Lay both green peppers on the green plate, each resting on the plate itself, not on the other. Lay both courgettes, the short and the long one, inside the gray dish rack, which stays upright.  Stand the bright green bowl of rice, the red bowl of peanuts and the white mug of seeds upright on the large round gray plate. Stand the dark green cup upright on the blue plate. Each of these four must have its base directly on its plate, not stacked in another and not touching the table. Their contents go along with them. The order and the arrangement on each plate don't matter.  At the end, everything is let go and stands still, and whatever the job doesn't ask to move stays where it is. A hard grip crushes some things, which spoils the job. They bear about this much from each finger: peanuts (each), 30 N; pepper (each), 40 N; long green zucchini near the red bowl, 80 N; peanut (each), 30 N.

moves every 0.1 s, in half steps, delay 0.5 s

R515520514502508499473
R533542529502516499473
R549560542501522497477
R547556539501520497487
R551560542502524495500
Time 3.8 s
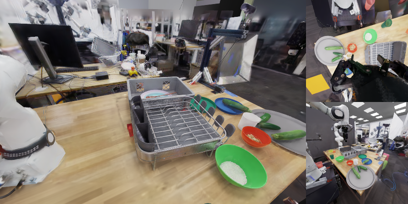C533 R615528341490599487402488486089e658438238

R551560544502528495500
R556566546504530494500
R549554538504526494500
R552556539504528492500
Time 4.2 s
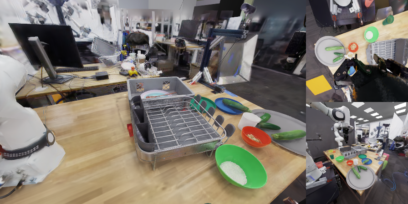C533 R619534345489599488401488492062e657438240

R552558541504530492500
R556564546504534492500
R550554540502528493500
R552558541502530493500
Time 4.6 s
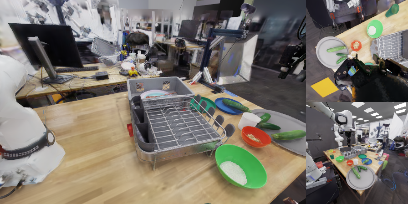C533 R626543350488599490401489504062e656438246

R553560543502532493500
R559566547504536492500
R549552538502528493500
R549556538502528493500
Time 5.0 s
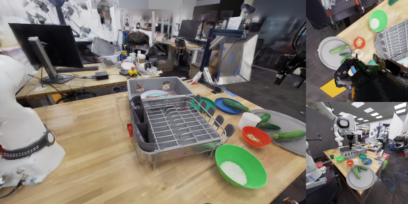C533 R632551356489599493402490518062e656438251

R551558542502532493500
R557562548501536491500
R548550540502528493500
R549552544501528491500
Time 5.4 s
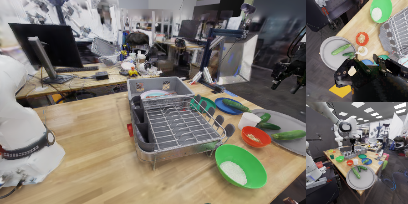C533 R639560362490599496406492533062e655439259

R551554550502530493500
R558560556501534491500
R549552549500528494500
R551556550500528494500
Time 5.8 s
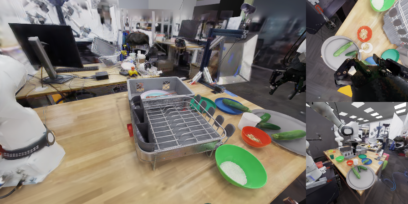C533 R645569366492600498411494546062e655441266

R553558554500530494500
R557564559500532494500
R548554551500526494500
R548560553498526494500
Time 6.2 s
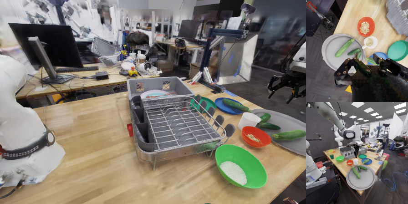C533 R652577371494600499419495558062e655444274

R548560551498526494500
R546558552501526496500
R542554549501524496500
R533544539501518497500
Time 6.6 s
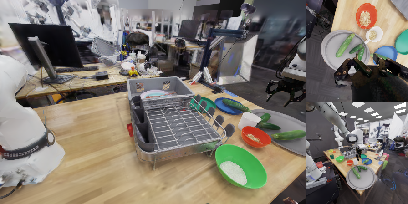C533 R658585376496600500427497568062e655448283

R525536534500516500500
R521530531500514500500
R518524528500512500500
R514518523502510499500
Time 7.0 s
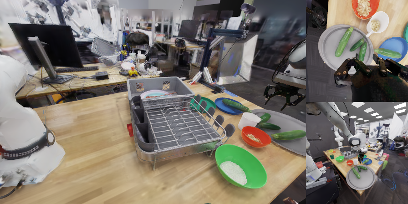C533 R664593381499600500435500576062e655453291

R511516519502508499500
R508516518502508499500
R510518516500508500500
R510520518501508502500
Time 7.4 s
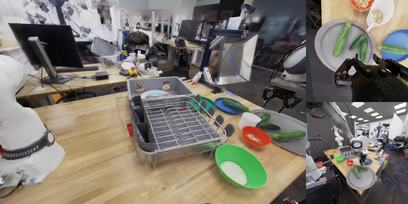C533 R667598384500600499439501579062e655456296

R510520518501508502500
R510516516503508501500
R507510514
R505504513
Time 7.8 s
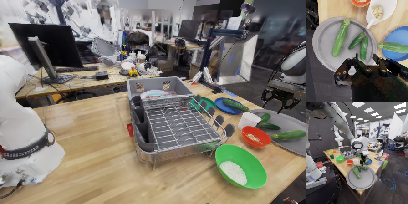C533 R668600385500600499440501580062e655458298

R504502511
R504500511
R503502509
R502502506
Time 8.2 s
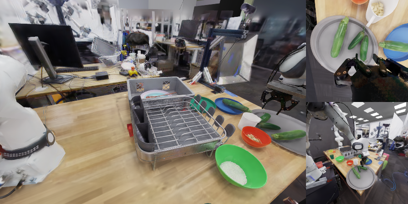C533 R669603386500600499441501581062e655459300

R501502504
hold
hold
hold
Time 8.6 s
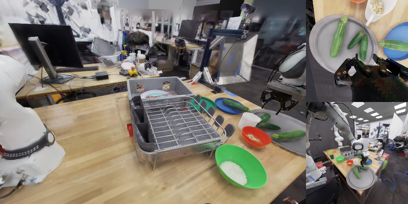C533 R669602387500600500443500582062e655460300

hold
hold
R497522497498502501500
R498540494
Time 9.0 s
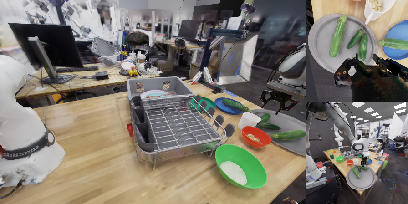C533 R670603387500600500443500582062e655460301

R500552494500504500500
R501544497
R501540497499504498500
R502532499
R500526500500504500500
R501524502
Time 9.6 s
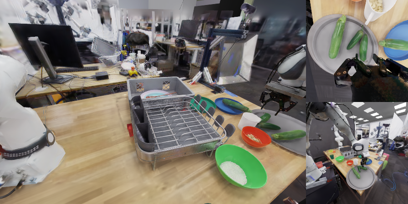C533 R669606387499600500444500583062e655462302

R501522502
R501520502500502500500
R501520502
R500520500500502500500
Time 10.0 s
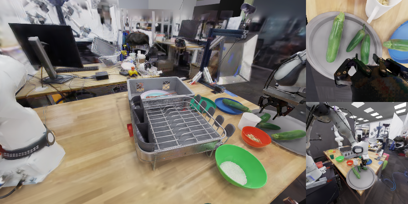C533 R669612386500600499446501584062e655465305

R500514500
R501508502
hold
hold
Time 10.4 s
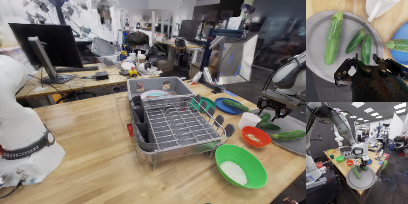C533 R669615386500600499447501585062e655466306

hold
hold
R502500499502500499460
R502502499500500500460
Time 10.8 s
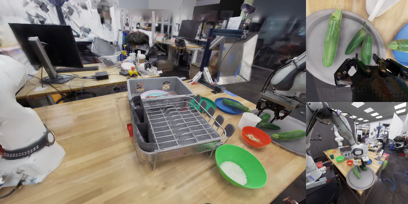C533 R669617386500600499447501585062e655467307

R499502498500500500460
R499502498500500500460
R499500498500500500461
R499500498500500500464
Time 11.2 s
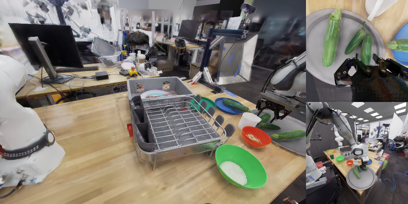C533 R669617386500600499447500585059e655467307

R499500498500500500464
R497474499500500500464
R497450499
R490428501
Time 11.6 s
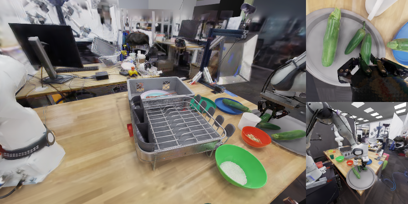C533 R669617386500600499448500585036e655468307

R484408502
R470404500497502499490
R461406499
R450420503495502498490
R444434505492502496490
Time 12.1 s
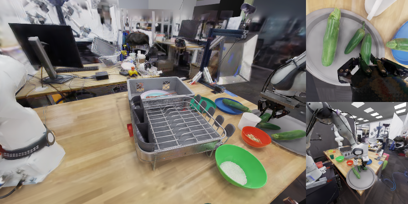C533 R669615388500600501448499585036e655466306

R437450514492504496490
R432460524492506496490
R426468532494506496490
R445476525494504494490
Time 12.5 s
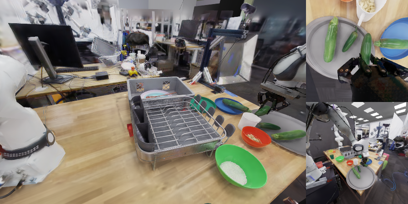C533 R664603391498600503449497586036e653462302

R444484528494504494490
R441492531494504494490
R433494538494506494490
R445496532494504494490
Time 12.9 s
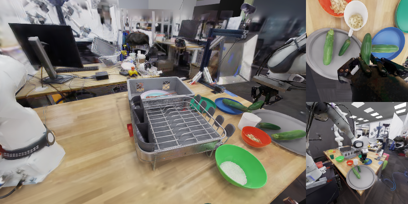C533 R652598395497600502452497588036e650460300

R441500531494504494490
R437504533495504493490
R427504534495506493490
R440504527495504493490
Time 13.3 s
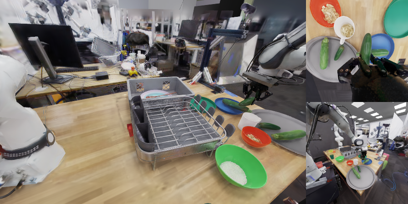C533 R641596399497600502455497589036e646462301

R435508527494504494490
R433510528494506494490
R424514531494506494490
R437512526495504493490
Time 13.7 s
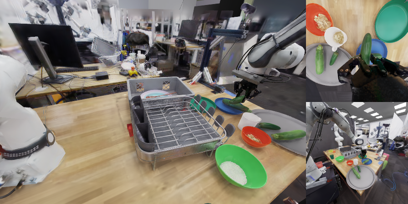C533 R630596404497600502457497590036e641466304

R433516526495504493490
R431518526495504493490
R423520527495504493490
R436518524495504493490
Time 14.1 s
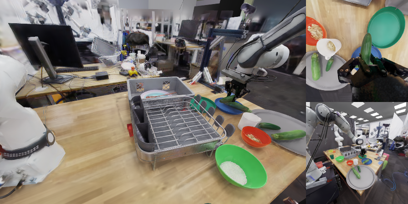C533 R619598408497600501461498592036e637470306

R440520523495504493490
R442524522495504493490
R445530524495502493490
R448534520497500492490
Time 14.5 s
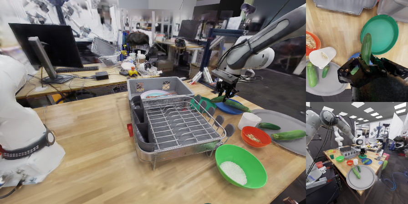C533 R608601411497600501463498593036e632476309

R459530516497500492490
R471532514497500492490
R482528510495500493490
R488524508496498495490
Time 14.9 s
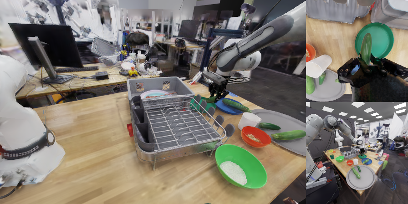C533 R598605414497600501465498594036e628483311

R494514506496498495490
R497512503498498494490
R498510501498498494490
R498512501
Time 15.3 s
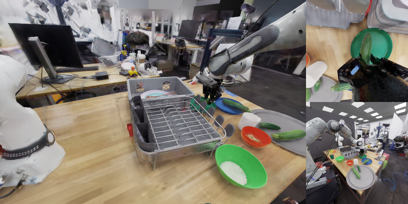C533 R592610415498600501466498594036e625489313

R498512501
R499514503
R497512503
R497506503
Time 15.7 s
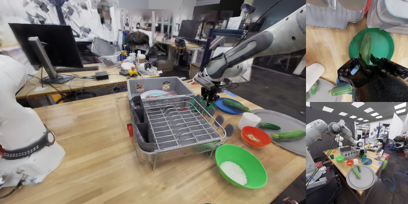C533 R592614416498600501466499594036e625492315

R498500505
R498496505
R498496505
R497496503
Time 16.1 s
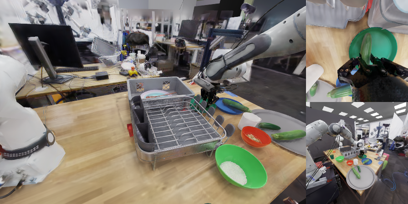C533 R592616416498600500466500594036e625494315

hold
hold
hold
R503500497
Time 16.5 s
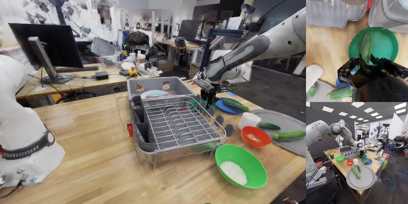C533 R592617416498600500466500594036e624494315

R506500498
R506500500
R504500501
hold
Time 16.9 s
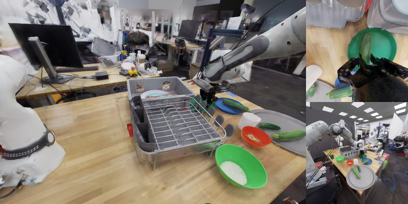C533 R591616416499600500465499594036e624495315

hold
hold
hold
hold
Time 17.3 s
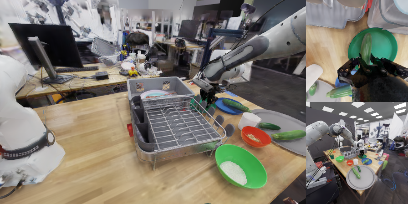C533 R592616416500600500465500594036e624495315

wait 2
R500498500498500501514
R500498500498500501512
R500498500500500500512
R500500500501500502506
R501476497
R503452497
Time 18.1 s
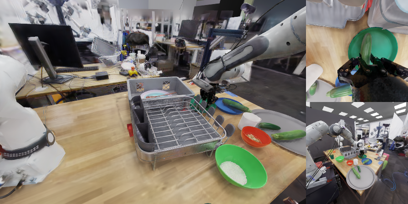C533 R592616416501600500465500594036e624495315

R513434489
R524418479
R540420463498504501500
R554426447496506501500
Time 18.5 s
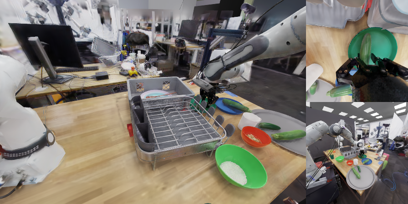C533 R592616416501600500465501594048e624495315

R568438434496508501507
R577444424496510501507
R582448418497512503505
R564456429499510504500
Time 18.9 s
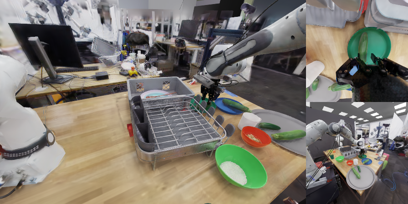C533 R593608418500600501466499594048e625490314

R564460429501512504500
R566462428502512506500
R574462426502514506500
R560468435504512505500
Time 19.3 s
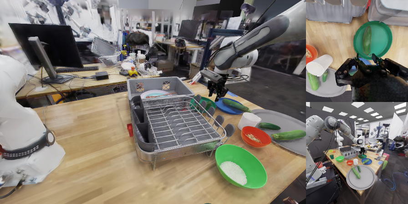C533 R603600413502600499471502596055e628480310

R561470432505514507500
R562472430505516507500
R571474424505516507500
R559478433505514507500
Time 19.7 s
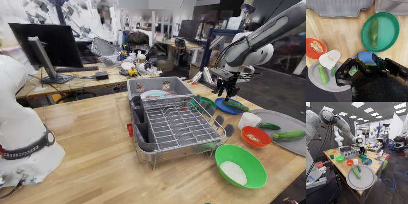C533 R614596406503600498476503597055e631472305

R561482432505514507500
R562486430505516507500
R570490427505518507500
R558492435505514507500
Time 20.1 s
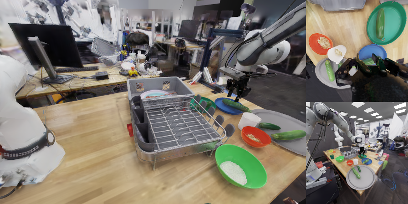C533 R624593400503600498482503598055e635465301

R558496435505514507500
R560500435506514506500
R567504430506516506500
R555502438506512506500
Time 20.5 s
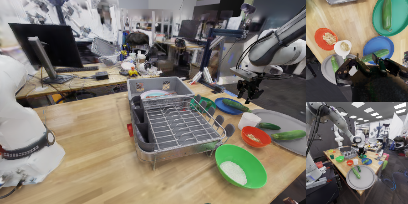C533 R635592393503600498489503599055e639460297

R556504436506512506500
R556506436506510506500
R559510437506510506500
R554508441506508504500
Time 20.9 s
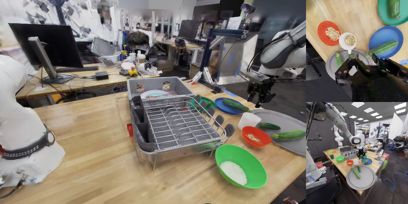C533 R645594387503600497497503600055e642456294

R545508448506506504500
R533506455506504506500
R525506462506502506500
R520504466506500506500
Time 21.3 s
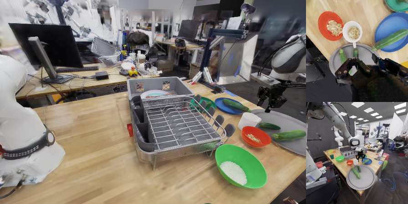C533 R655596380502600497504503600055e645455293

R514500472506500504500
R509502476506498504500
R505504479506498504500
R505506479508498504500
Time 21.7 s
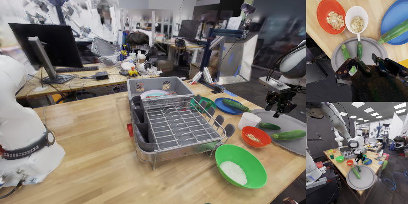C533 R662599375502600497509503600055e647454292

R506510481508498504500
R506510481506498504500
R503506484506498504500
R500504487506498504500
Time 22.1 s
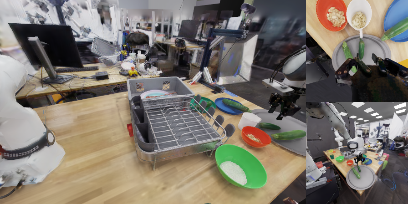C533 R664600373502600496510503599055e648454292

R499502490506496504500
R497502491506496504500
R497502491505496502500
R499502490
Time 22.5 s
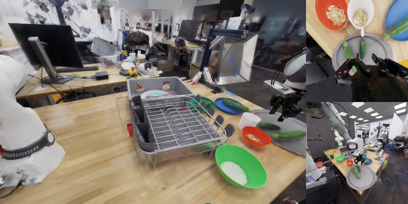C533 R665602372502600497510503599055e648454292

R499498490
R498494494
R497492497
R497490499
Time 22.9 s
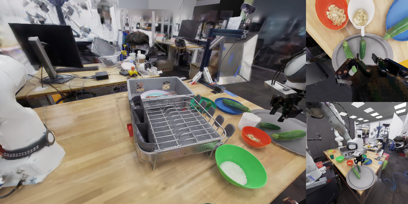C533 R665602372501600498510502600055e648454292

R497492499
R499496498
hold
hold
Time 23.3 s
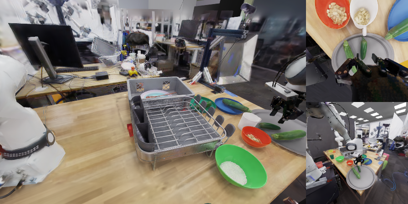C533 R665603371501600499509501600055e649454292

hold
hold
hold
R498526501
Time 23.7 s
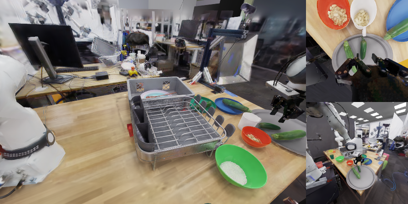C533 R665602371500600500509500600055e649453292

R496546499
R496562501
R499566504
R501562508501498497500
R502554512
R501544515
R502532518
R502528518
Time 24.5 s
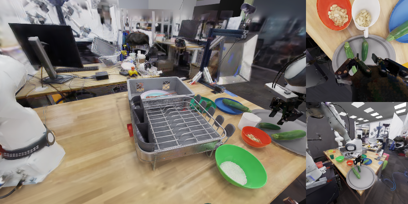C533 R664607369499600499509501600055e649455294

R503528520
R502530518
R502534518
R502530518
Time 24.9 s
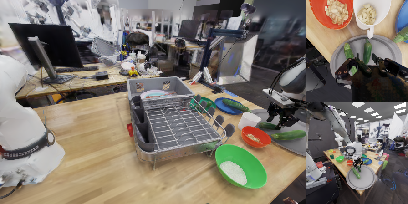C533 R663612368500600499508502600055e648458297

R504524518
R504518518
R504516518
R504514518
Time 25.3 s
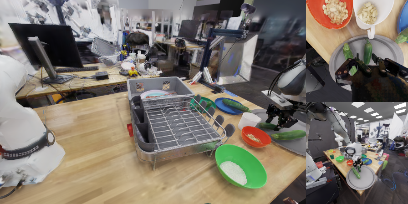C533 R663614368499600499508501600055e648459299

R502514518
R503514514
R501512510502498499460
R502508506500498500460
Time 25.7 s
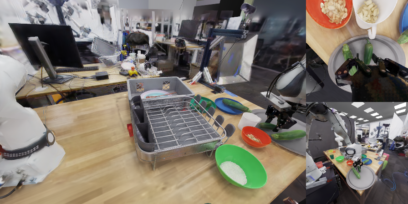C533 R663615368500600499508501600055e648460300

R501502502500500500460
R500498500500500500460
R499496498500500500469
R499496498500500500470
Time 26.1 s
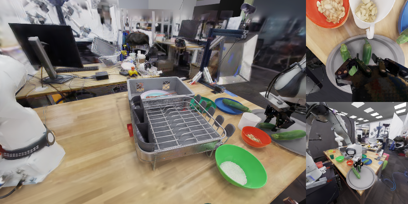C533 R664617370500600499508501600051e648461301

R499496498500500500470
R499496498500500500470
R499496498
R499496498
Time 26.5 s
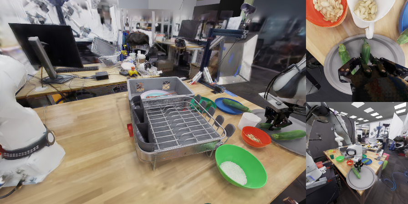C533 R664618371500600500507500600030e648462302

R499496498
R499496498
R499496498
R499496496
R499496498
R499496498
R499496496
R499496496
R499498496
R500498494
R500500494
R500500494
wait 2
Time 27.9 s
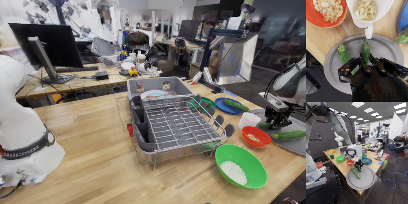C533 R664617371500600500507500600030e648462302

hold
hold
hold
hold
R503476501
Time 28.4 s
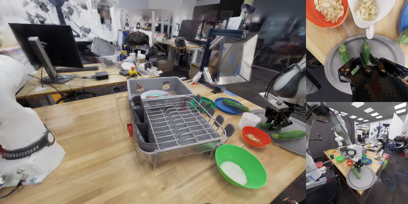C533 R664617370500600500507500600030e648462301

R503450501
R503404501
R502366499
R487370505
R474388509
R456428520
R447460529498498501490
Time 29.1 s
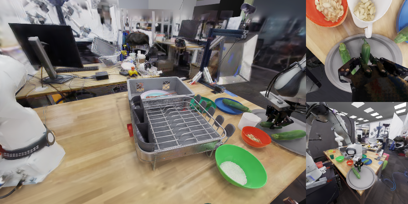C533 R665613371501600500507499600030e648459298

R437486543499496498490
R431498558499492496490
R426504568499492496490
R441510563499494496490
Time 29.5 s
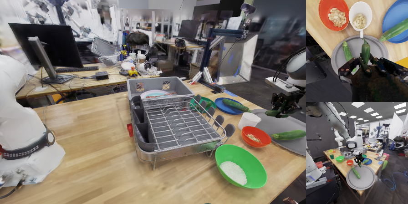C533 R662595374499600501506499600030e648452289

R443516567499494496490
R442520569499492496490
R433522574499490496490
R442522565499492496490
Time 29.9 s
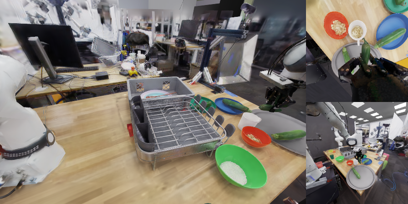C533 R651591378498600503502497600030e646451287

R439524568499492496490
R435526569499490498490
R429526576501490497490
R440526565499492498490
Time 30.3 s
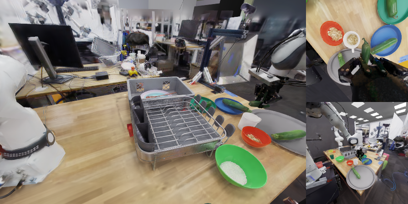C533 R642591386498600504497496600030e643453290

R436528567499490498490
R433530568499490498490
R425530575501488497490
R438530564499490498490
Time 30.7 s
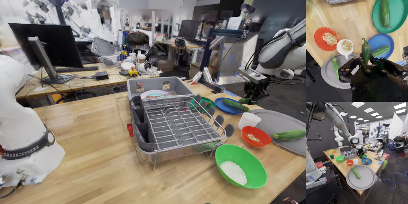C533 R633591393498600506491494599030e639457294

R434532565499490498490
R433534568499488498490
R426534574501486497490
R438534564499488498490
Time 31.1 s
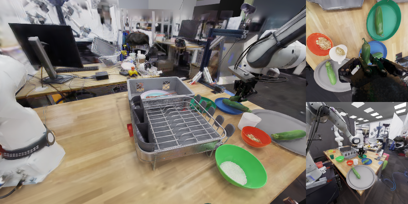C533 R623592401497600508485492599030e636461298

R436538565499488498490
R433540568499488498490
R424540573501486497490
R436540565499488498490
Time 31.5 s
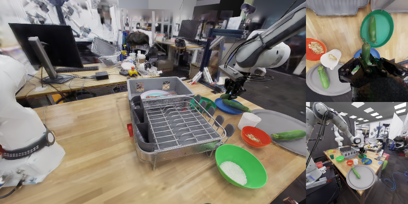C533 R614593408497600509480490597030e632467302

R433546564499488498490
R432552566499490498490
R439550562499490498490
R441558561499490498490
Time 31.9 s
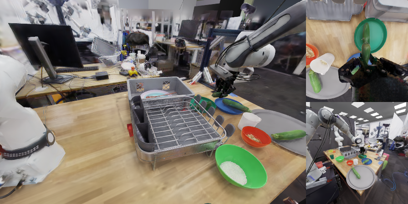C533 R604595415496599511474489596030e629474306

R444564558499492498490
R459558546
R467566539
R474568530
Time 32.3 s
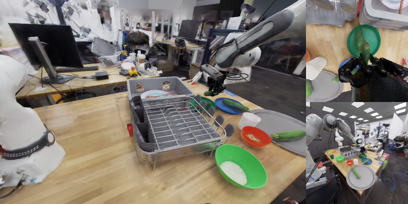C533 R595597422495599511469488594030e626482310

R480566526
R482560521
R487556517
R492550513
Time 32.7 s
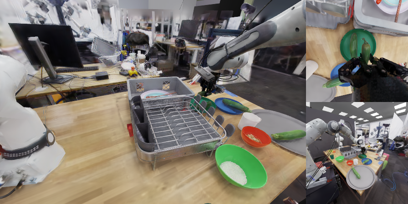C533 R588602427495599512466487593030e624491314

R495548510
R496546508
R498546507
R498546507
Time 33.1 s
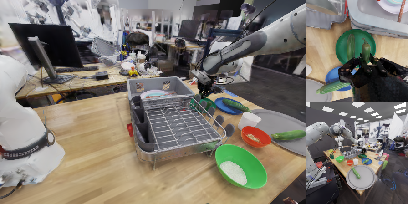C533 R586608429496599512464487593030e623498316

R498544507
R499538509
R499532509
R499528509
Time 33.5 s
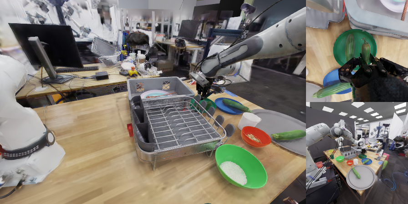C533 R586611430496599512464487592030e622501316

R498528507
R498528507
R498524505
R496514508
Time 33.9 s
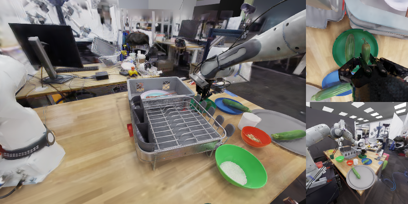C533 R586613430496599512464488592030e622503317

R496504506
R495496504
R496492501
R497494499
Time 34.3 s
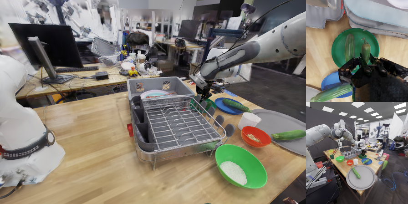C533 R586616430496599511465488593030e623505317

R501496497
R502500495
R502500495
R502500495
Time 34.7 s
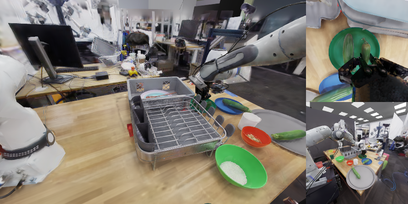C533 R585617431496599511466488593030e623507318

R502500495
R502500495
R502500495
R502500495
R502500495
R501498497
hold
R500496500
R500496500
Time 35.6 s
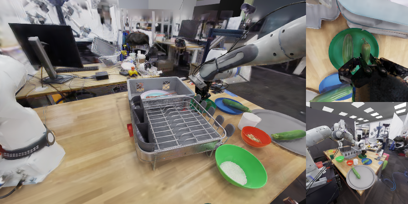C533 R585616431496599511466488593030e623507318

R500496500
hold
hold
hold
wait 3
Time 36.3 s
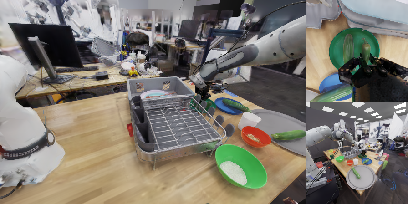C533 R586616431496599511466488593030e623507318

R498500501502498499514
R501498502502498499512
R501498502503500501512
R501498502503500501505
R504476499
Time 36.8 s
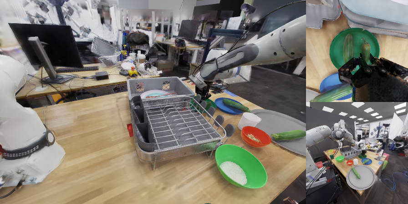C533 R586616431496599511466489593030e623507318

R504454494
R515436488498496501500
R528426482498494501500
R546436475497478499500
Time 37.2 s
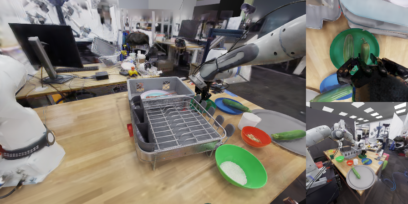C533 R585616431496599511466488593042e623505318

R562448470495462498500
R569464467493452498527
R570478469493446498527
R566486471494444500524
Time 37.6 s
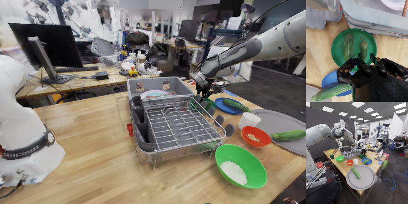C533 R586609431495599512465487593042e624500317

R560488473494442500514
R555488475494442500505
R553488477496442499500
R552488478495444498500
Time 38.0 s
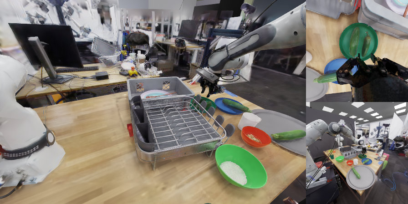C533 R596602428495599510447489584055e628491315

R552486478495444498500
R552486478495444498500
R553486477493442498500
R556486478493442498500
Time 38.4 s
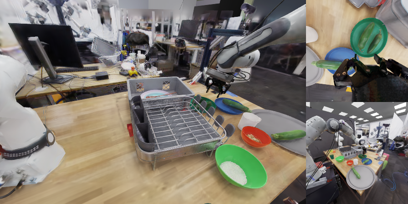C533 R605601425494600506424491565069e634485315

R556486478495444498500
R559488480495444498500
R558488478495444498500
R559488480495444498500
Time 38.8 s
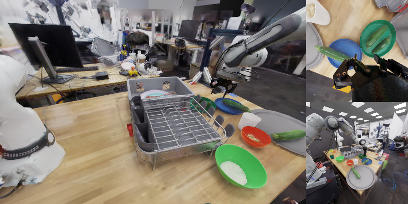C533 R612600422495600504409494541069e639482315

R560486479495444498500
R562486478497444497500
R564486478497444497500
R547488484497460497500
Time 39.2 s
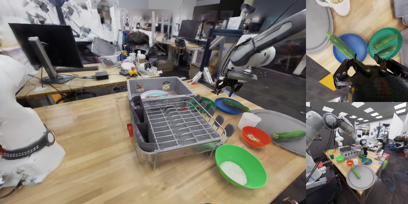C533 R621599419496600502401496513069e643479314

R542492487497466499500
R537494491499470498500
R535498492500472500500
R535498496500476500500
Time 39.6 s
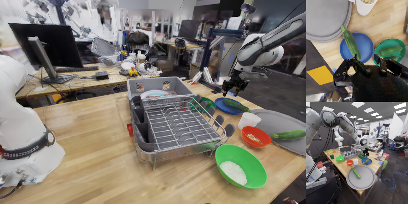C533 R629598417498600500401498484069e648476313

R530496500501482502500
R525500504503488501500
R522504507503490501500
R518508509503490501500
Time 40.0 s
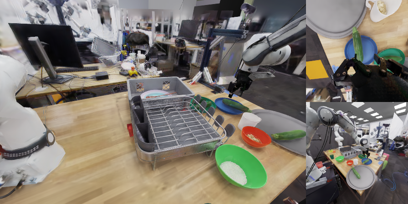C533 R635598414500600499406500467069e650474312

R518510509503492501500
R515508512503494501500
R513504514
R510502516
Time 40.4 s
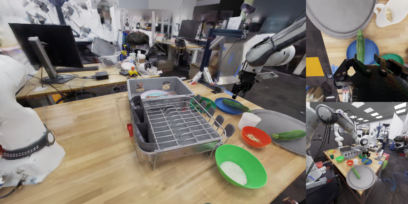C533 R638598412500600498409500460069e652473312

R508500516
R506500517
R506500517
R508500516
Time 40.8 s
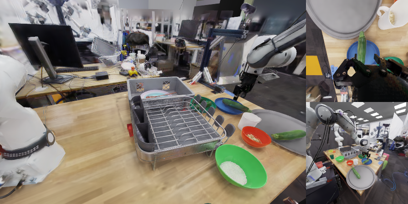C533 R639600411501600498410500456069e653473311

R505502513
R502502512
R499504509
R496504508
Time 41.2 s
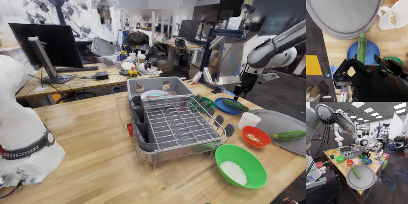C533 R640599412501600498410500456069e653473312

R496504508
R498504505
R499504504
hold
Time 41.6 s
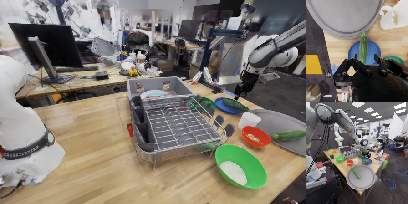C533 R641599412500600499410500456069e654473312

hold
hold
hold
R501498496
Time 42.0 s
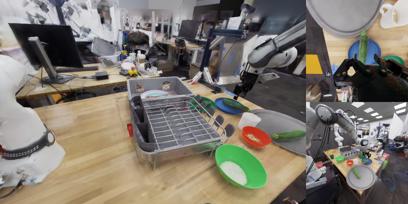C533 R640599413500600500410500456069e654474312

R501498496
R501498496
R501498496
R501498496
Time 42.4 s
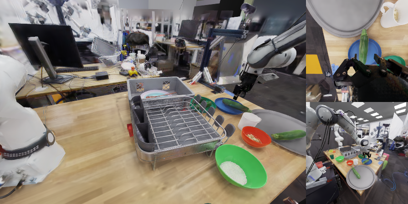C533 R640600413500600499410500456069e654474313

R501498496
R501498496
R501498496
R501498496
R501498497
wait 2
R504522501
R504540501
R503556501
R501552504
R500550511
R498544518507498502500
R499540522507498502500
R499536522507498502500
R499534522507498502500
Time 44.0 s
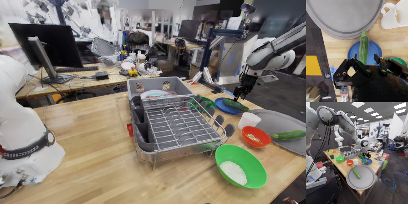C533 R641604412500600497410499456069e654476313

R500532523507498502500
R500532523507498502500
R500532523507498502500
R497528522507498502500
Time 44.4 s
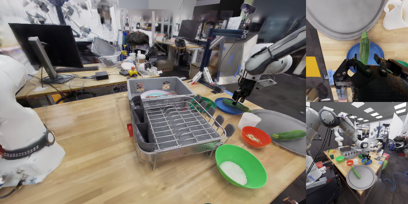C533 R641609411500600497410499456069e654478315

R497522522506498500500
R496516520506498500500
R496512520507500502500
R498512520507500502500
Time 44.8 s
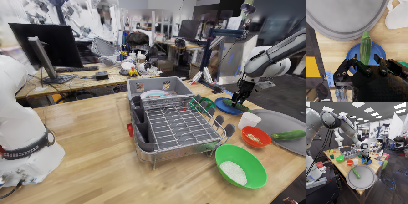C533 R641612411500600497410499456069e654480316

R498512520505500502500
R499512515
R500510511503500501460
R498506507503500501460
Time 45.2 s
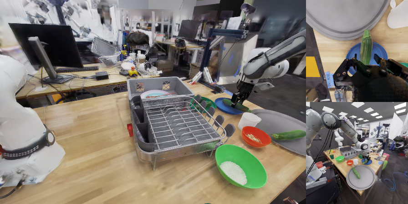C533 R641613412501600497411499455069e654481317

R499502503501500502460
R500498500500500500460
R499496498500500500460
R499496498500500500460
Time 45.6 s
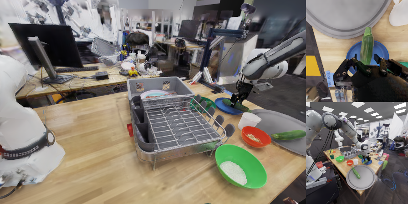C533 R641614414500600499411500455065e654482317

R499496498500500500460
R499498498500500500460
hold
hold
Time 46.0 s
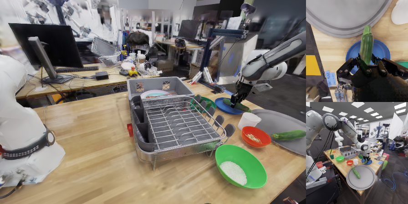C533 R641615414500600500411500455044e653483318

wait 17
R499474496
R496450495
R483434487
R469426477
R434418455494502502490
R404412438495506504490
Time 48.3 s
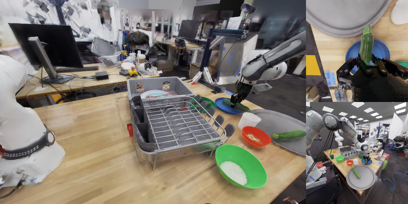C533 R641615414500600500411500455044e653482317

R396420433495508504490
R402430432495508504490
R416440436492508503490
R444458448492508503490
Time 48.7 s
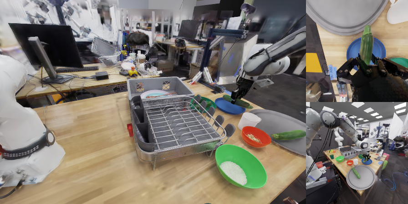C533 R637605415500600503411501454044e652477314

R446462453494510502490
R442462455494510502490
R430458450494510502490
R438462456494508502490
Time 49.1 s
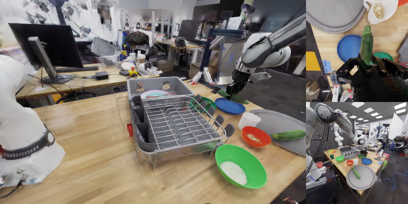C533 R621594408498600503411499455044e648469308

R435460455494508502490
R435460453494510502490
R428458451495510504490
R441464457496510501490
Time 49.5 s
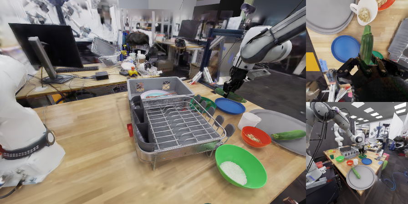C533 R613589403497600503410498457044e645464304

R436466457496510501490
R433470454496510501490
R425470450495510504490
R438474456494508502490
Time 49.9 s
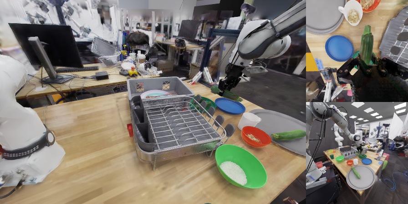C533 R602584398495600503409496458044e642461300

R434478457496508501490
R432480456496510501490
R422482453497510503490
R435484459497510503490
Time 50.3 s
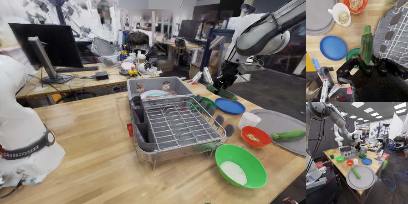C533 R592580393493600504408495460044e640459296

R432488458497510503490
R429492459497510503490
R420496458499510503490
R431496465499510503490
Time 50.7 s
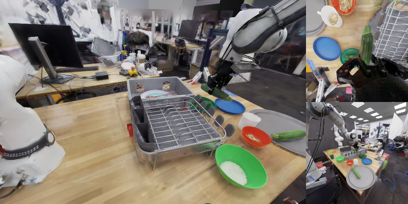C533 R581578388492600504408494462044e637457294

R429502466499510504490
R425506467501510504490
R418512465501510504490
R431512471501508504490
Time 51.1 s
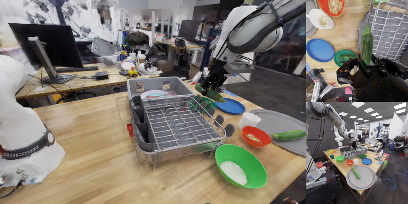C533 R570577382491600503407492464044e634457292

R426520471501508504490
R425528473501508504490
R418534471501510504490
R429532478501508502490
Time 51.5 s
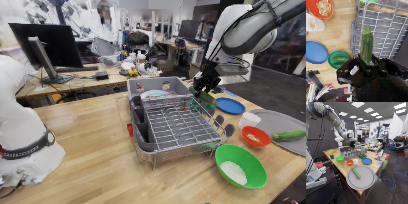C533 R560576375489599503406491466044e631457290

R424534478501508502490
R421534481501508502490
R412536480503508503490
R424532488503508503490
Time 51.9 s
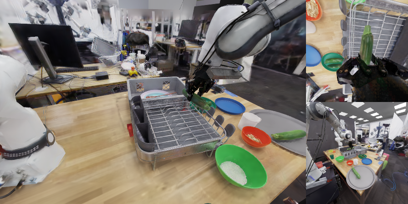C533 R550578369487599504406489468044e628458289

R419536488503508501490
R418540489503508501490
R411544487503508501490
R423540493503508501490
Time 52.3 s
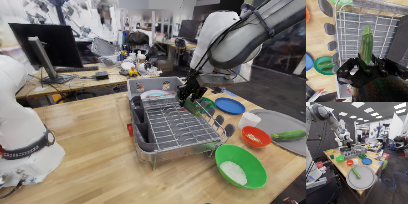C533 R540582363486599504406488469044e623460289

R428544493503508501490
R431544497503508501490
R447536506503506501490
R449540505
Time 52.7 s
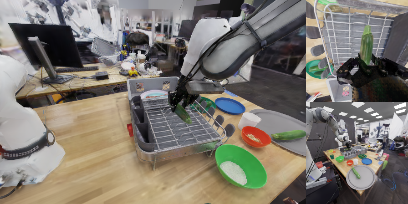C533 R530586357485599505405487471044e618463289

R454540508
R456542507
R461536509
R469536513
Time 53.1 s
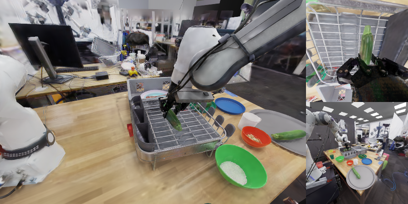C533 R522591353484599505405486472044e614467290

R476534515
R481534517
R483532517
R483532517
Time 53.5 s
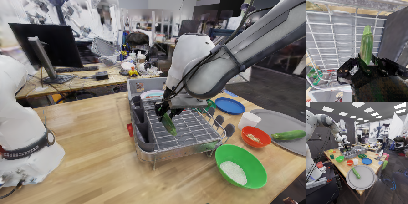C533 R517596351484599505405486472044e611470290

R482532515
R482532515
R482526515
R484520514
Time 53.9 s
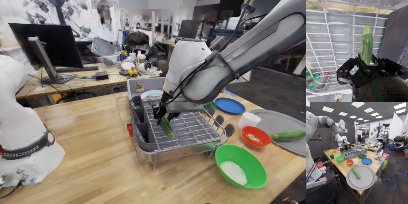C533 R516599351484599505405486472043e609472291

R484514514
R484512514
R484510514
R486512513
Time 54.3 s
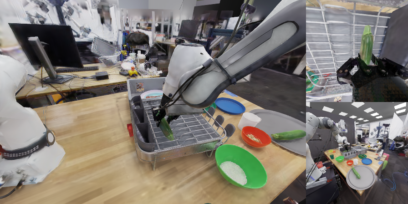C533 R516602351484599505405486472043e608474292

R488512513
R491510510
R496506506
hold
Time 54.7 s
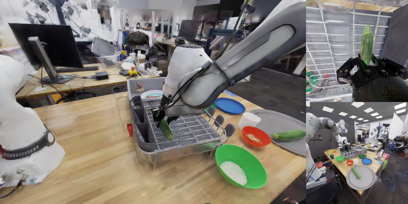C533 R516602352484598506405486473043e607475292

hold
R503496497
R503496497
R505496496
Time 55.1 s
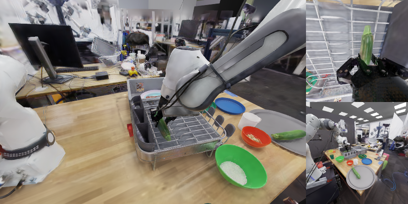C533 R514604353484598507404486474043e607477293

R505496496
R505496496
R505496496
R505496496
R505496496
R503496497
R503496497
R503496497
R503498497
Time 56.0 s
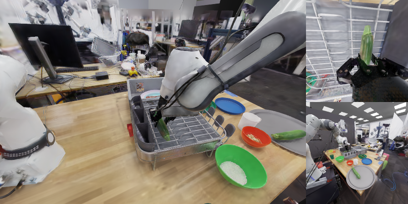C533 R514604353484598507404486474043e606477293

hold
R503500497
R503502497
R503502497
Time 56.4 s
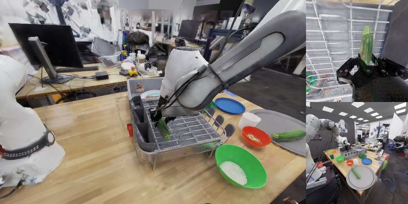C533 R514604353484598506404486474043e606477293

hold
hold
hold
hold
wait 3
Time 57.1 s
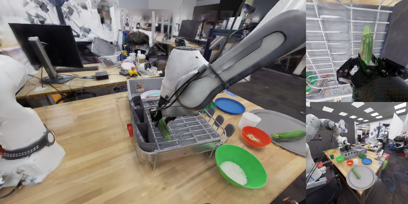C533 R514604353484599506404486474043e606477293

R498500501500500500514
R498500501500500500512
R498498501500500500512
R498500501500500500506
R504478499
R509458495
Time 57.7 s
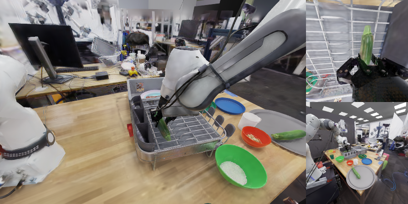C533 R514604353484599506404486474043e607477293

R515436488
R522424479
R531424466497492499500
R533428455495486498500
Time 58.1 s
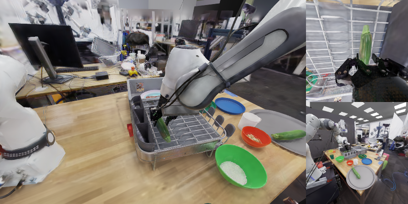C533 R514602353484598507404486474056e607475292

R538440440493480498479
R541448435491476499479
R543458428491472499482
R543466423493472498492
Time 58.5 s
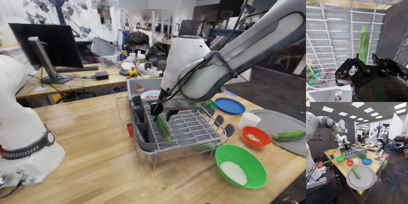C533 R515593353484598508405486473056e610470290

R544474415493468498500
R545478406493464498500
R548480401492462501500
R538482427494470500500
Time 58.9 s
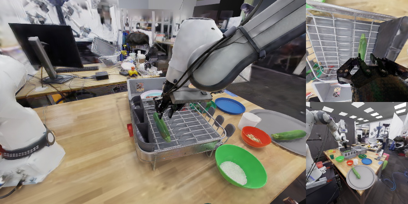C533 R519584345484599505408487464034e615462285

R539484429494470500500
R538488427496468499500
R539490418494464500500
R542494409494460500500
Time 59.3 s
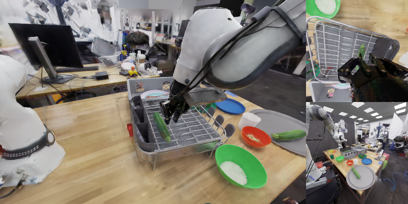C533 R524581332485599500414487450034e620456281

R542496409494460500500
R543498411496460499500
R542504413496460501500
R542508413496460501500
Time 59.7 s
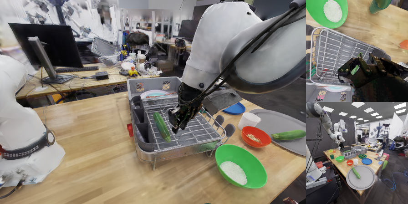C533 R529580321486599496423487438034e624452276

R540512414496462501500
R526506442499472503500
R523510443499474504500
R519512445499474504500
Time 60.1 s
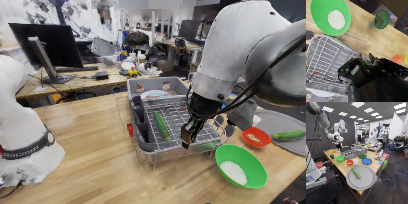C533 R535581307489599491436486424034e628448271

R519516440498472505500
R516514442498474507500
R505506465500482506500
R501504472501486508500
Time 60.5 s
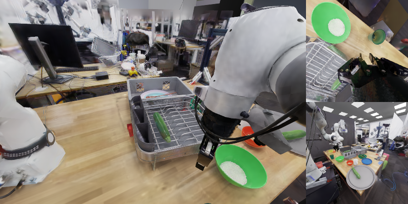C533 R542584295494599488449486415034e629446267

R497502478501488508500
R495504479501488508500
R490500484500492506500
R487500488500492506500
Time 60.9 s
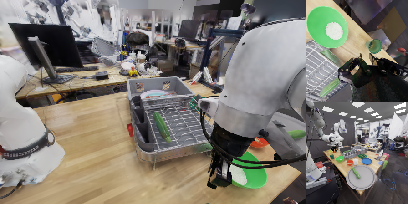C533 R546588286496599485459485410034e630445265

R484502491501494508500
R484504491501494508500
R483508489501494508500
R483508489500494506500
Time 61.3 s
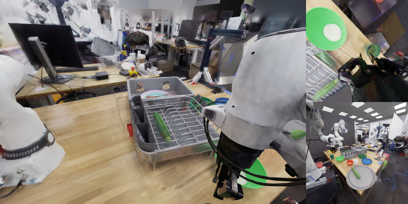C533 R548590282497599485464485408034e630445264

R482508490500494506500
R479506495500494506500
R478504497501496508500
R477502502501496508500
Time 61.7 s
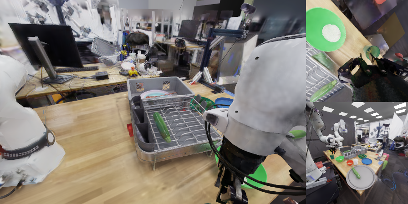C533 R549591281498599485465485407034e630445264

R475502502501496508500
R475500502500496506500
R475500502500496506500
R479500501499498504500
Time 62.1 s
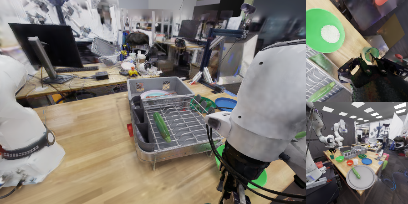C533 R550592279498599485466485407034e630445263

R481500500
R485500501
R490500501
R494500502
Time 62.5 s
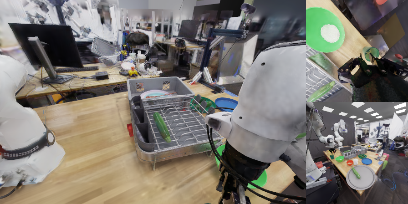C533 R549592279497599486467485407034e630445263

hold
hold
hold
hold
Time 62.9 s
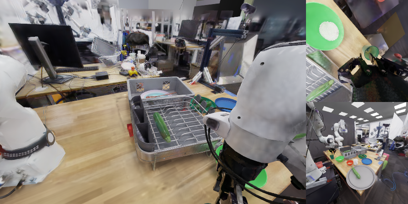C533 R547592279495599485468485407034e629445264

hold
hold
hold
hold
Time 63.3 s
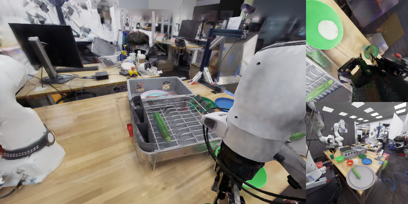C533 R547592279495599485468484407034e628446265

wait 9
R501520496
R498536494
R497548491
R492544488
R485544486
R481540488499504504500
R479536488500504506500
R478534491500504506500
R478532491501504504500
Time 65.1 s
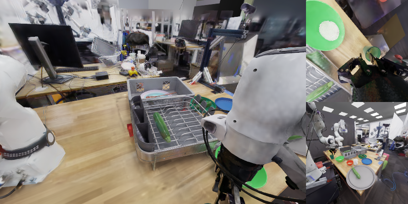C533 R549596279497599485469485406034e627447267

R480530490
R478530491501504504500
R478526491500504506500
R478520493500504506500
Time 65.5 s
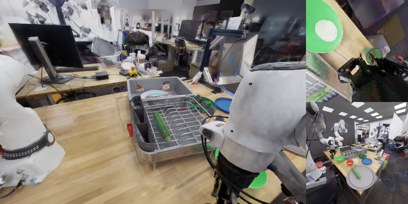C533 R548600278497599484470484406034e624449270

R479516495499504504500
R482512496
R480510496
R482510496501504504466
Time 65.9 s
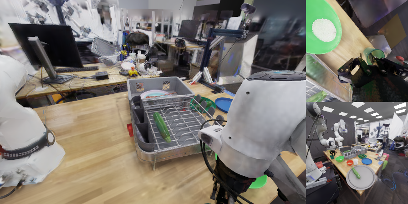C533 R548603278497599485470485406034e623450271

R483510495501504504466
R490508495501502502469
R495504498501502502479
R498500501500502500489
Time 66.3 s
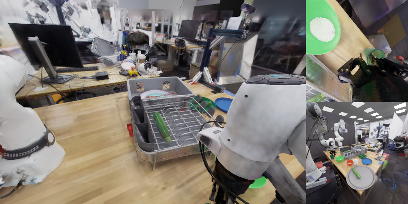C533 R548604278497599485470484406034e621451272

hold
hold
hold
R503474501
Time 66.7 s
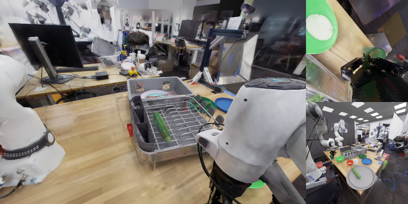C533 R546605277495599485469484406005e620452273

R503450501
R506426506
R513408508
R525400517
R533400522
R544408529
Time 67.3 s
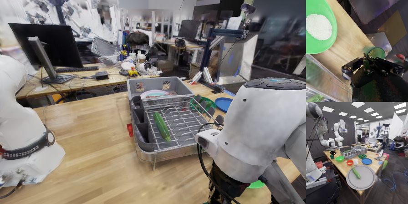C533 R545605277495599485468484407004e621451272

R550414533499498498496
R561418547
R571418558499500498496
R577426564
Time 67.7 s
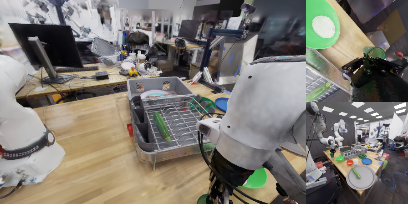C533 R544594280494599486466484407004e627447267

R578434566
R577442564497500499496
R564456543
R562462544
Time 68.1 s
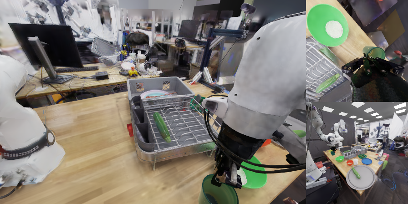C533 R548583288493599486465484408004e634443260

R561464547497498499496
R563462554
R556466544496498499496
R555466549
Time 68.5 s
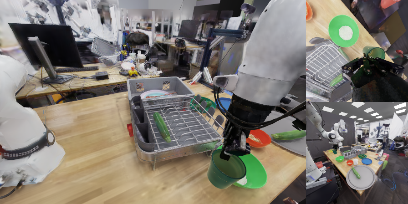C533 R556575300494599487463485408004e639441255

R555464553496498499496
R557462561
R549466551496498499496
R550468552
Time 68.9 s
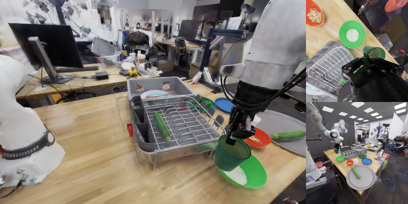C533 R564572309494599487462486409004e642440254

R551470556497498499496
R556472563
R548476551
R548480553496498499496
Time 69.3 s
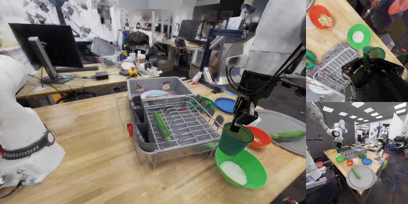C533 R570569319493599487460485410004e643440254

R548484558494498500496
R551486567494498500496
R543490555494496500496
R542494559494496500496
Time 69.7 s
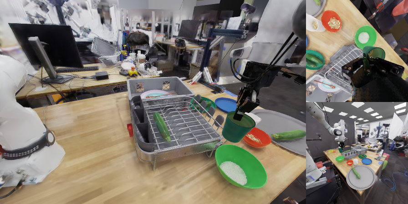C533 R577565329493599488458486410004e645440256

R543498561494496500496
R547498568494496500496
R539498556494496500496
R539500558492496501496
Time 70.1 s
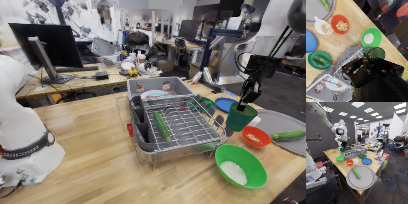C533 R584564339493599489455487412004e646440259

R541504562492496501496
R545504569494496500496
R538504559494496500496
R540508560494496500496
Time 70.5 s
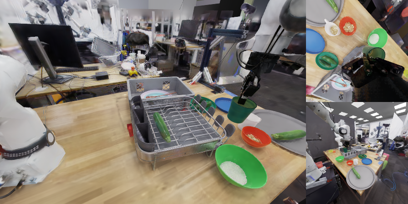C533 R591564349493599489454487412004e646441264

R539510563492496503496
R543514570492496503496
R537512557492496503496
R538516559494496502496
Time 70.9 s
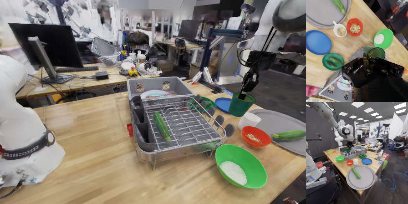C533 R598565359493599489452487413004e646443271

R536518561494496502496
R539520569494496502496
R532516556492496503496
R536520560492496503496
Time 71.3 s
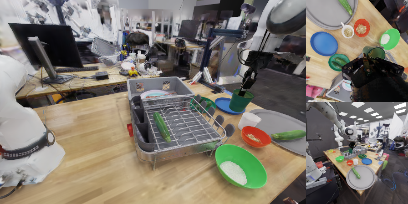C533 R604567369493599489450487414004e646446278

R537524563492496503496
R540526571494496502496
R531522557494496502496
R531526559493496505496
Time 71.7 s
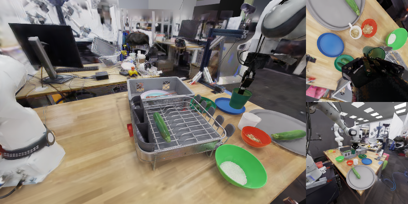C533 R611570379493599489449487415004e647449285

R533526563493496505496
R540530571493496505496
R533524558495496504496
R532528561495496504496
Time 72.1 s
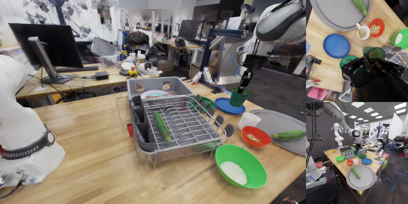C533 R617574389493599489447487416004e648454292

R533530563493496505496
R535532570493496505496
R529526560493496505496
R533532563496496506496
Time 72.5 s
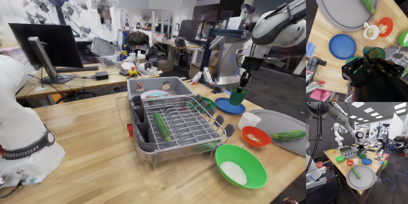C533 R623579398493599489446487417004e649460300

R533536565496496506496
R535540570496496506496
R529532560495494504496
R526534557496494506496
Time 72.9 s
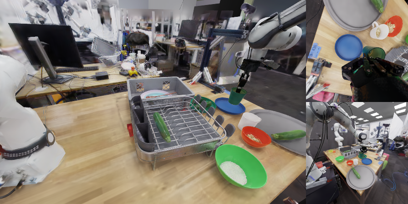C533 R629584407493599489444487418004e650468307

R523536553496494506496
R514526540496494506496
R514528535496494506496
R511530530496494506496
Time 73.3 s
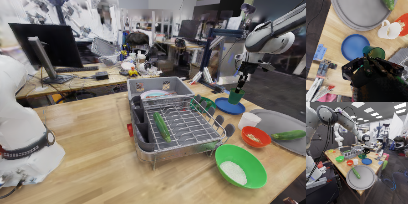C533 R635589416493599489443487419004e651476313

R509528526496494506496
R507524521496494506496
R505522513496494506496
R503518508496494506496
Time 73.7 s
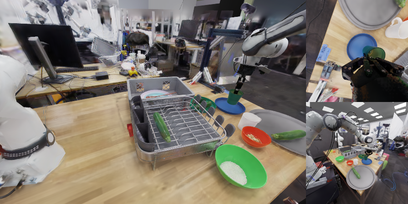C533 R638595422494599489443487419004e652485318

R499516503496494506496
R498514501496494506496
R500512500496494506496
R499514498496494508496
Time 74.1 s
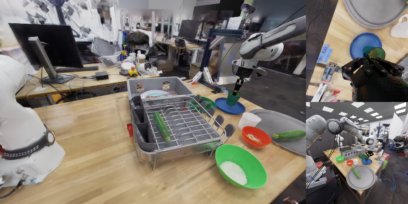C533 R640600426494599489443487419004e652491321

R499510498496494508496
R497504499496494508496
R498500501498494507496
R496496501498494507496
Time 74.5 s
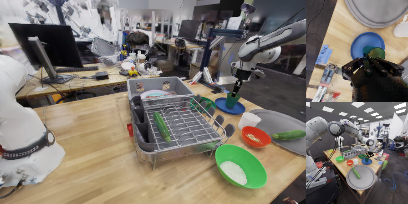C533 R640603426494599488442487419004e653494322

R497498499498494507496
R497498499498494507496
R496498499498496507496
R495496498496498506496
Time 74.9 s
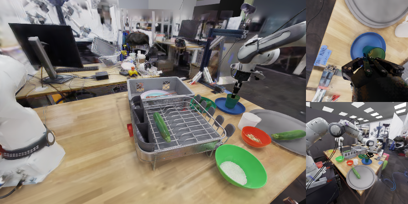C533 R640604426494599488443487419004e653495323

R493496498498498505496
R493498498
R493500498
R495500498
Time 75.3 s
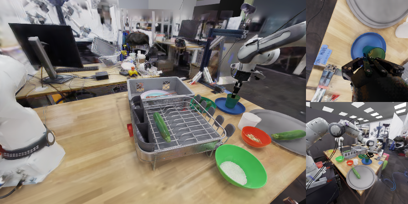C533 R641604426493599488444486418004e653496323

hold
hold
hold
hold
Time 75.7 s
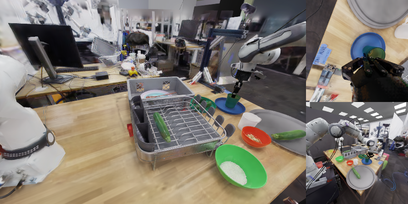C533 R640604426492599487446484418004e654496323

R502500499500500500524
R502498499500500500524
R502498499500500500522
R502498499499500498512
R504474501
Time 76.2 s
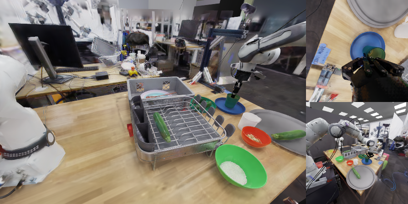C533 R640604426491599487446484418004e654497323

R508450504
R516434492
R524424479
R535434454501494497500
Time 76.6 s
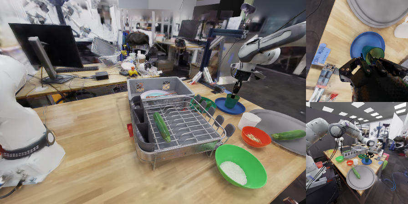C533 R640604426491599487446484418029e654496323

R542450432501488497500
R547470410501480497538
R549484398505476496538
R550492389507474495535
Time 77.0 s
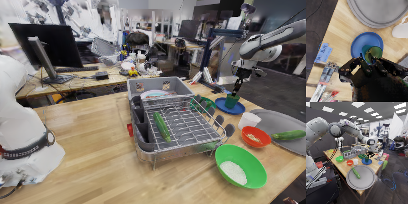C533 R641598427491599487445484418029e654493322

R542494403506478494526
R543494400508476493517
R543494398508472493508
R547496392510470492500
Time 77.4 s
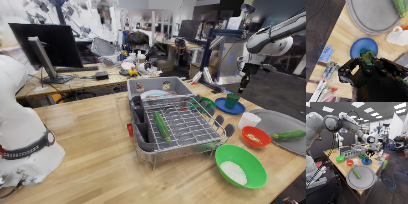C533 R646592420491599486452484414041e656483318

R540494408509474495500
R541494405511472494500
R543494405511470496500
R547494397513466495500
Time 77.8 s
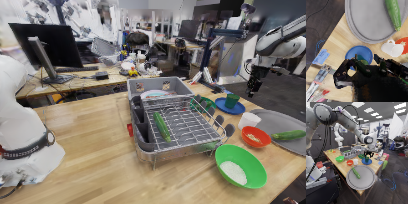C533 R652593409493599487462485409067e659473311

R539494410511472496500
R538494408511472494500
R539494406511470496500
R542496401513466495500
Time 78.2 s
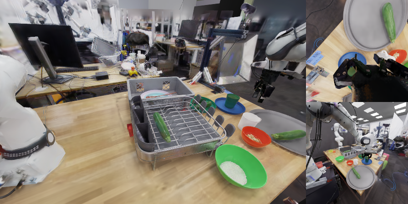C533 R659594398496599488474487404067e660465305

R536494415511472496500
R537494413511472496500
R539496410511472496500
R540498403514470497500
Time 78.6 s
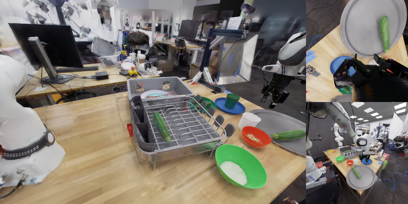C533 R665595387497599490488490401067e662458298

R534496416511474496500
R532496421511478496500
R527496431509480497500
R522496437509482497500
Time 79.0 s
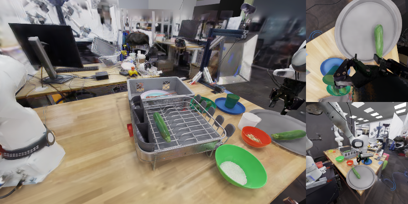C533 R670596376498600493501493400067e664454292

R521496444509484497500
R518494454509486497500
R512496462509488497500
R508498470508490497500
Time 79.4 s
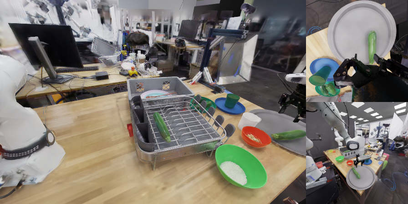C533 R676598366499600495512495401067e665450287

R506500475508492497500
R507502477508494497500
R507502478508494497500
R507504478508494497500
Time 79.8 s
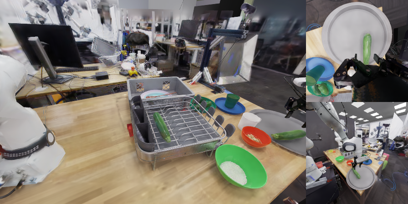C533 R679599359499600496518496402067e666449284

R505500483508494497500
R502498489508496497500
R501494491508496497500
R500494494508496497500
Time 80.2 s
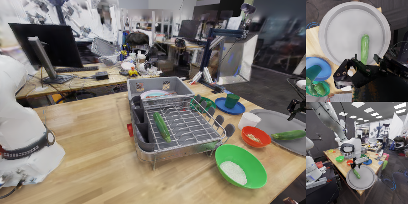C533 R680601357499600497520497402067e666449284

R500494494506496498500
R500492494505498496500
R502492493
R500492494
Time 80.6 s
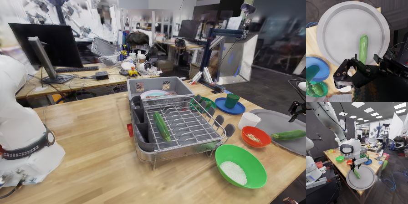C533 R680602356499600497521497402067e667449284

R501492496
R499494498
hold
hold
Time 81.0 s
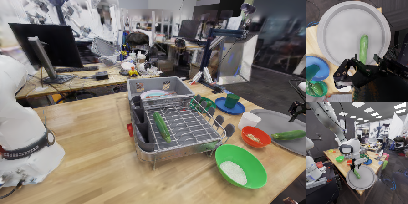C533 R680602355499600499523499403067e667448283

hold
hold
hold
hold
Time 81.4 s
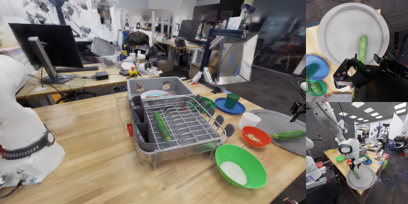C533 R681601355500600500523500403067e666448282

hold
hold
hold
hold
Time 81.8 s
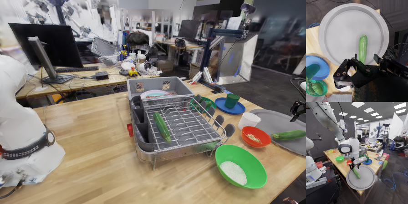C533 R680601355500600500522500402067e666448282

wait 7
R499524504
R498544505
R498556507
R499548509
R501544510
R504538511
R504532511
R504530511
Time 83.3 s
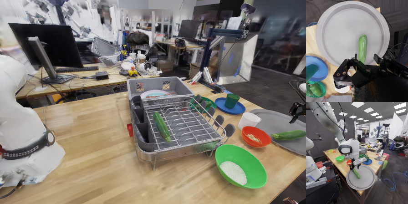C533 R680604354500600499523499403067e667449284

R503526509
R503524509
R505522509
R505522509
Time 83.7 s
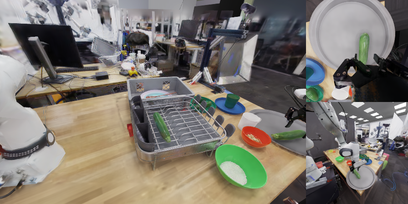C533 R679610354499600498523498403067e669452289

R505516509
R505510509
R505506509
R507502508
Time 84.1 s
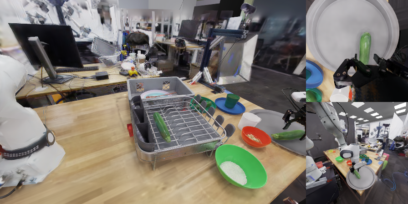C533 R679614354499600498523498403067e669455292

R506500504
hold
hold
R500500500500498500460
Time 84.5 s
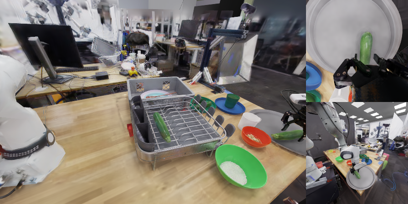C533 R679616355499600498523498403067e670456294

R499502498501498502460
R499502498501498502460
R499500498501498502460
R499500498501498502460
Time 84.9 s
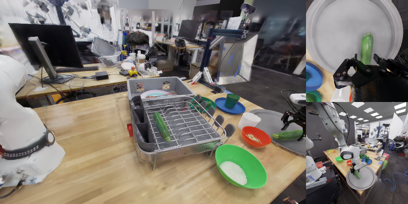C533 R680616356500600499522499403067e670456294

R499500498501498502460
R499500498501498502460
R499474498500498500460
R497450499
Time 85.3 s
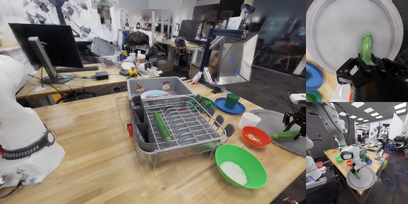C533 R680616356500600499522499403040e670456294

R489428498500500500490
R480408496
R464402489498508501490
R452404483498516501490
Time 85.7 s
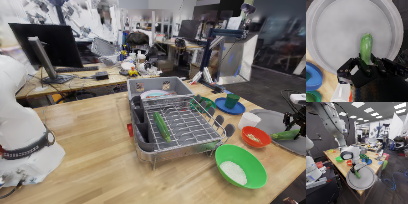C533 R680616356500600500523500403040e670456294

R429406478498526501490
R409410477498534501490
R397418477498538501490
R392426476500538500490
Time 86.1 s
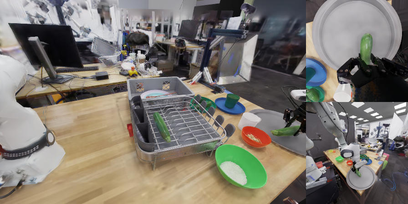C533 R678609358500600501523501403040e668453290

R397434477500538500490
R422448476498532501490
R424450478498534501490
R423452480498536501490
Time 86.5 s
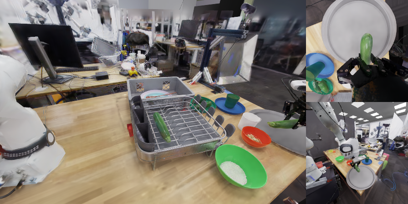C533 R668599359500600503512503401040e663447282

R413450482500540500490
R430456480499532498490
R426454481499534498490
R426454481499536498490
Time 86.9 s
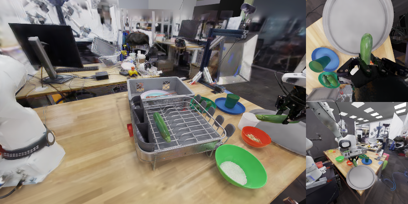C533 R654593358500600504497504400040e658444276

R418452482499540496490
R410452485501540496490
R407452488501542496490
R411452493501542496490
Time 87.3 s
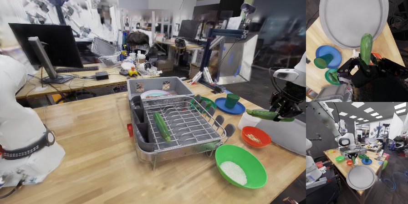C533 R642589358500600506482506402040e654443273

R413454494500542494490
R412456497500542494490
R415460498500542494490
R412462497500542494490
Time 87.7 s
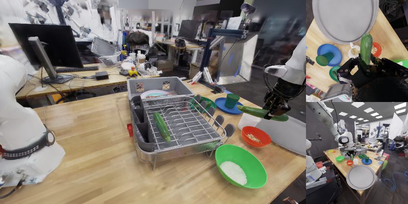C533 R629585357500600507464507407040e652442270

R411466499500544494490
R409472500500542494490
R406476503500542494490
R404480504497542492490
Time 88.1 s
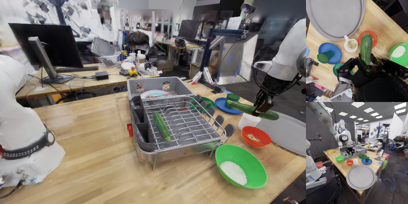C533 R615581357502600508447508415040e649442269

R402482505497542492490
R430486505497532492490
R430488505497530492490
R427490504499534492490
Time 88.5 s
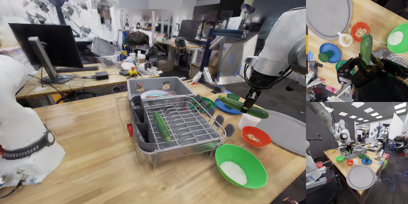C533 R602578356505599509432510427040e646443270

R415488504499536492490
R425488503499530492490
R427492502497528492490
R429496504497528492490
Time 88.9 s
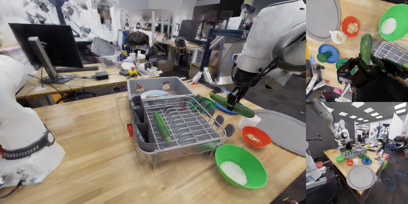C533 R589576356507599508422510439040e643445273

R427504504499530492490
R423512504499530490490
R425526503499530490490
R430536505499528490490
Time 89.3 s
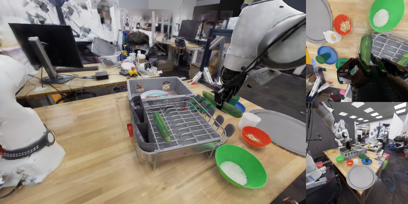C533 R578576357509599507414511451040e639447278

R443550507499526490490
R455560510499524490490
R471568508499518490490
R482568508501512491490
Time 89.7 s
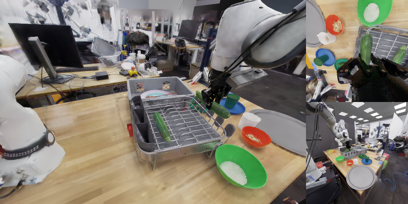C533 R567578356510599506408512462040e634451283

R488548508502508493490
R490540508502506495490
R492532507502504495490
R492528507505504496490
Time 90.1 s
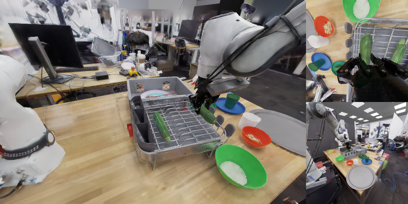C533 R559587356512599504405512471040e629457289

R494526506505504496490
R493522505505504496490
R493518505502504495490
R494516506504504494490
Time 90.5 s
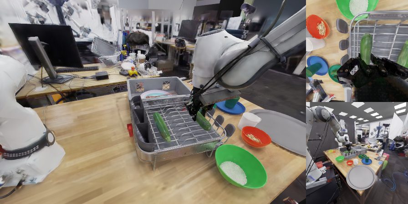C533 R558595357513599502405513473040e626462294

R494514506505504496490
R494514506505504496490
R495510504505502496490
R496504506505502496490
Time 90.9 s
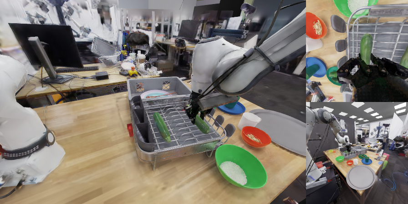C533 R558600356513599502405513473040e624464295

R496500506505502496490
R496496506502504495490
R495494504502504495490
R495494504502504495490
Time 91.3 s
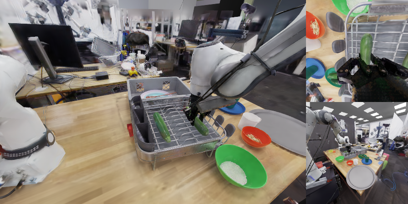C533 R558602357513599502405513473040e624466296

R498496501502502495490
hold
R506498498
R506498500
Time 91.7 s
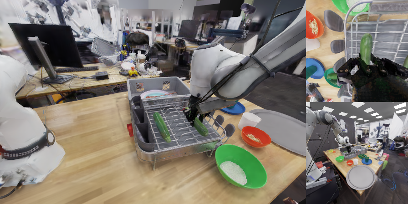C533 R558603357513599503405513473040e623466296

R504498501
hold
hold
hold
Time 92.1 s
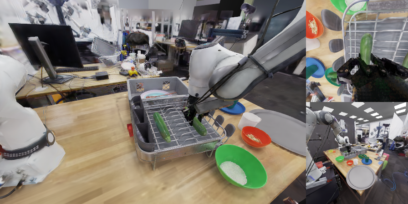C533 R557603357514599504405515474040e622466296

hold
R500500500500500500514
R500500500500500500512
R499500498500500500512
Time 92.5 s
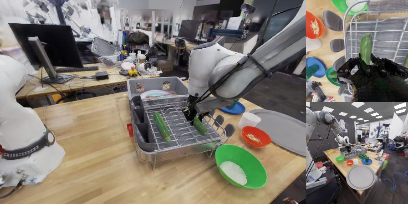C533 R557602357516599504405516474040e622466296

R501500497500500500505
R498476494
R495452491
R493434479
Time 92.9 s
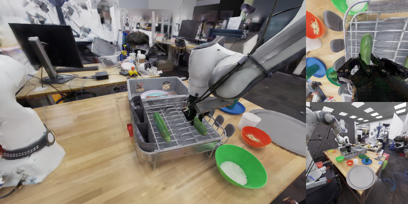C533 R557602358516599504405516474047e622466296

R494420464
R498416435499502498488
R504418408499504496488
R510426390498506494491
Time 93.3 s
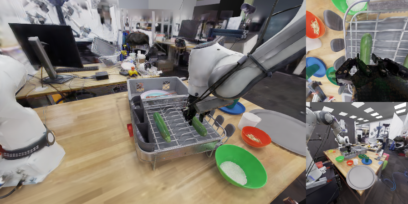C533 R557601358516599504405516474052e622465295

R515434385500506494500
R518448400499504496500
R521458402501504496500
R522466399500506494500
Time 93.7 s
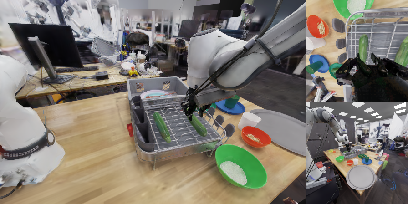C533 R554590354517598505405518474040e623461290

R521472408498506494500
R518480407498506494500
R519484409499504496500
R518494400498504494500
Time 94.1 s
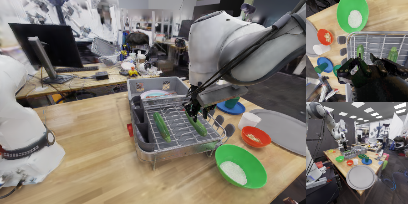C533 R554582341521598506406522475040e625454282

R519502392500506494500
R517504403500506494500
R519514409499506496500
R522520418499504496500
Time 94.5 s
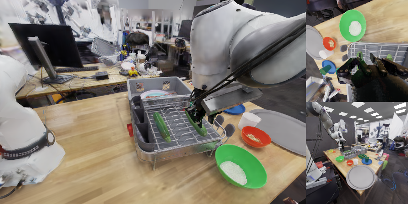C533 R554579329525597507406526477040e626451276

R528536429499504496500
R529546439499504496500
R525540457
R520542474
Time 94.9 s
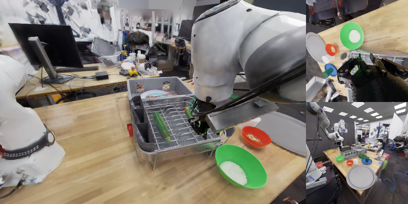C533 R554580316529595507407530479040e625449272

R514544485501502502500
R511546490
R509546490
R506538492
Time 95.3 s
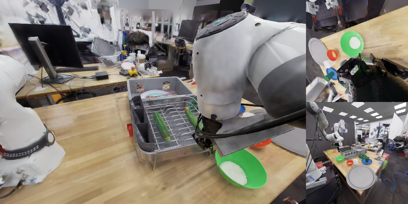C533 R558585307534594506408534480040e625449270

R506534494
R504530494
R505530496
R507530495501500504500
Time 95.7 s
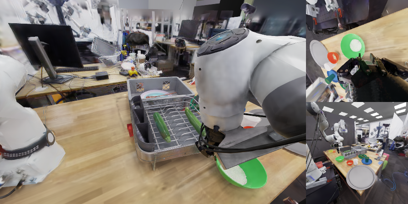C533 R560590306535593506408536481040e623450271

R504528494
R502522493
R500518494
R498514494
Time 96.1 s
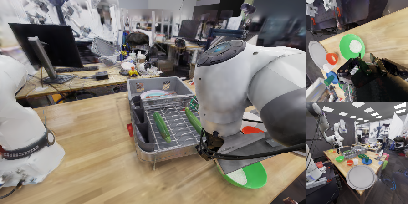C533 R561593306535593506408536481040e622451273

R499512496500500506500
R499512496500500506500
R501510496
R502506495
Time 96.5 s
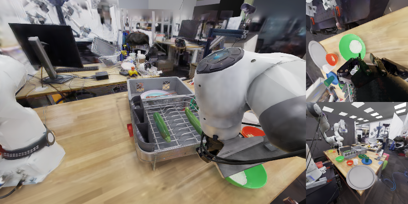C533 R562595306536593507409537482040e621452273

R501502497
hold
hold
R500496500
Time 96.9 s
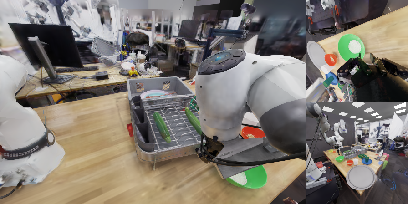C533 R562596305534594507408535482040e621452273

R500496500
R502496499
R503496501
R503496501
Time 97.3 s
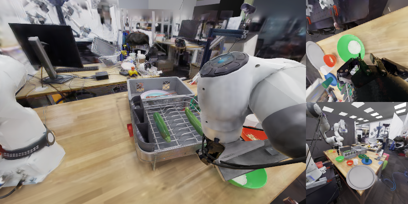C533 R562597305533594507408534482040e621452273

R503496501
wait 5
R508520499
R513536502
R514546504
R509542501
R504544501
R500540500
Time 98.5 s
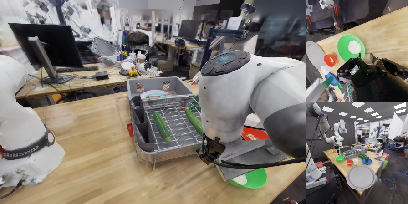C533 R562596305534594507408534482040e622452273

R498540501
R498538501
R498536501
R498536501
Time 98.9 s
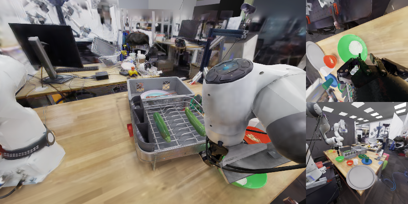C533 R565600306534594507408535482040e621452274

R498534501
R496530501
R494526500
R494520500
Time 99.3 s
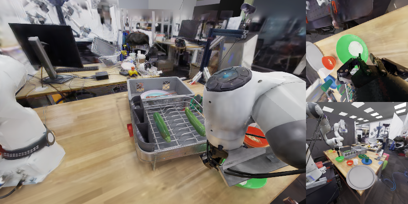C533 R566604306534594507408535482040e620454276

R492518501
R492516501
R492516501498500501460
R492514501498500501460
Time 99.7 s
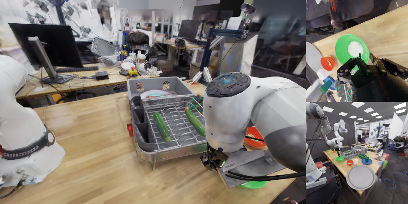C533 R567606306534594507408535482040e619455277

R492512501500500500463
R492506503500500500473
R493502505500500500483
R495498504500500500493
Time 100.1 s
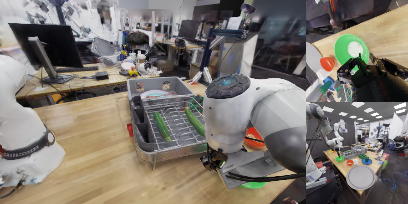C533 R567607306534594507408534482037e619455277

R497498503
hold
hold
hold
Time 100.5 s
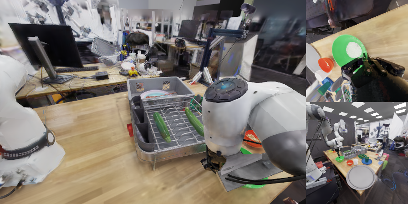C533 R567609305533594506408534482004e618456278

R504476492
R509454484
R530440483
R551432482
R586434487
R612440488499500496496
R630448491497502497496
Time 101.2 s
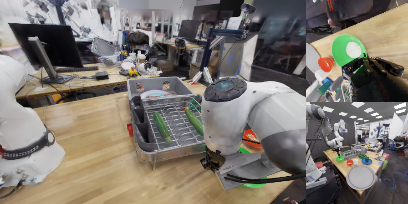C533 R566608306533594507408534482004e619455277

R611458489
R609464490498502501497
R607470492499502503497
R614472494497504503497
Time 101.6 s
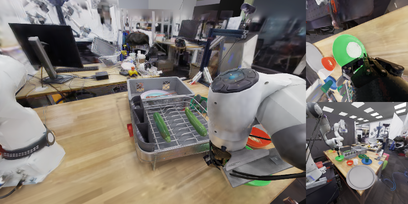C533 R571602306533594507408534483003e623451274

R599474493
R602474494
R604474495499502504497
R613476495499504504497
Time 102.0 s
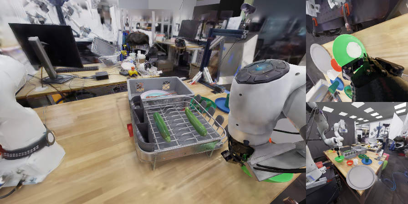C533 R584599307535593507408536484003e630447269

R595478494
R597478498
R600478501501502504497
R608478507501504504497
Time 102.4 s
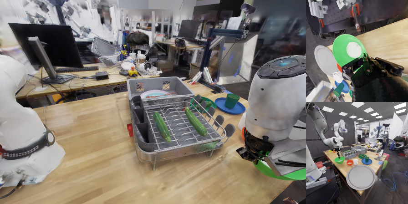C533 R597597308536593505408536486003e636444265

R595480505
R597482511
R598482513501500504497
R604482519501502504497
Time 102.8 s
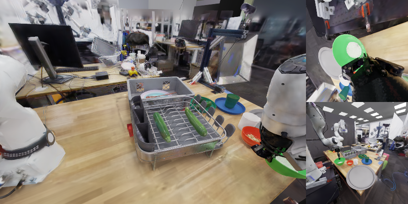C533 R609596309535593503407536489003e641441261

R589484513
R586486516501500504497
R588486520501500502497
R594488526501502502497
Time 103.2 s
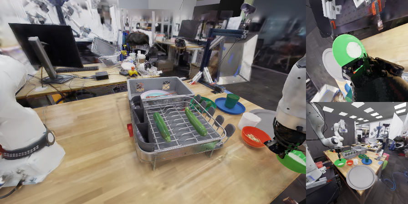C533 R621595313535594502407535492003e646440258

R579488519
R576490524501502504497
R574490531
R580490542503500503497
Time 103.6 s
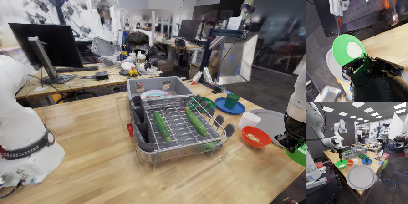C533 R633594318535594501407535494003e649439257

R568490536
R566494543501502502497
R565498547
R568500557499502503497
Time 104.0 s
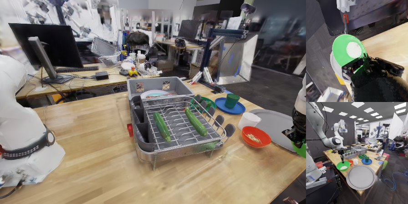C533 R644593323535594500406535497003e652439258

R559504547
R558506552
R558506556498500501497
R563506565498502501497
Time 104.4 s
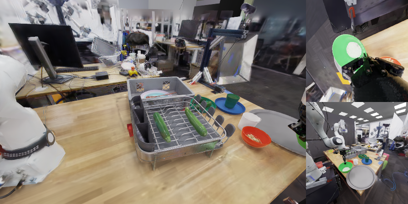C533 R654591330535594501406535500003e654440260

R553506554
R555508555
R556508557497500503497
R561508566498502505497
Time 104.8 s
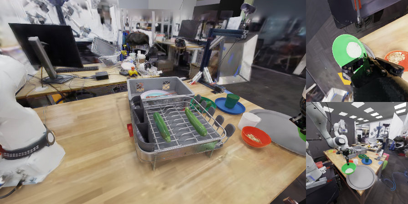C533 R663591338535594500406535502003e655441265

R549508555
R550512557
R550518559499502504497
R544518553
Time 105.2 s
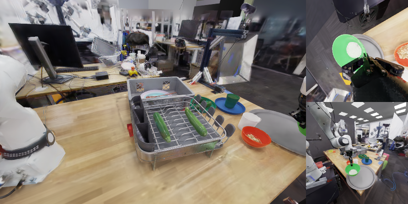C533 R671591348536593499407536504003e656443272

R546524552
R543528551
R530524536
R523534528
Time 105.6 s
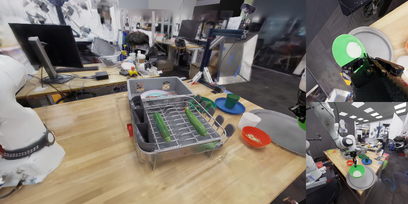C533 R679592357536593498407536505003e657446279

R515540518
R511544513
R507532508
R506530504
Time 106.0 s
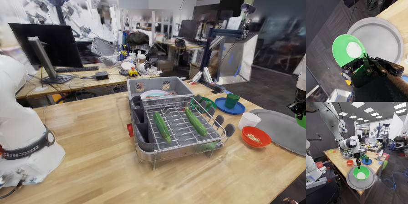C533 R686595365536593498407536506003e658449286

R503524501
R502522499
R501520497
R501520497
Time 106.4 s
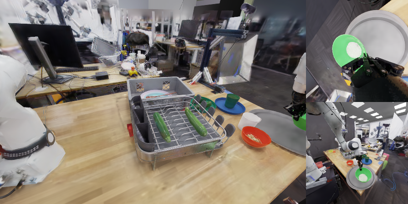C533 R688600367536593498407536506003e658453291

R501520497
R501520497
R501514497
R501508497
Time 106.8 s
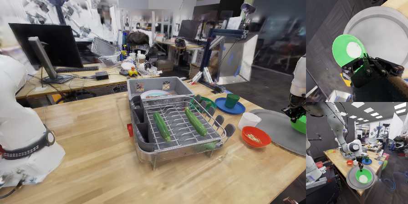C533 R688604368536593497407536505003e658455294

hold
hold
R501498496
R500498494
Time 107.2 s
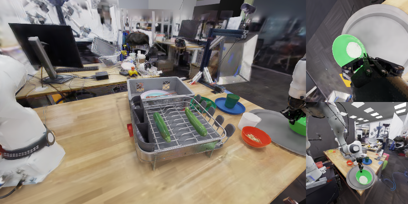C533 R688607368535594497407535505003e658456296

R500498494
R497498492
R495498493
R495498493
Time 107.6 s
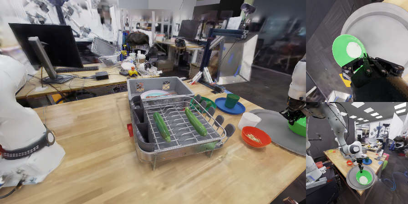C533 R689608368535594498406535505003e658457297

R495498493
R495498493
R495498493
R495498493
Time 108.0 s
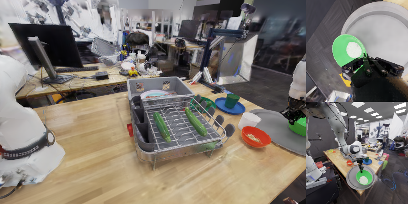C533 R689608368534594498406534506003e658457297

R497498497
hold
hold
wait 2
R501498502500502500525
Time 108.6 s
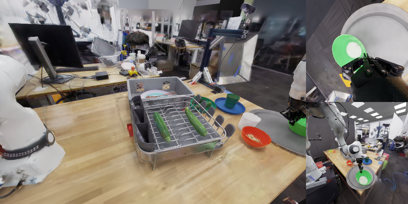C533 R688607367534594498406534505003e658457296

R501498502500502500525
R501498502500502500523
R501498502500500500513
R492476501
R481456500
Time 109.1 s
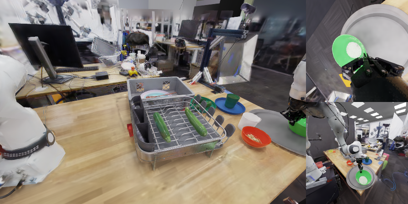C533 R688607367534594498406534505005e658456296

R465442495
R450438486496498501500
R436448474494492508500
R427462466495484515500
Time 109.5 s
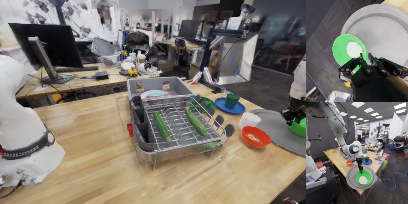C533 R688607367534594498406534506029e658456295

R418474459493474523506
R415484456493468530506
R437490465497472527500
R436492469497470529500
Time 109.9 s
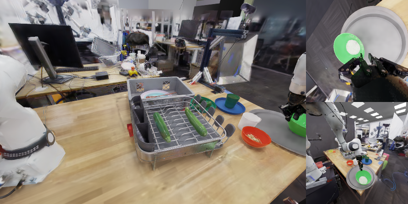C533 R682599369532595500405532506029e658452290

R432492469497466533500
R417492468494460538500
R410490468492458539500
R415492468493460534500
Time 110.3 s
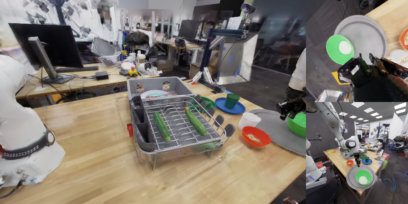C533 R669596364520598501402520494035e657448284

R426494471492466530500
R437494471491470524500
R452494477492476520500
R462498482493480515500
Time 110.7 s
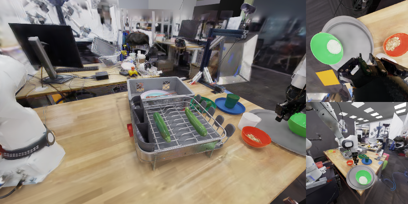C533 R657595360502600500402502478035e658446281

R467500484494484513500
R472500486493488511500
R480500490494490508500
R483504493494492508500
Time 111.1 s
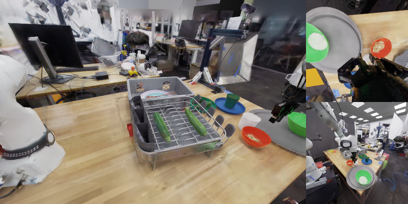C533 R647595356489599496407488465035e658446279

R485508495494492508500
R483512495494494508500
R482516496496494506500
R484518497496494506500
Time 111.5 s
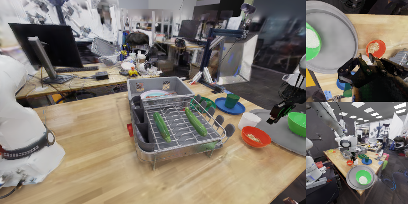C533 R643595354485599494410484460035e658446279

R487516498496494506500
R492514501496496506500
R492512503498496505500
R493510505498496505500
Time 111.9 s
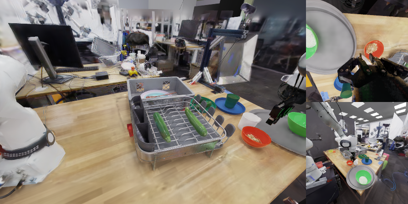C533 R641595353484598493411482458035e658446279

R493508505
R496508506
R496506508
R498502507
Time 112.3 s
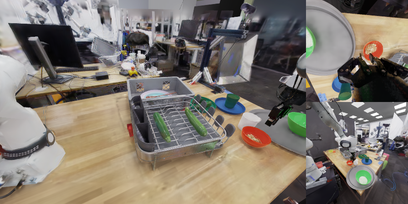C533 R640596353483598492411481458035e658446280

R499500504
hold
hold
hold
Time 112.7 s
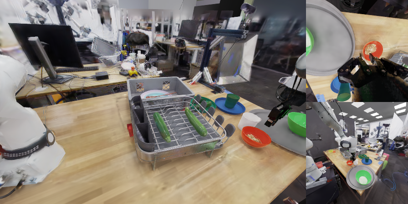C533 R640597353482598491412480456035e658446281

hold
hold
hold
hold
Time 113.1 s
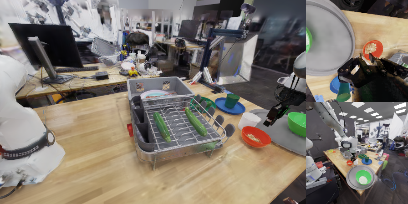C533 R639597354481598490413479456035e658447282

R499520496
R496536495
R494548496
R496544499
R495542504
R494538508
R493534511
R493532511506500498500
R493530511506500498500
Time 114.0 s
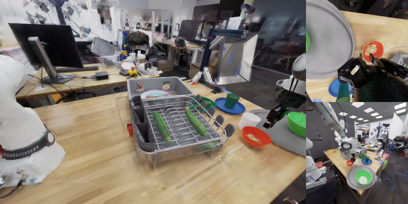C533 R639601352480597488413477457035e659448284

R493528511506500498500
R493528511506500498500
R493524511506500498500
R496520512506500498500
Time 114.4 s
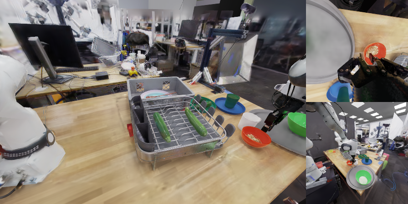C533 R639605351480597488413477457035e659450288

R496514512506500498500
R496510512506500498500
R496508512505500496500
R498508511505500496465
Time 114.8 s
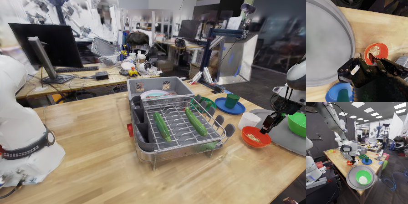C533 R639608351480597488413477457035e660452290

R496508508503500497465
R498506505504500499469
R499504503502500499479
R503502501500502500489
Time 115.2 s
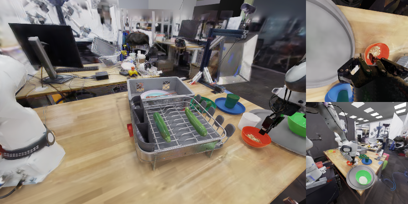C533 R638609352480597489412477457035e660453291

R502500499500502500495
R502500499500502500495
R501476491500502500495
R501452485
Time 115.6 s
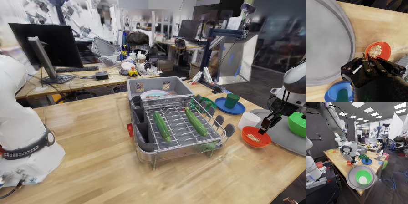C533 R638610353481598491413479456005e659453292

R515434476500498500495
R527420467
R548424462497482499495
R565436460496468501495
R579456466496454499495
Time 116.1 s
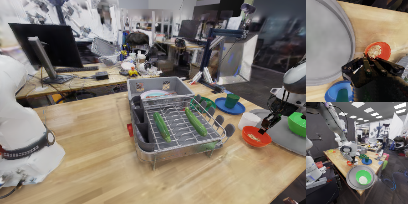C533 R638610353481598491413479456005e659452290

R586472472496446499495
R583482484496440499495
R577484496496438501495
R570484514496438501495
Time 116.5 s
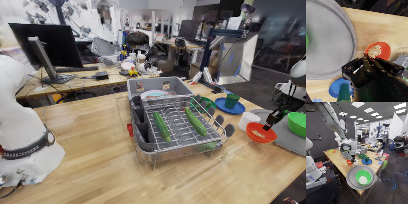C533 R642602352482598491415480452005e659449286

R566488526494438502495
R562494538494438502495
R561498547494438502495
R558508552494450502495
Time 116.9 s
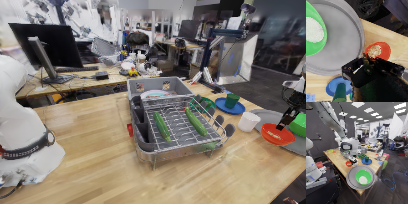C533 R655600351486598487430481431005e662448283

R553516547492462503495
R540516535492472503495
R529524524492482503495
R520524514494488502495
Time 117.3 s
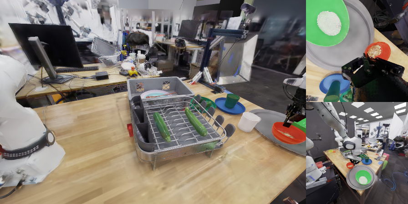C533 R664599356491598484452482414005e665450286

R515524507494492500495
R511514502494492500495
R509512501496494501495
R506510500496494501495
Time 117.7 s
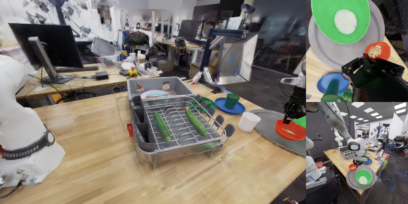C533 R671602363493598483465482408005e668453291

R506512500496494501495
R506514500498494501495
R506516500498494501495
R504512501
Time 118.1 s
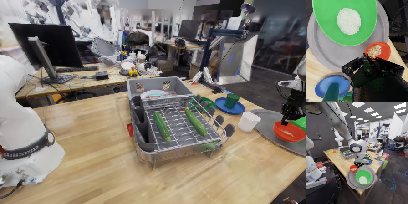C533 R672606364493598481466480408005e669456295

R505506502
R505502502
R505498502
R505496502
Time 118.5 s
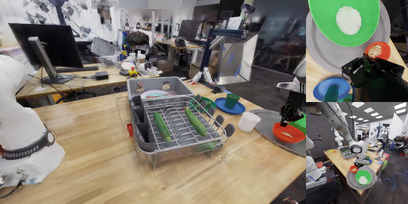C533 R672608364493598480466479408005e670458296

R505496502
R504496501
R503498501
R502498499
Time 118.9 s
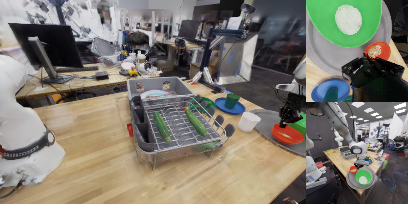C533 R672609364493598480467479408005e670459297

hold
hold
hold
hold
hold
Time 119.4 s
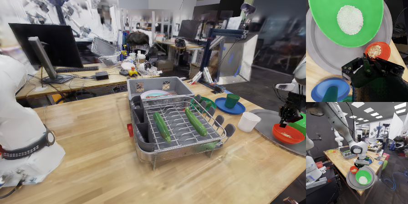C533 R673609364493598480469479407005e670459297

hold
R497498497500500500523
R497498497500500500523
R499498496500500500521
R499498496500500500512
R499474503
R498450507
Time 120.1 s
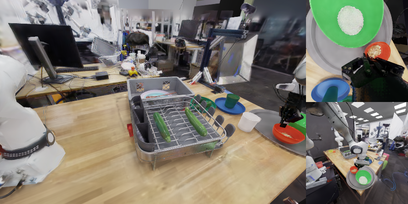C533 R673609364493598480469479407006e670459297

R484432508
R468422507500502500500
R443428501504512499506
R420438496508524497506
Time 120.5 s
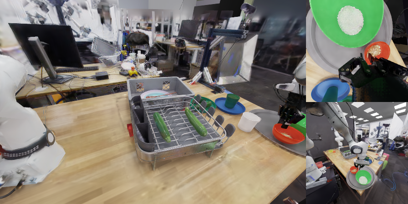C533 R673609364493598480469479407028e670458297

R422454489509526497500
R413462482511530494500
R409468481514536493500
R409470483519538493500
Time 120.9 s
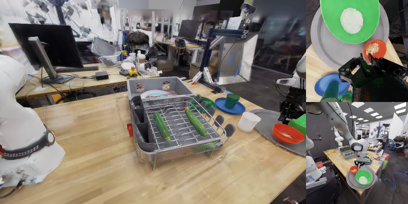C533 R670601367494598481470480407030e668455293

R405472482520540491500
R405470482520542491500
R412472484518542492500
R416476485518538490500
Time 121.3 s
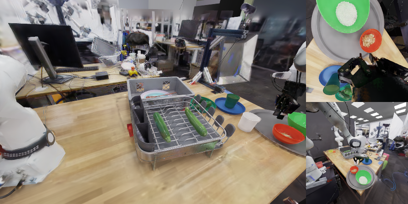C533 R659595367494599484459484410034e664451289

R425480486518534490500
R437484488516530490500
R450486490514526493500
R461490492511522494500
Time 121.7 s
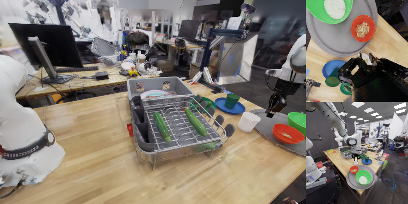C533 R644592366497600492443492418034e658448284

R470492493511518496500
R475496496509516497500
R483496495509514497500
R488500496508512497500
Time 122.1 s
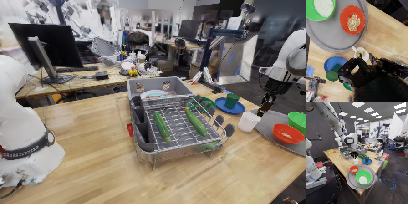C533 R633590365501600498433499426034e654447282

R490504495508510497500
R489510498506508500500
R486514496506508500500
R487514498506508500500
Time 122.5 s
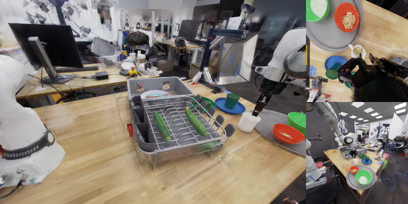C533 R628590364503600500429502430034e652447281

R491514499506508500500
R494510500506506500500
R496508501506506500500
R498506501504506501500
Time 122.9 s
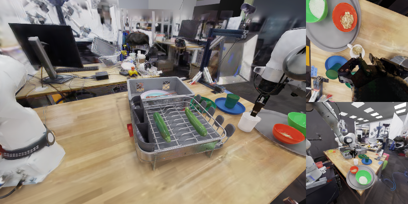C533 R627590364504600500427503432034e651447281

R496506501504504501500
R497506499
R497504499
hold
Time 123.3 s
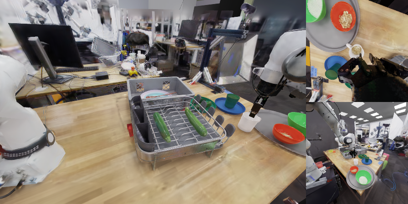C533 R626591364504600501426504432034e651447281

hold
hold
hold
R501520504
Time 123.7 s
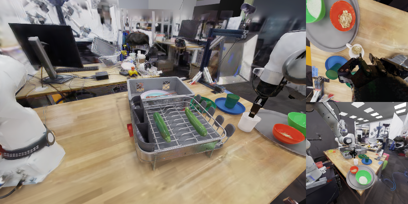C533 R626592364504600503425505434034e650447282

R501536504
R502550506
R499542504
R499538504
R499532509
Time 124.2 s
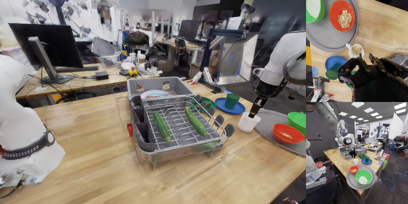C533 R626592364504600503425505434034e650448282

R498526511
R498524511
R496522514
R496522514
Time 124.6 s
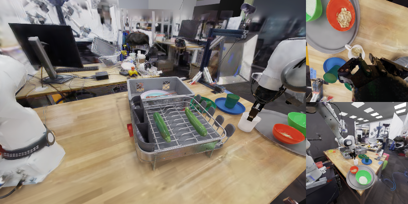C533 R626598363504600503425505434034e650449286

R497522516
R496520514
R496514514
R496508514
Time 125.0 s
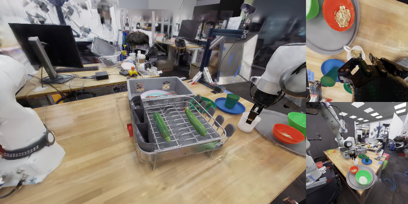C533 R627602363504600503425505434034e650451289

R498504513
R498502513
R499502509500502500466
R499502504500500500466
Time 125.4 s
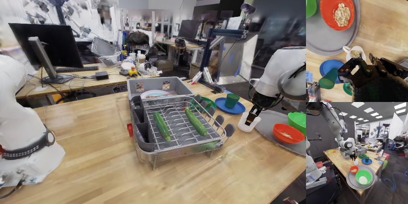C533 R626605363504600503425505434034e649452290

R498502501500500500470
R500502500500500500480
R500500500500500500489
hold
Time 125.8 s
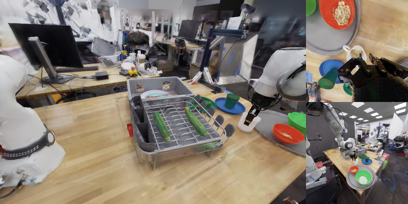C533 R626605365504600503425505434030e649453291

hold
R502476499
R504450501
R522436507
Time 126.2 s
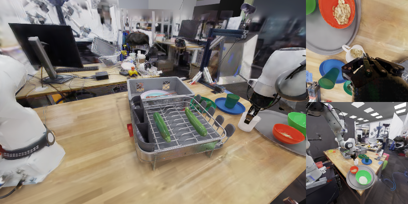C533 R626605365504600503425505434004e649453292

R539426510
R564434514
R581448518
R590462521
R572474513494498502496
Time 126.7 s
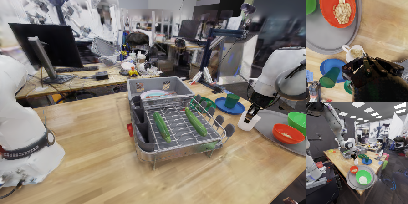C533 R626603367504600505425506434004e650453291

R571480515494498502496
R572484517494496502496
R580486523494496502496
R566490519495496504496
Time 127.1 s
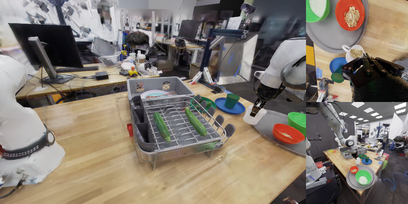C533 R636596371505600505424507435004e653450288

R569494522495498504496
R572498524495498504496
R563500522495498504496
R560510521495496504496
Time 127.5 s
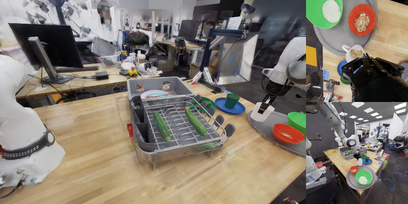C533 R648595375506600505424507435004e656450288

R551516518495496504496
R539518514495496504496
R527524510496498506496
R515526507498498505496
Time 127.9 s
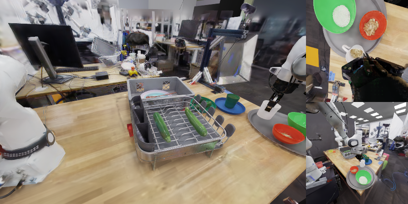C533 R659594379506600505424508435004e659452290

R508524506498496505496
R504516505499496504496
R502514506
R500512506
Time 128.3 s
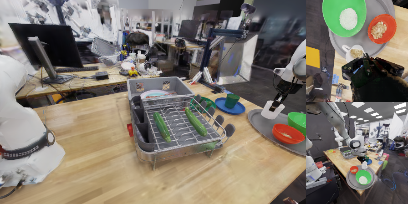C533 R667597381506600504424507435004e662454293

R500514506
R500516506
R502518506
R502512506
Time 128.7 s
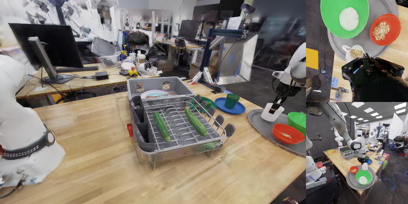C533 R668601381506600502424506435004e663456295

R502506506
R500500506
R500496506
R501496504
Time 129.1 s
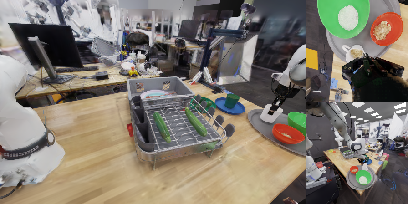C533 R668603381505600502424506435004e663457297

hold
hold
hold
hold
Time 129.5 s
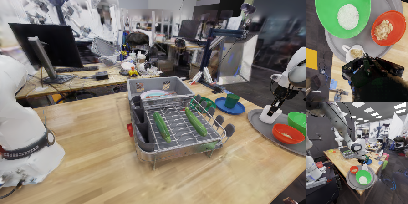C533 R668604382505600503425506434004e663458298

hold
R496500499
R496500499
R496500499
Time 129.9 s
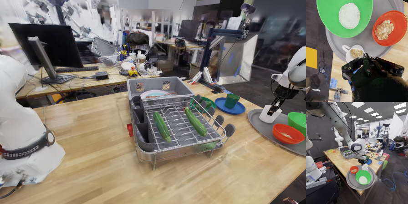C533 R668604382505600503425506434004e663458298

hold
hold
hold
hold
R501500497500502500524
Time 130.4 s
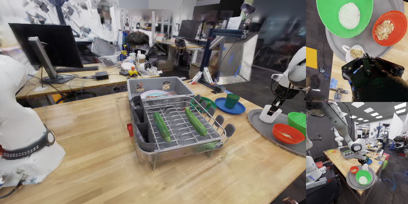C533 R668604382504600503425505434004e664458298

R499500498500500500524
R499498498500500500522
R499498498500500500512
R499450496
R496402495
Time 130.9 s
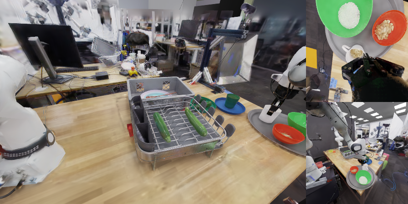C533 R668604382504600503425505434006e664458298

R497374492
R498364484
R499368479496498499540
R500380475494498500540
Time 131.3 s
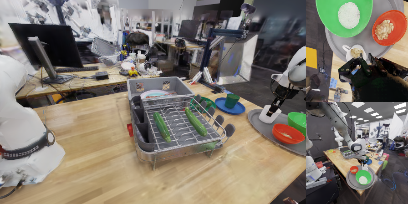C533 R668604383504600504425505434028e663457296

R501420472494498500540
R502454474494498500540
R500484477494498500539
R500498477494498500530
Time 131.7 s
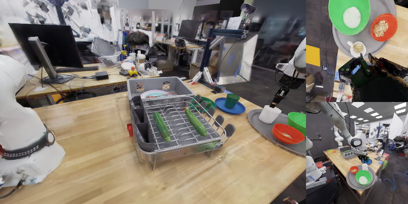C533 R667587385504600506425507435031e662451289

R501502478494498500521
R502500480494498500511
R501496485
R501494491
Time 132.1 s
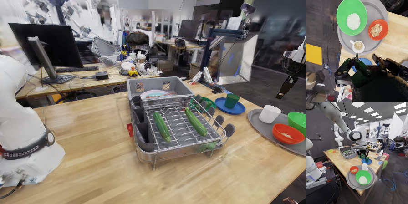C533 R667576384504600506425507435068e661447282

R501494496
R499494498
hold
hold
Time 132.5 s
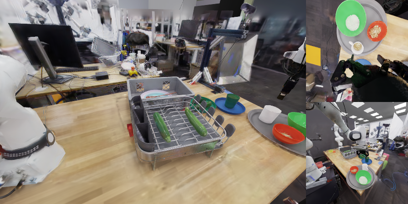C533 R667577382504600503425505434089e661447282

hold
hold
hold
hold
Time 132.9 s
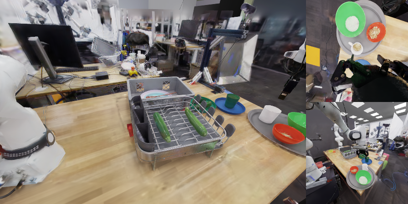C533 R667576382504600503425504434089e661447281

hold
hold
hold
hold
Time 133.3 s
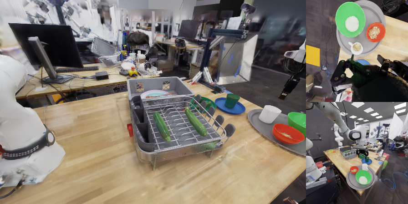C533 R667576382504600503425504434089e661447281

hold
hold
hold
hold
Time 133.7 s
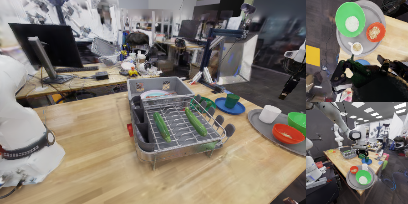C533 R667576382504600503425504434089e661447281

hold
hold
hold
hold
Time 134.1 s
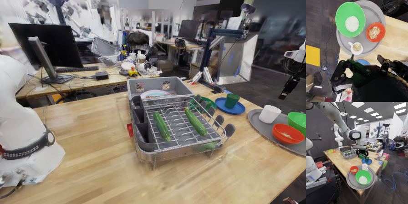C533 R667576382504600503425504434089e661447281

done
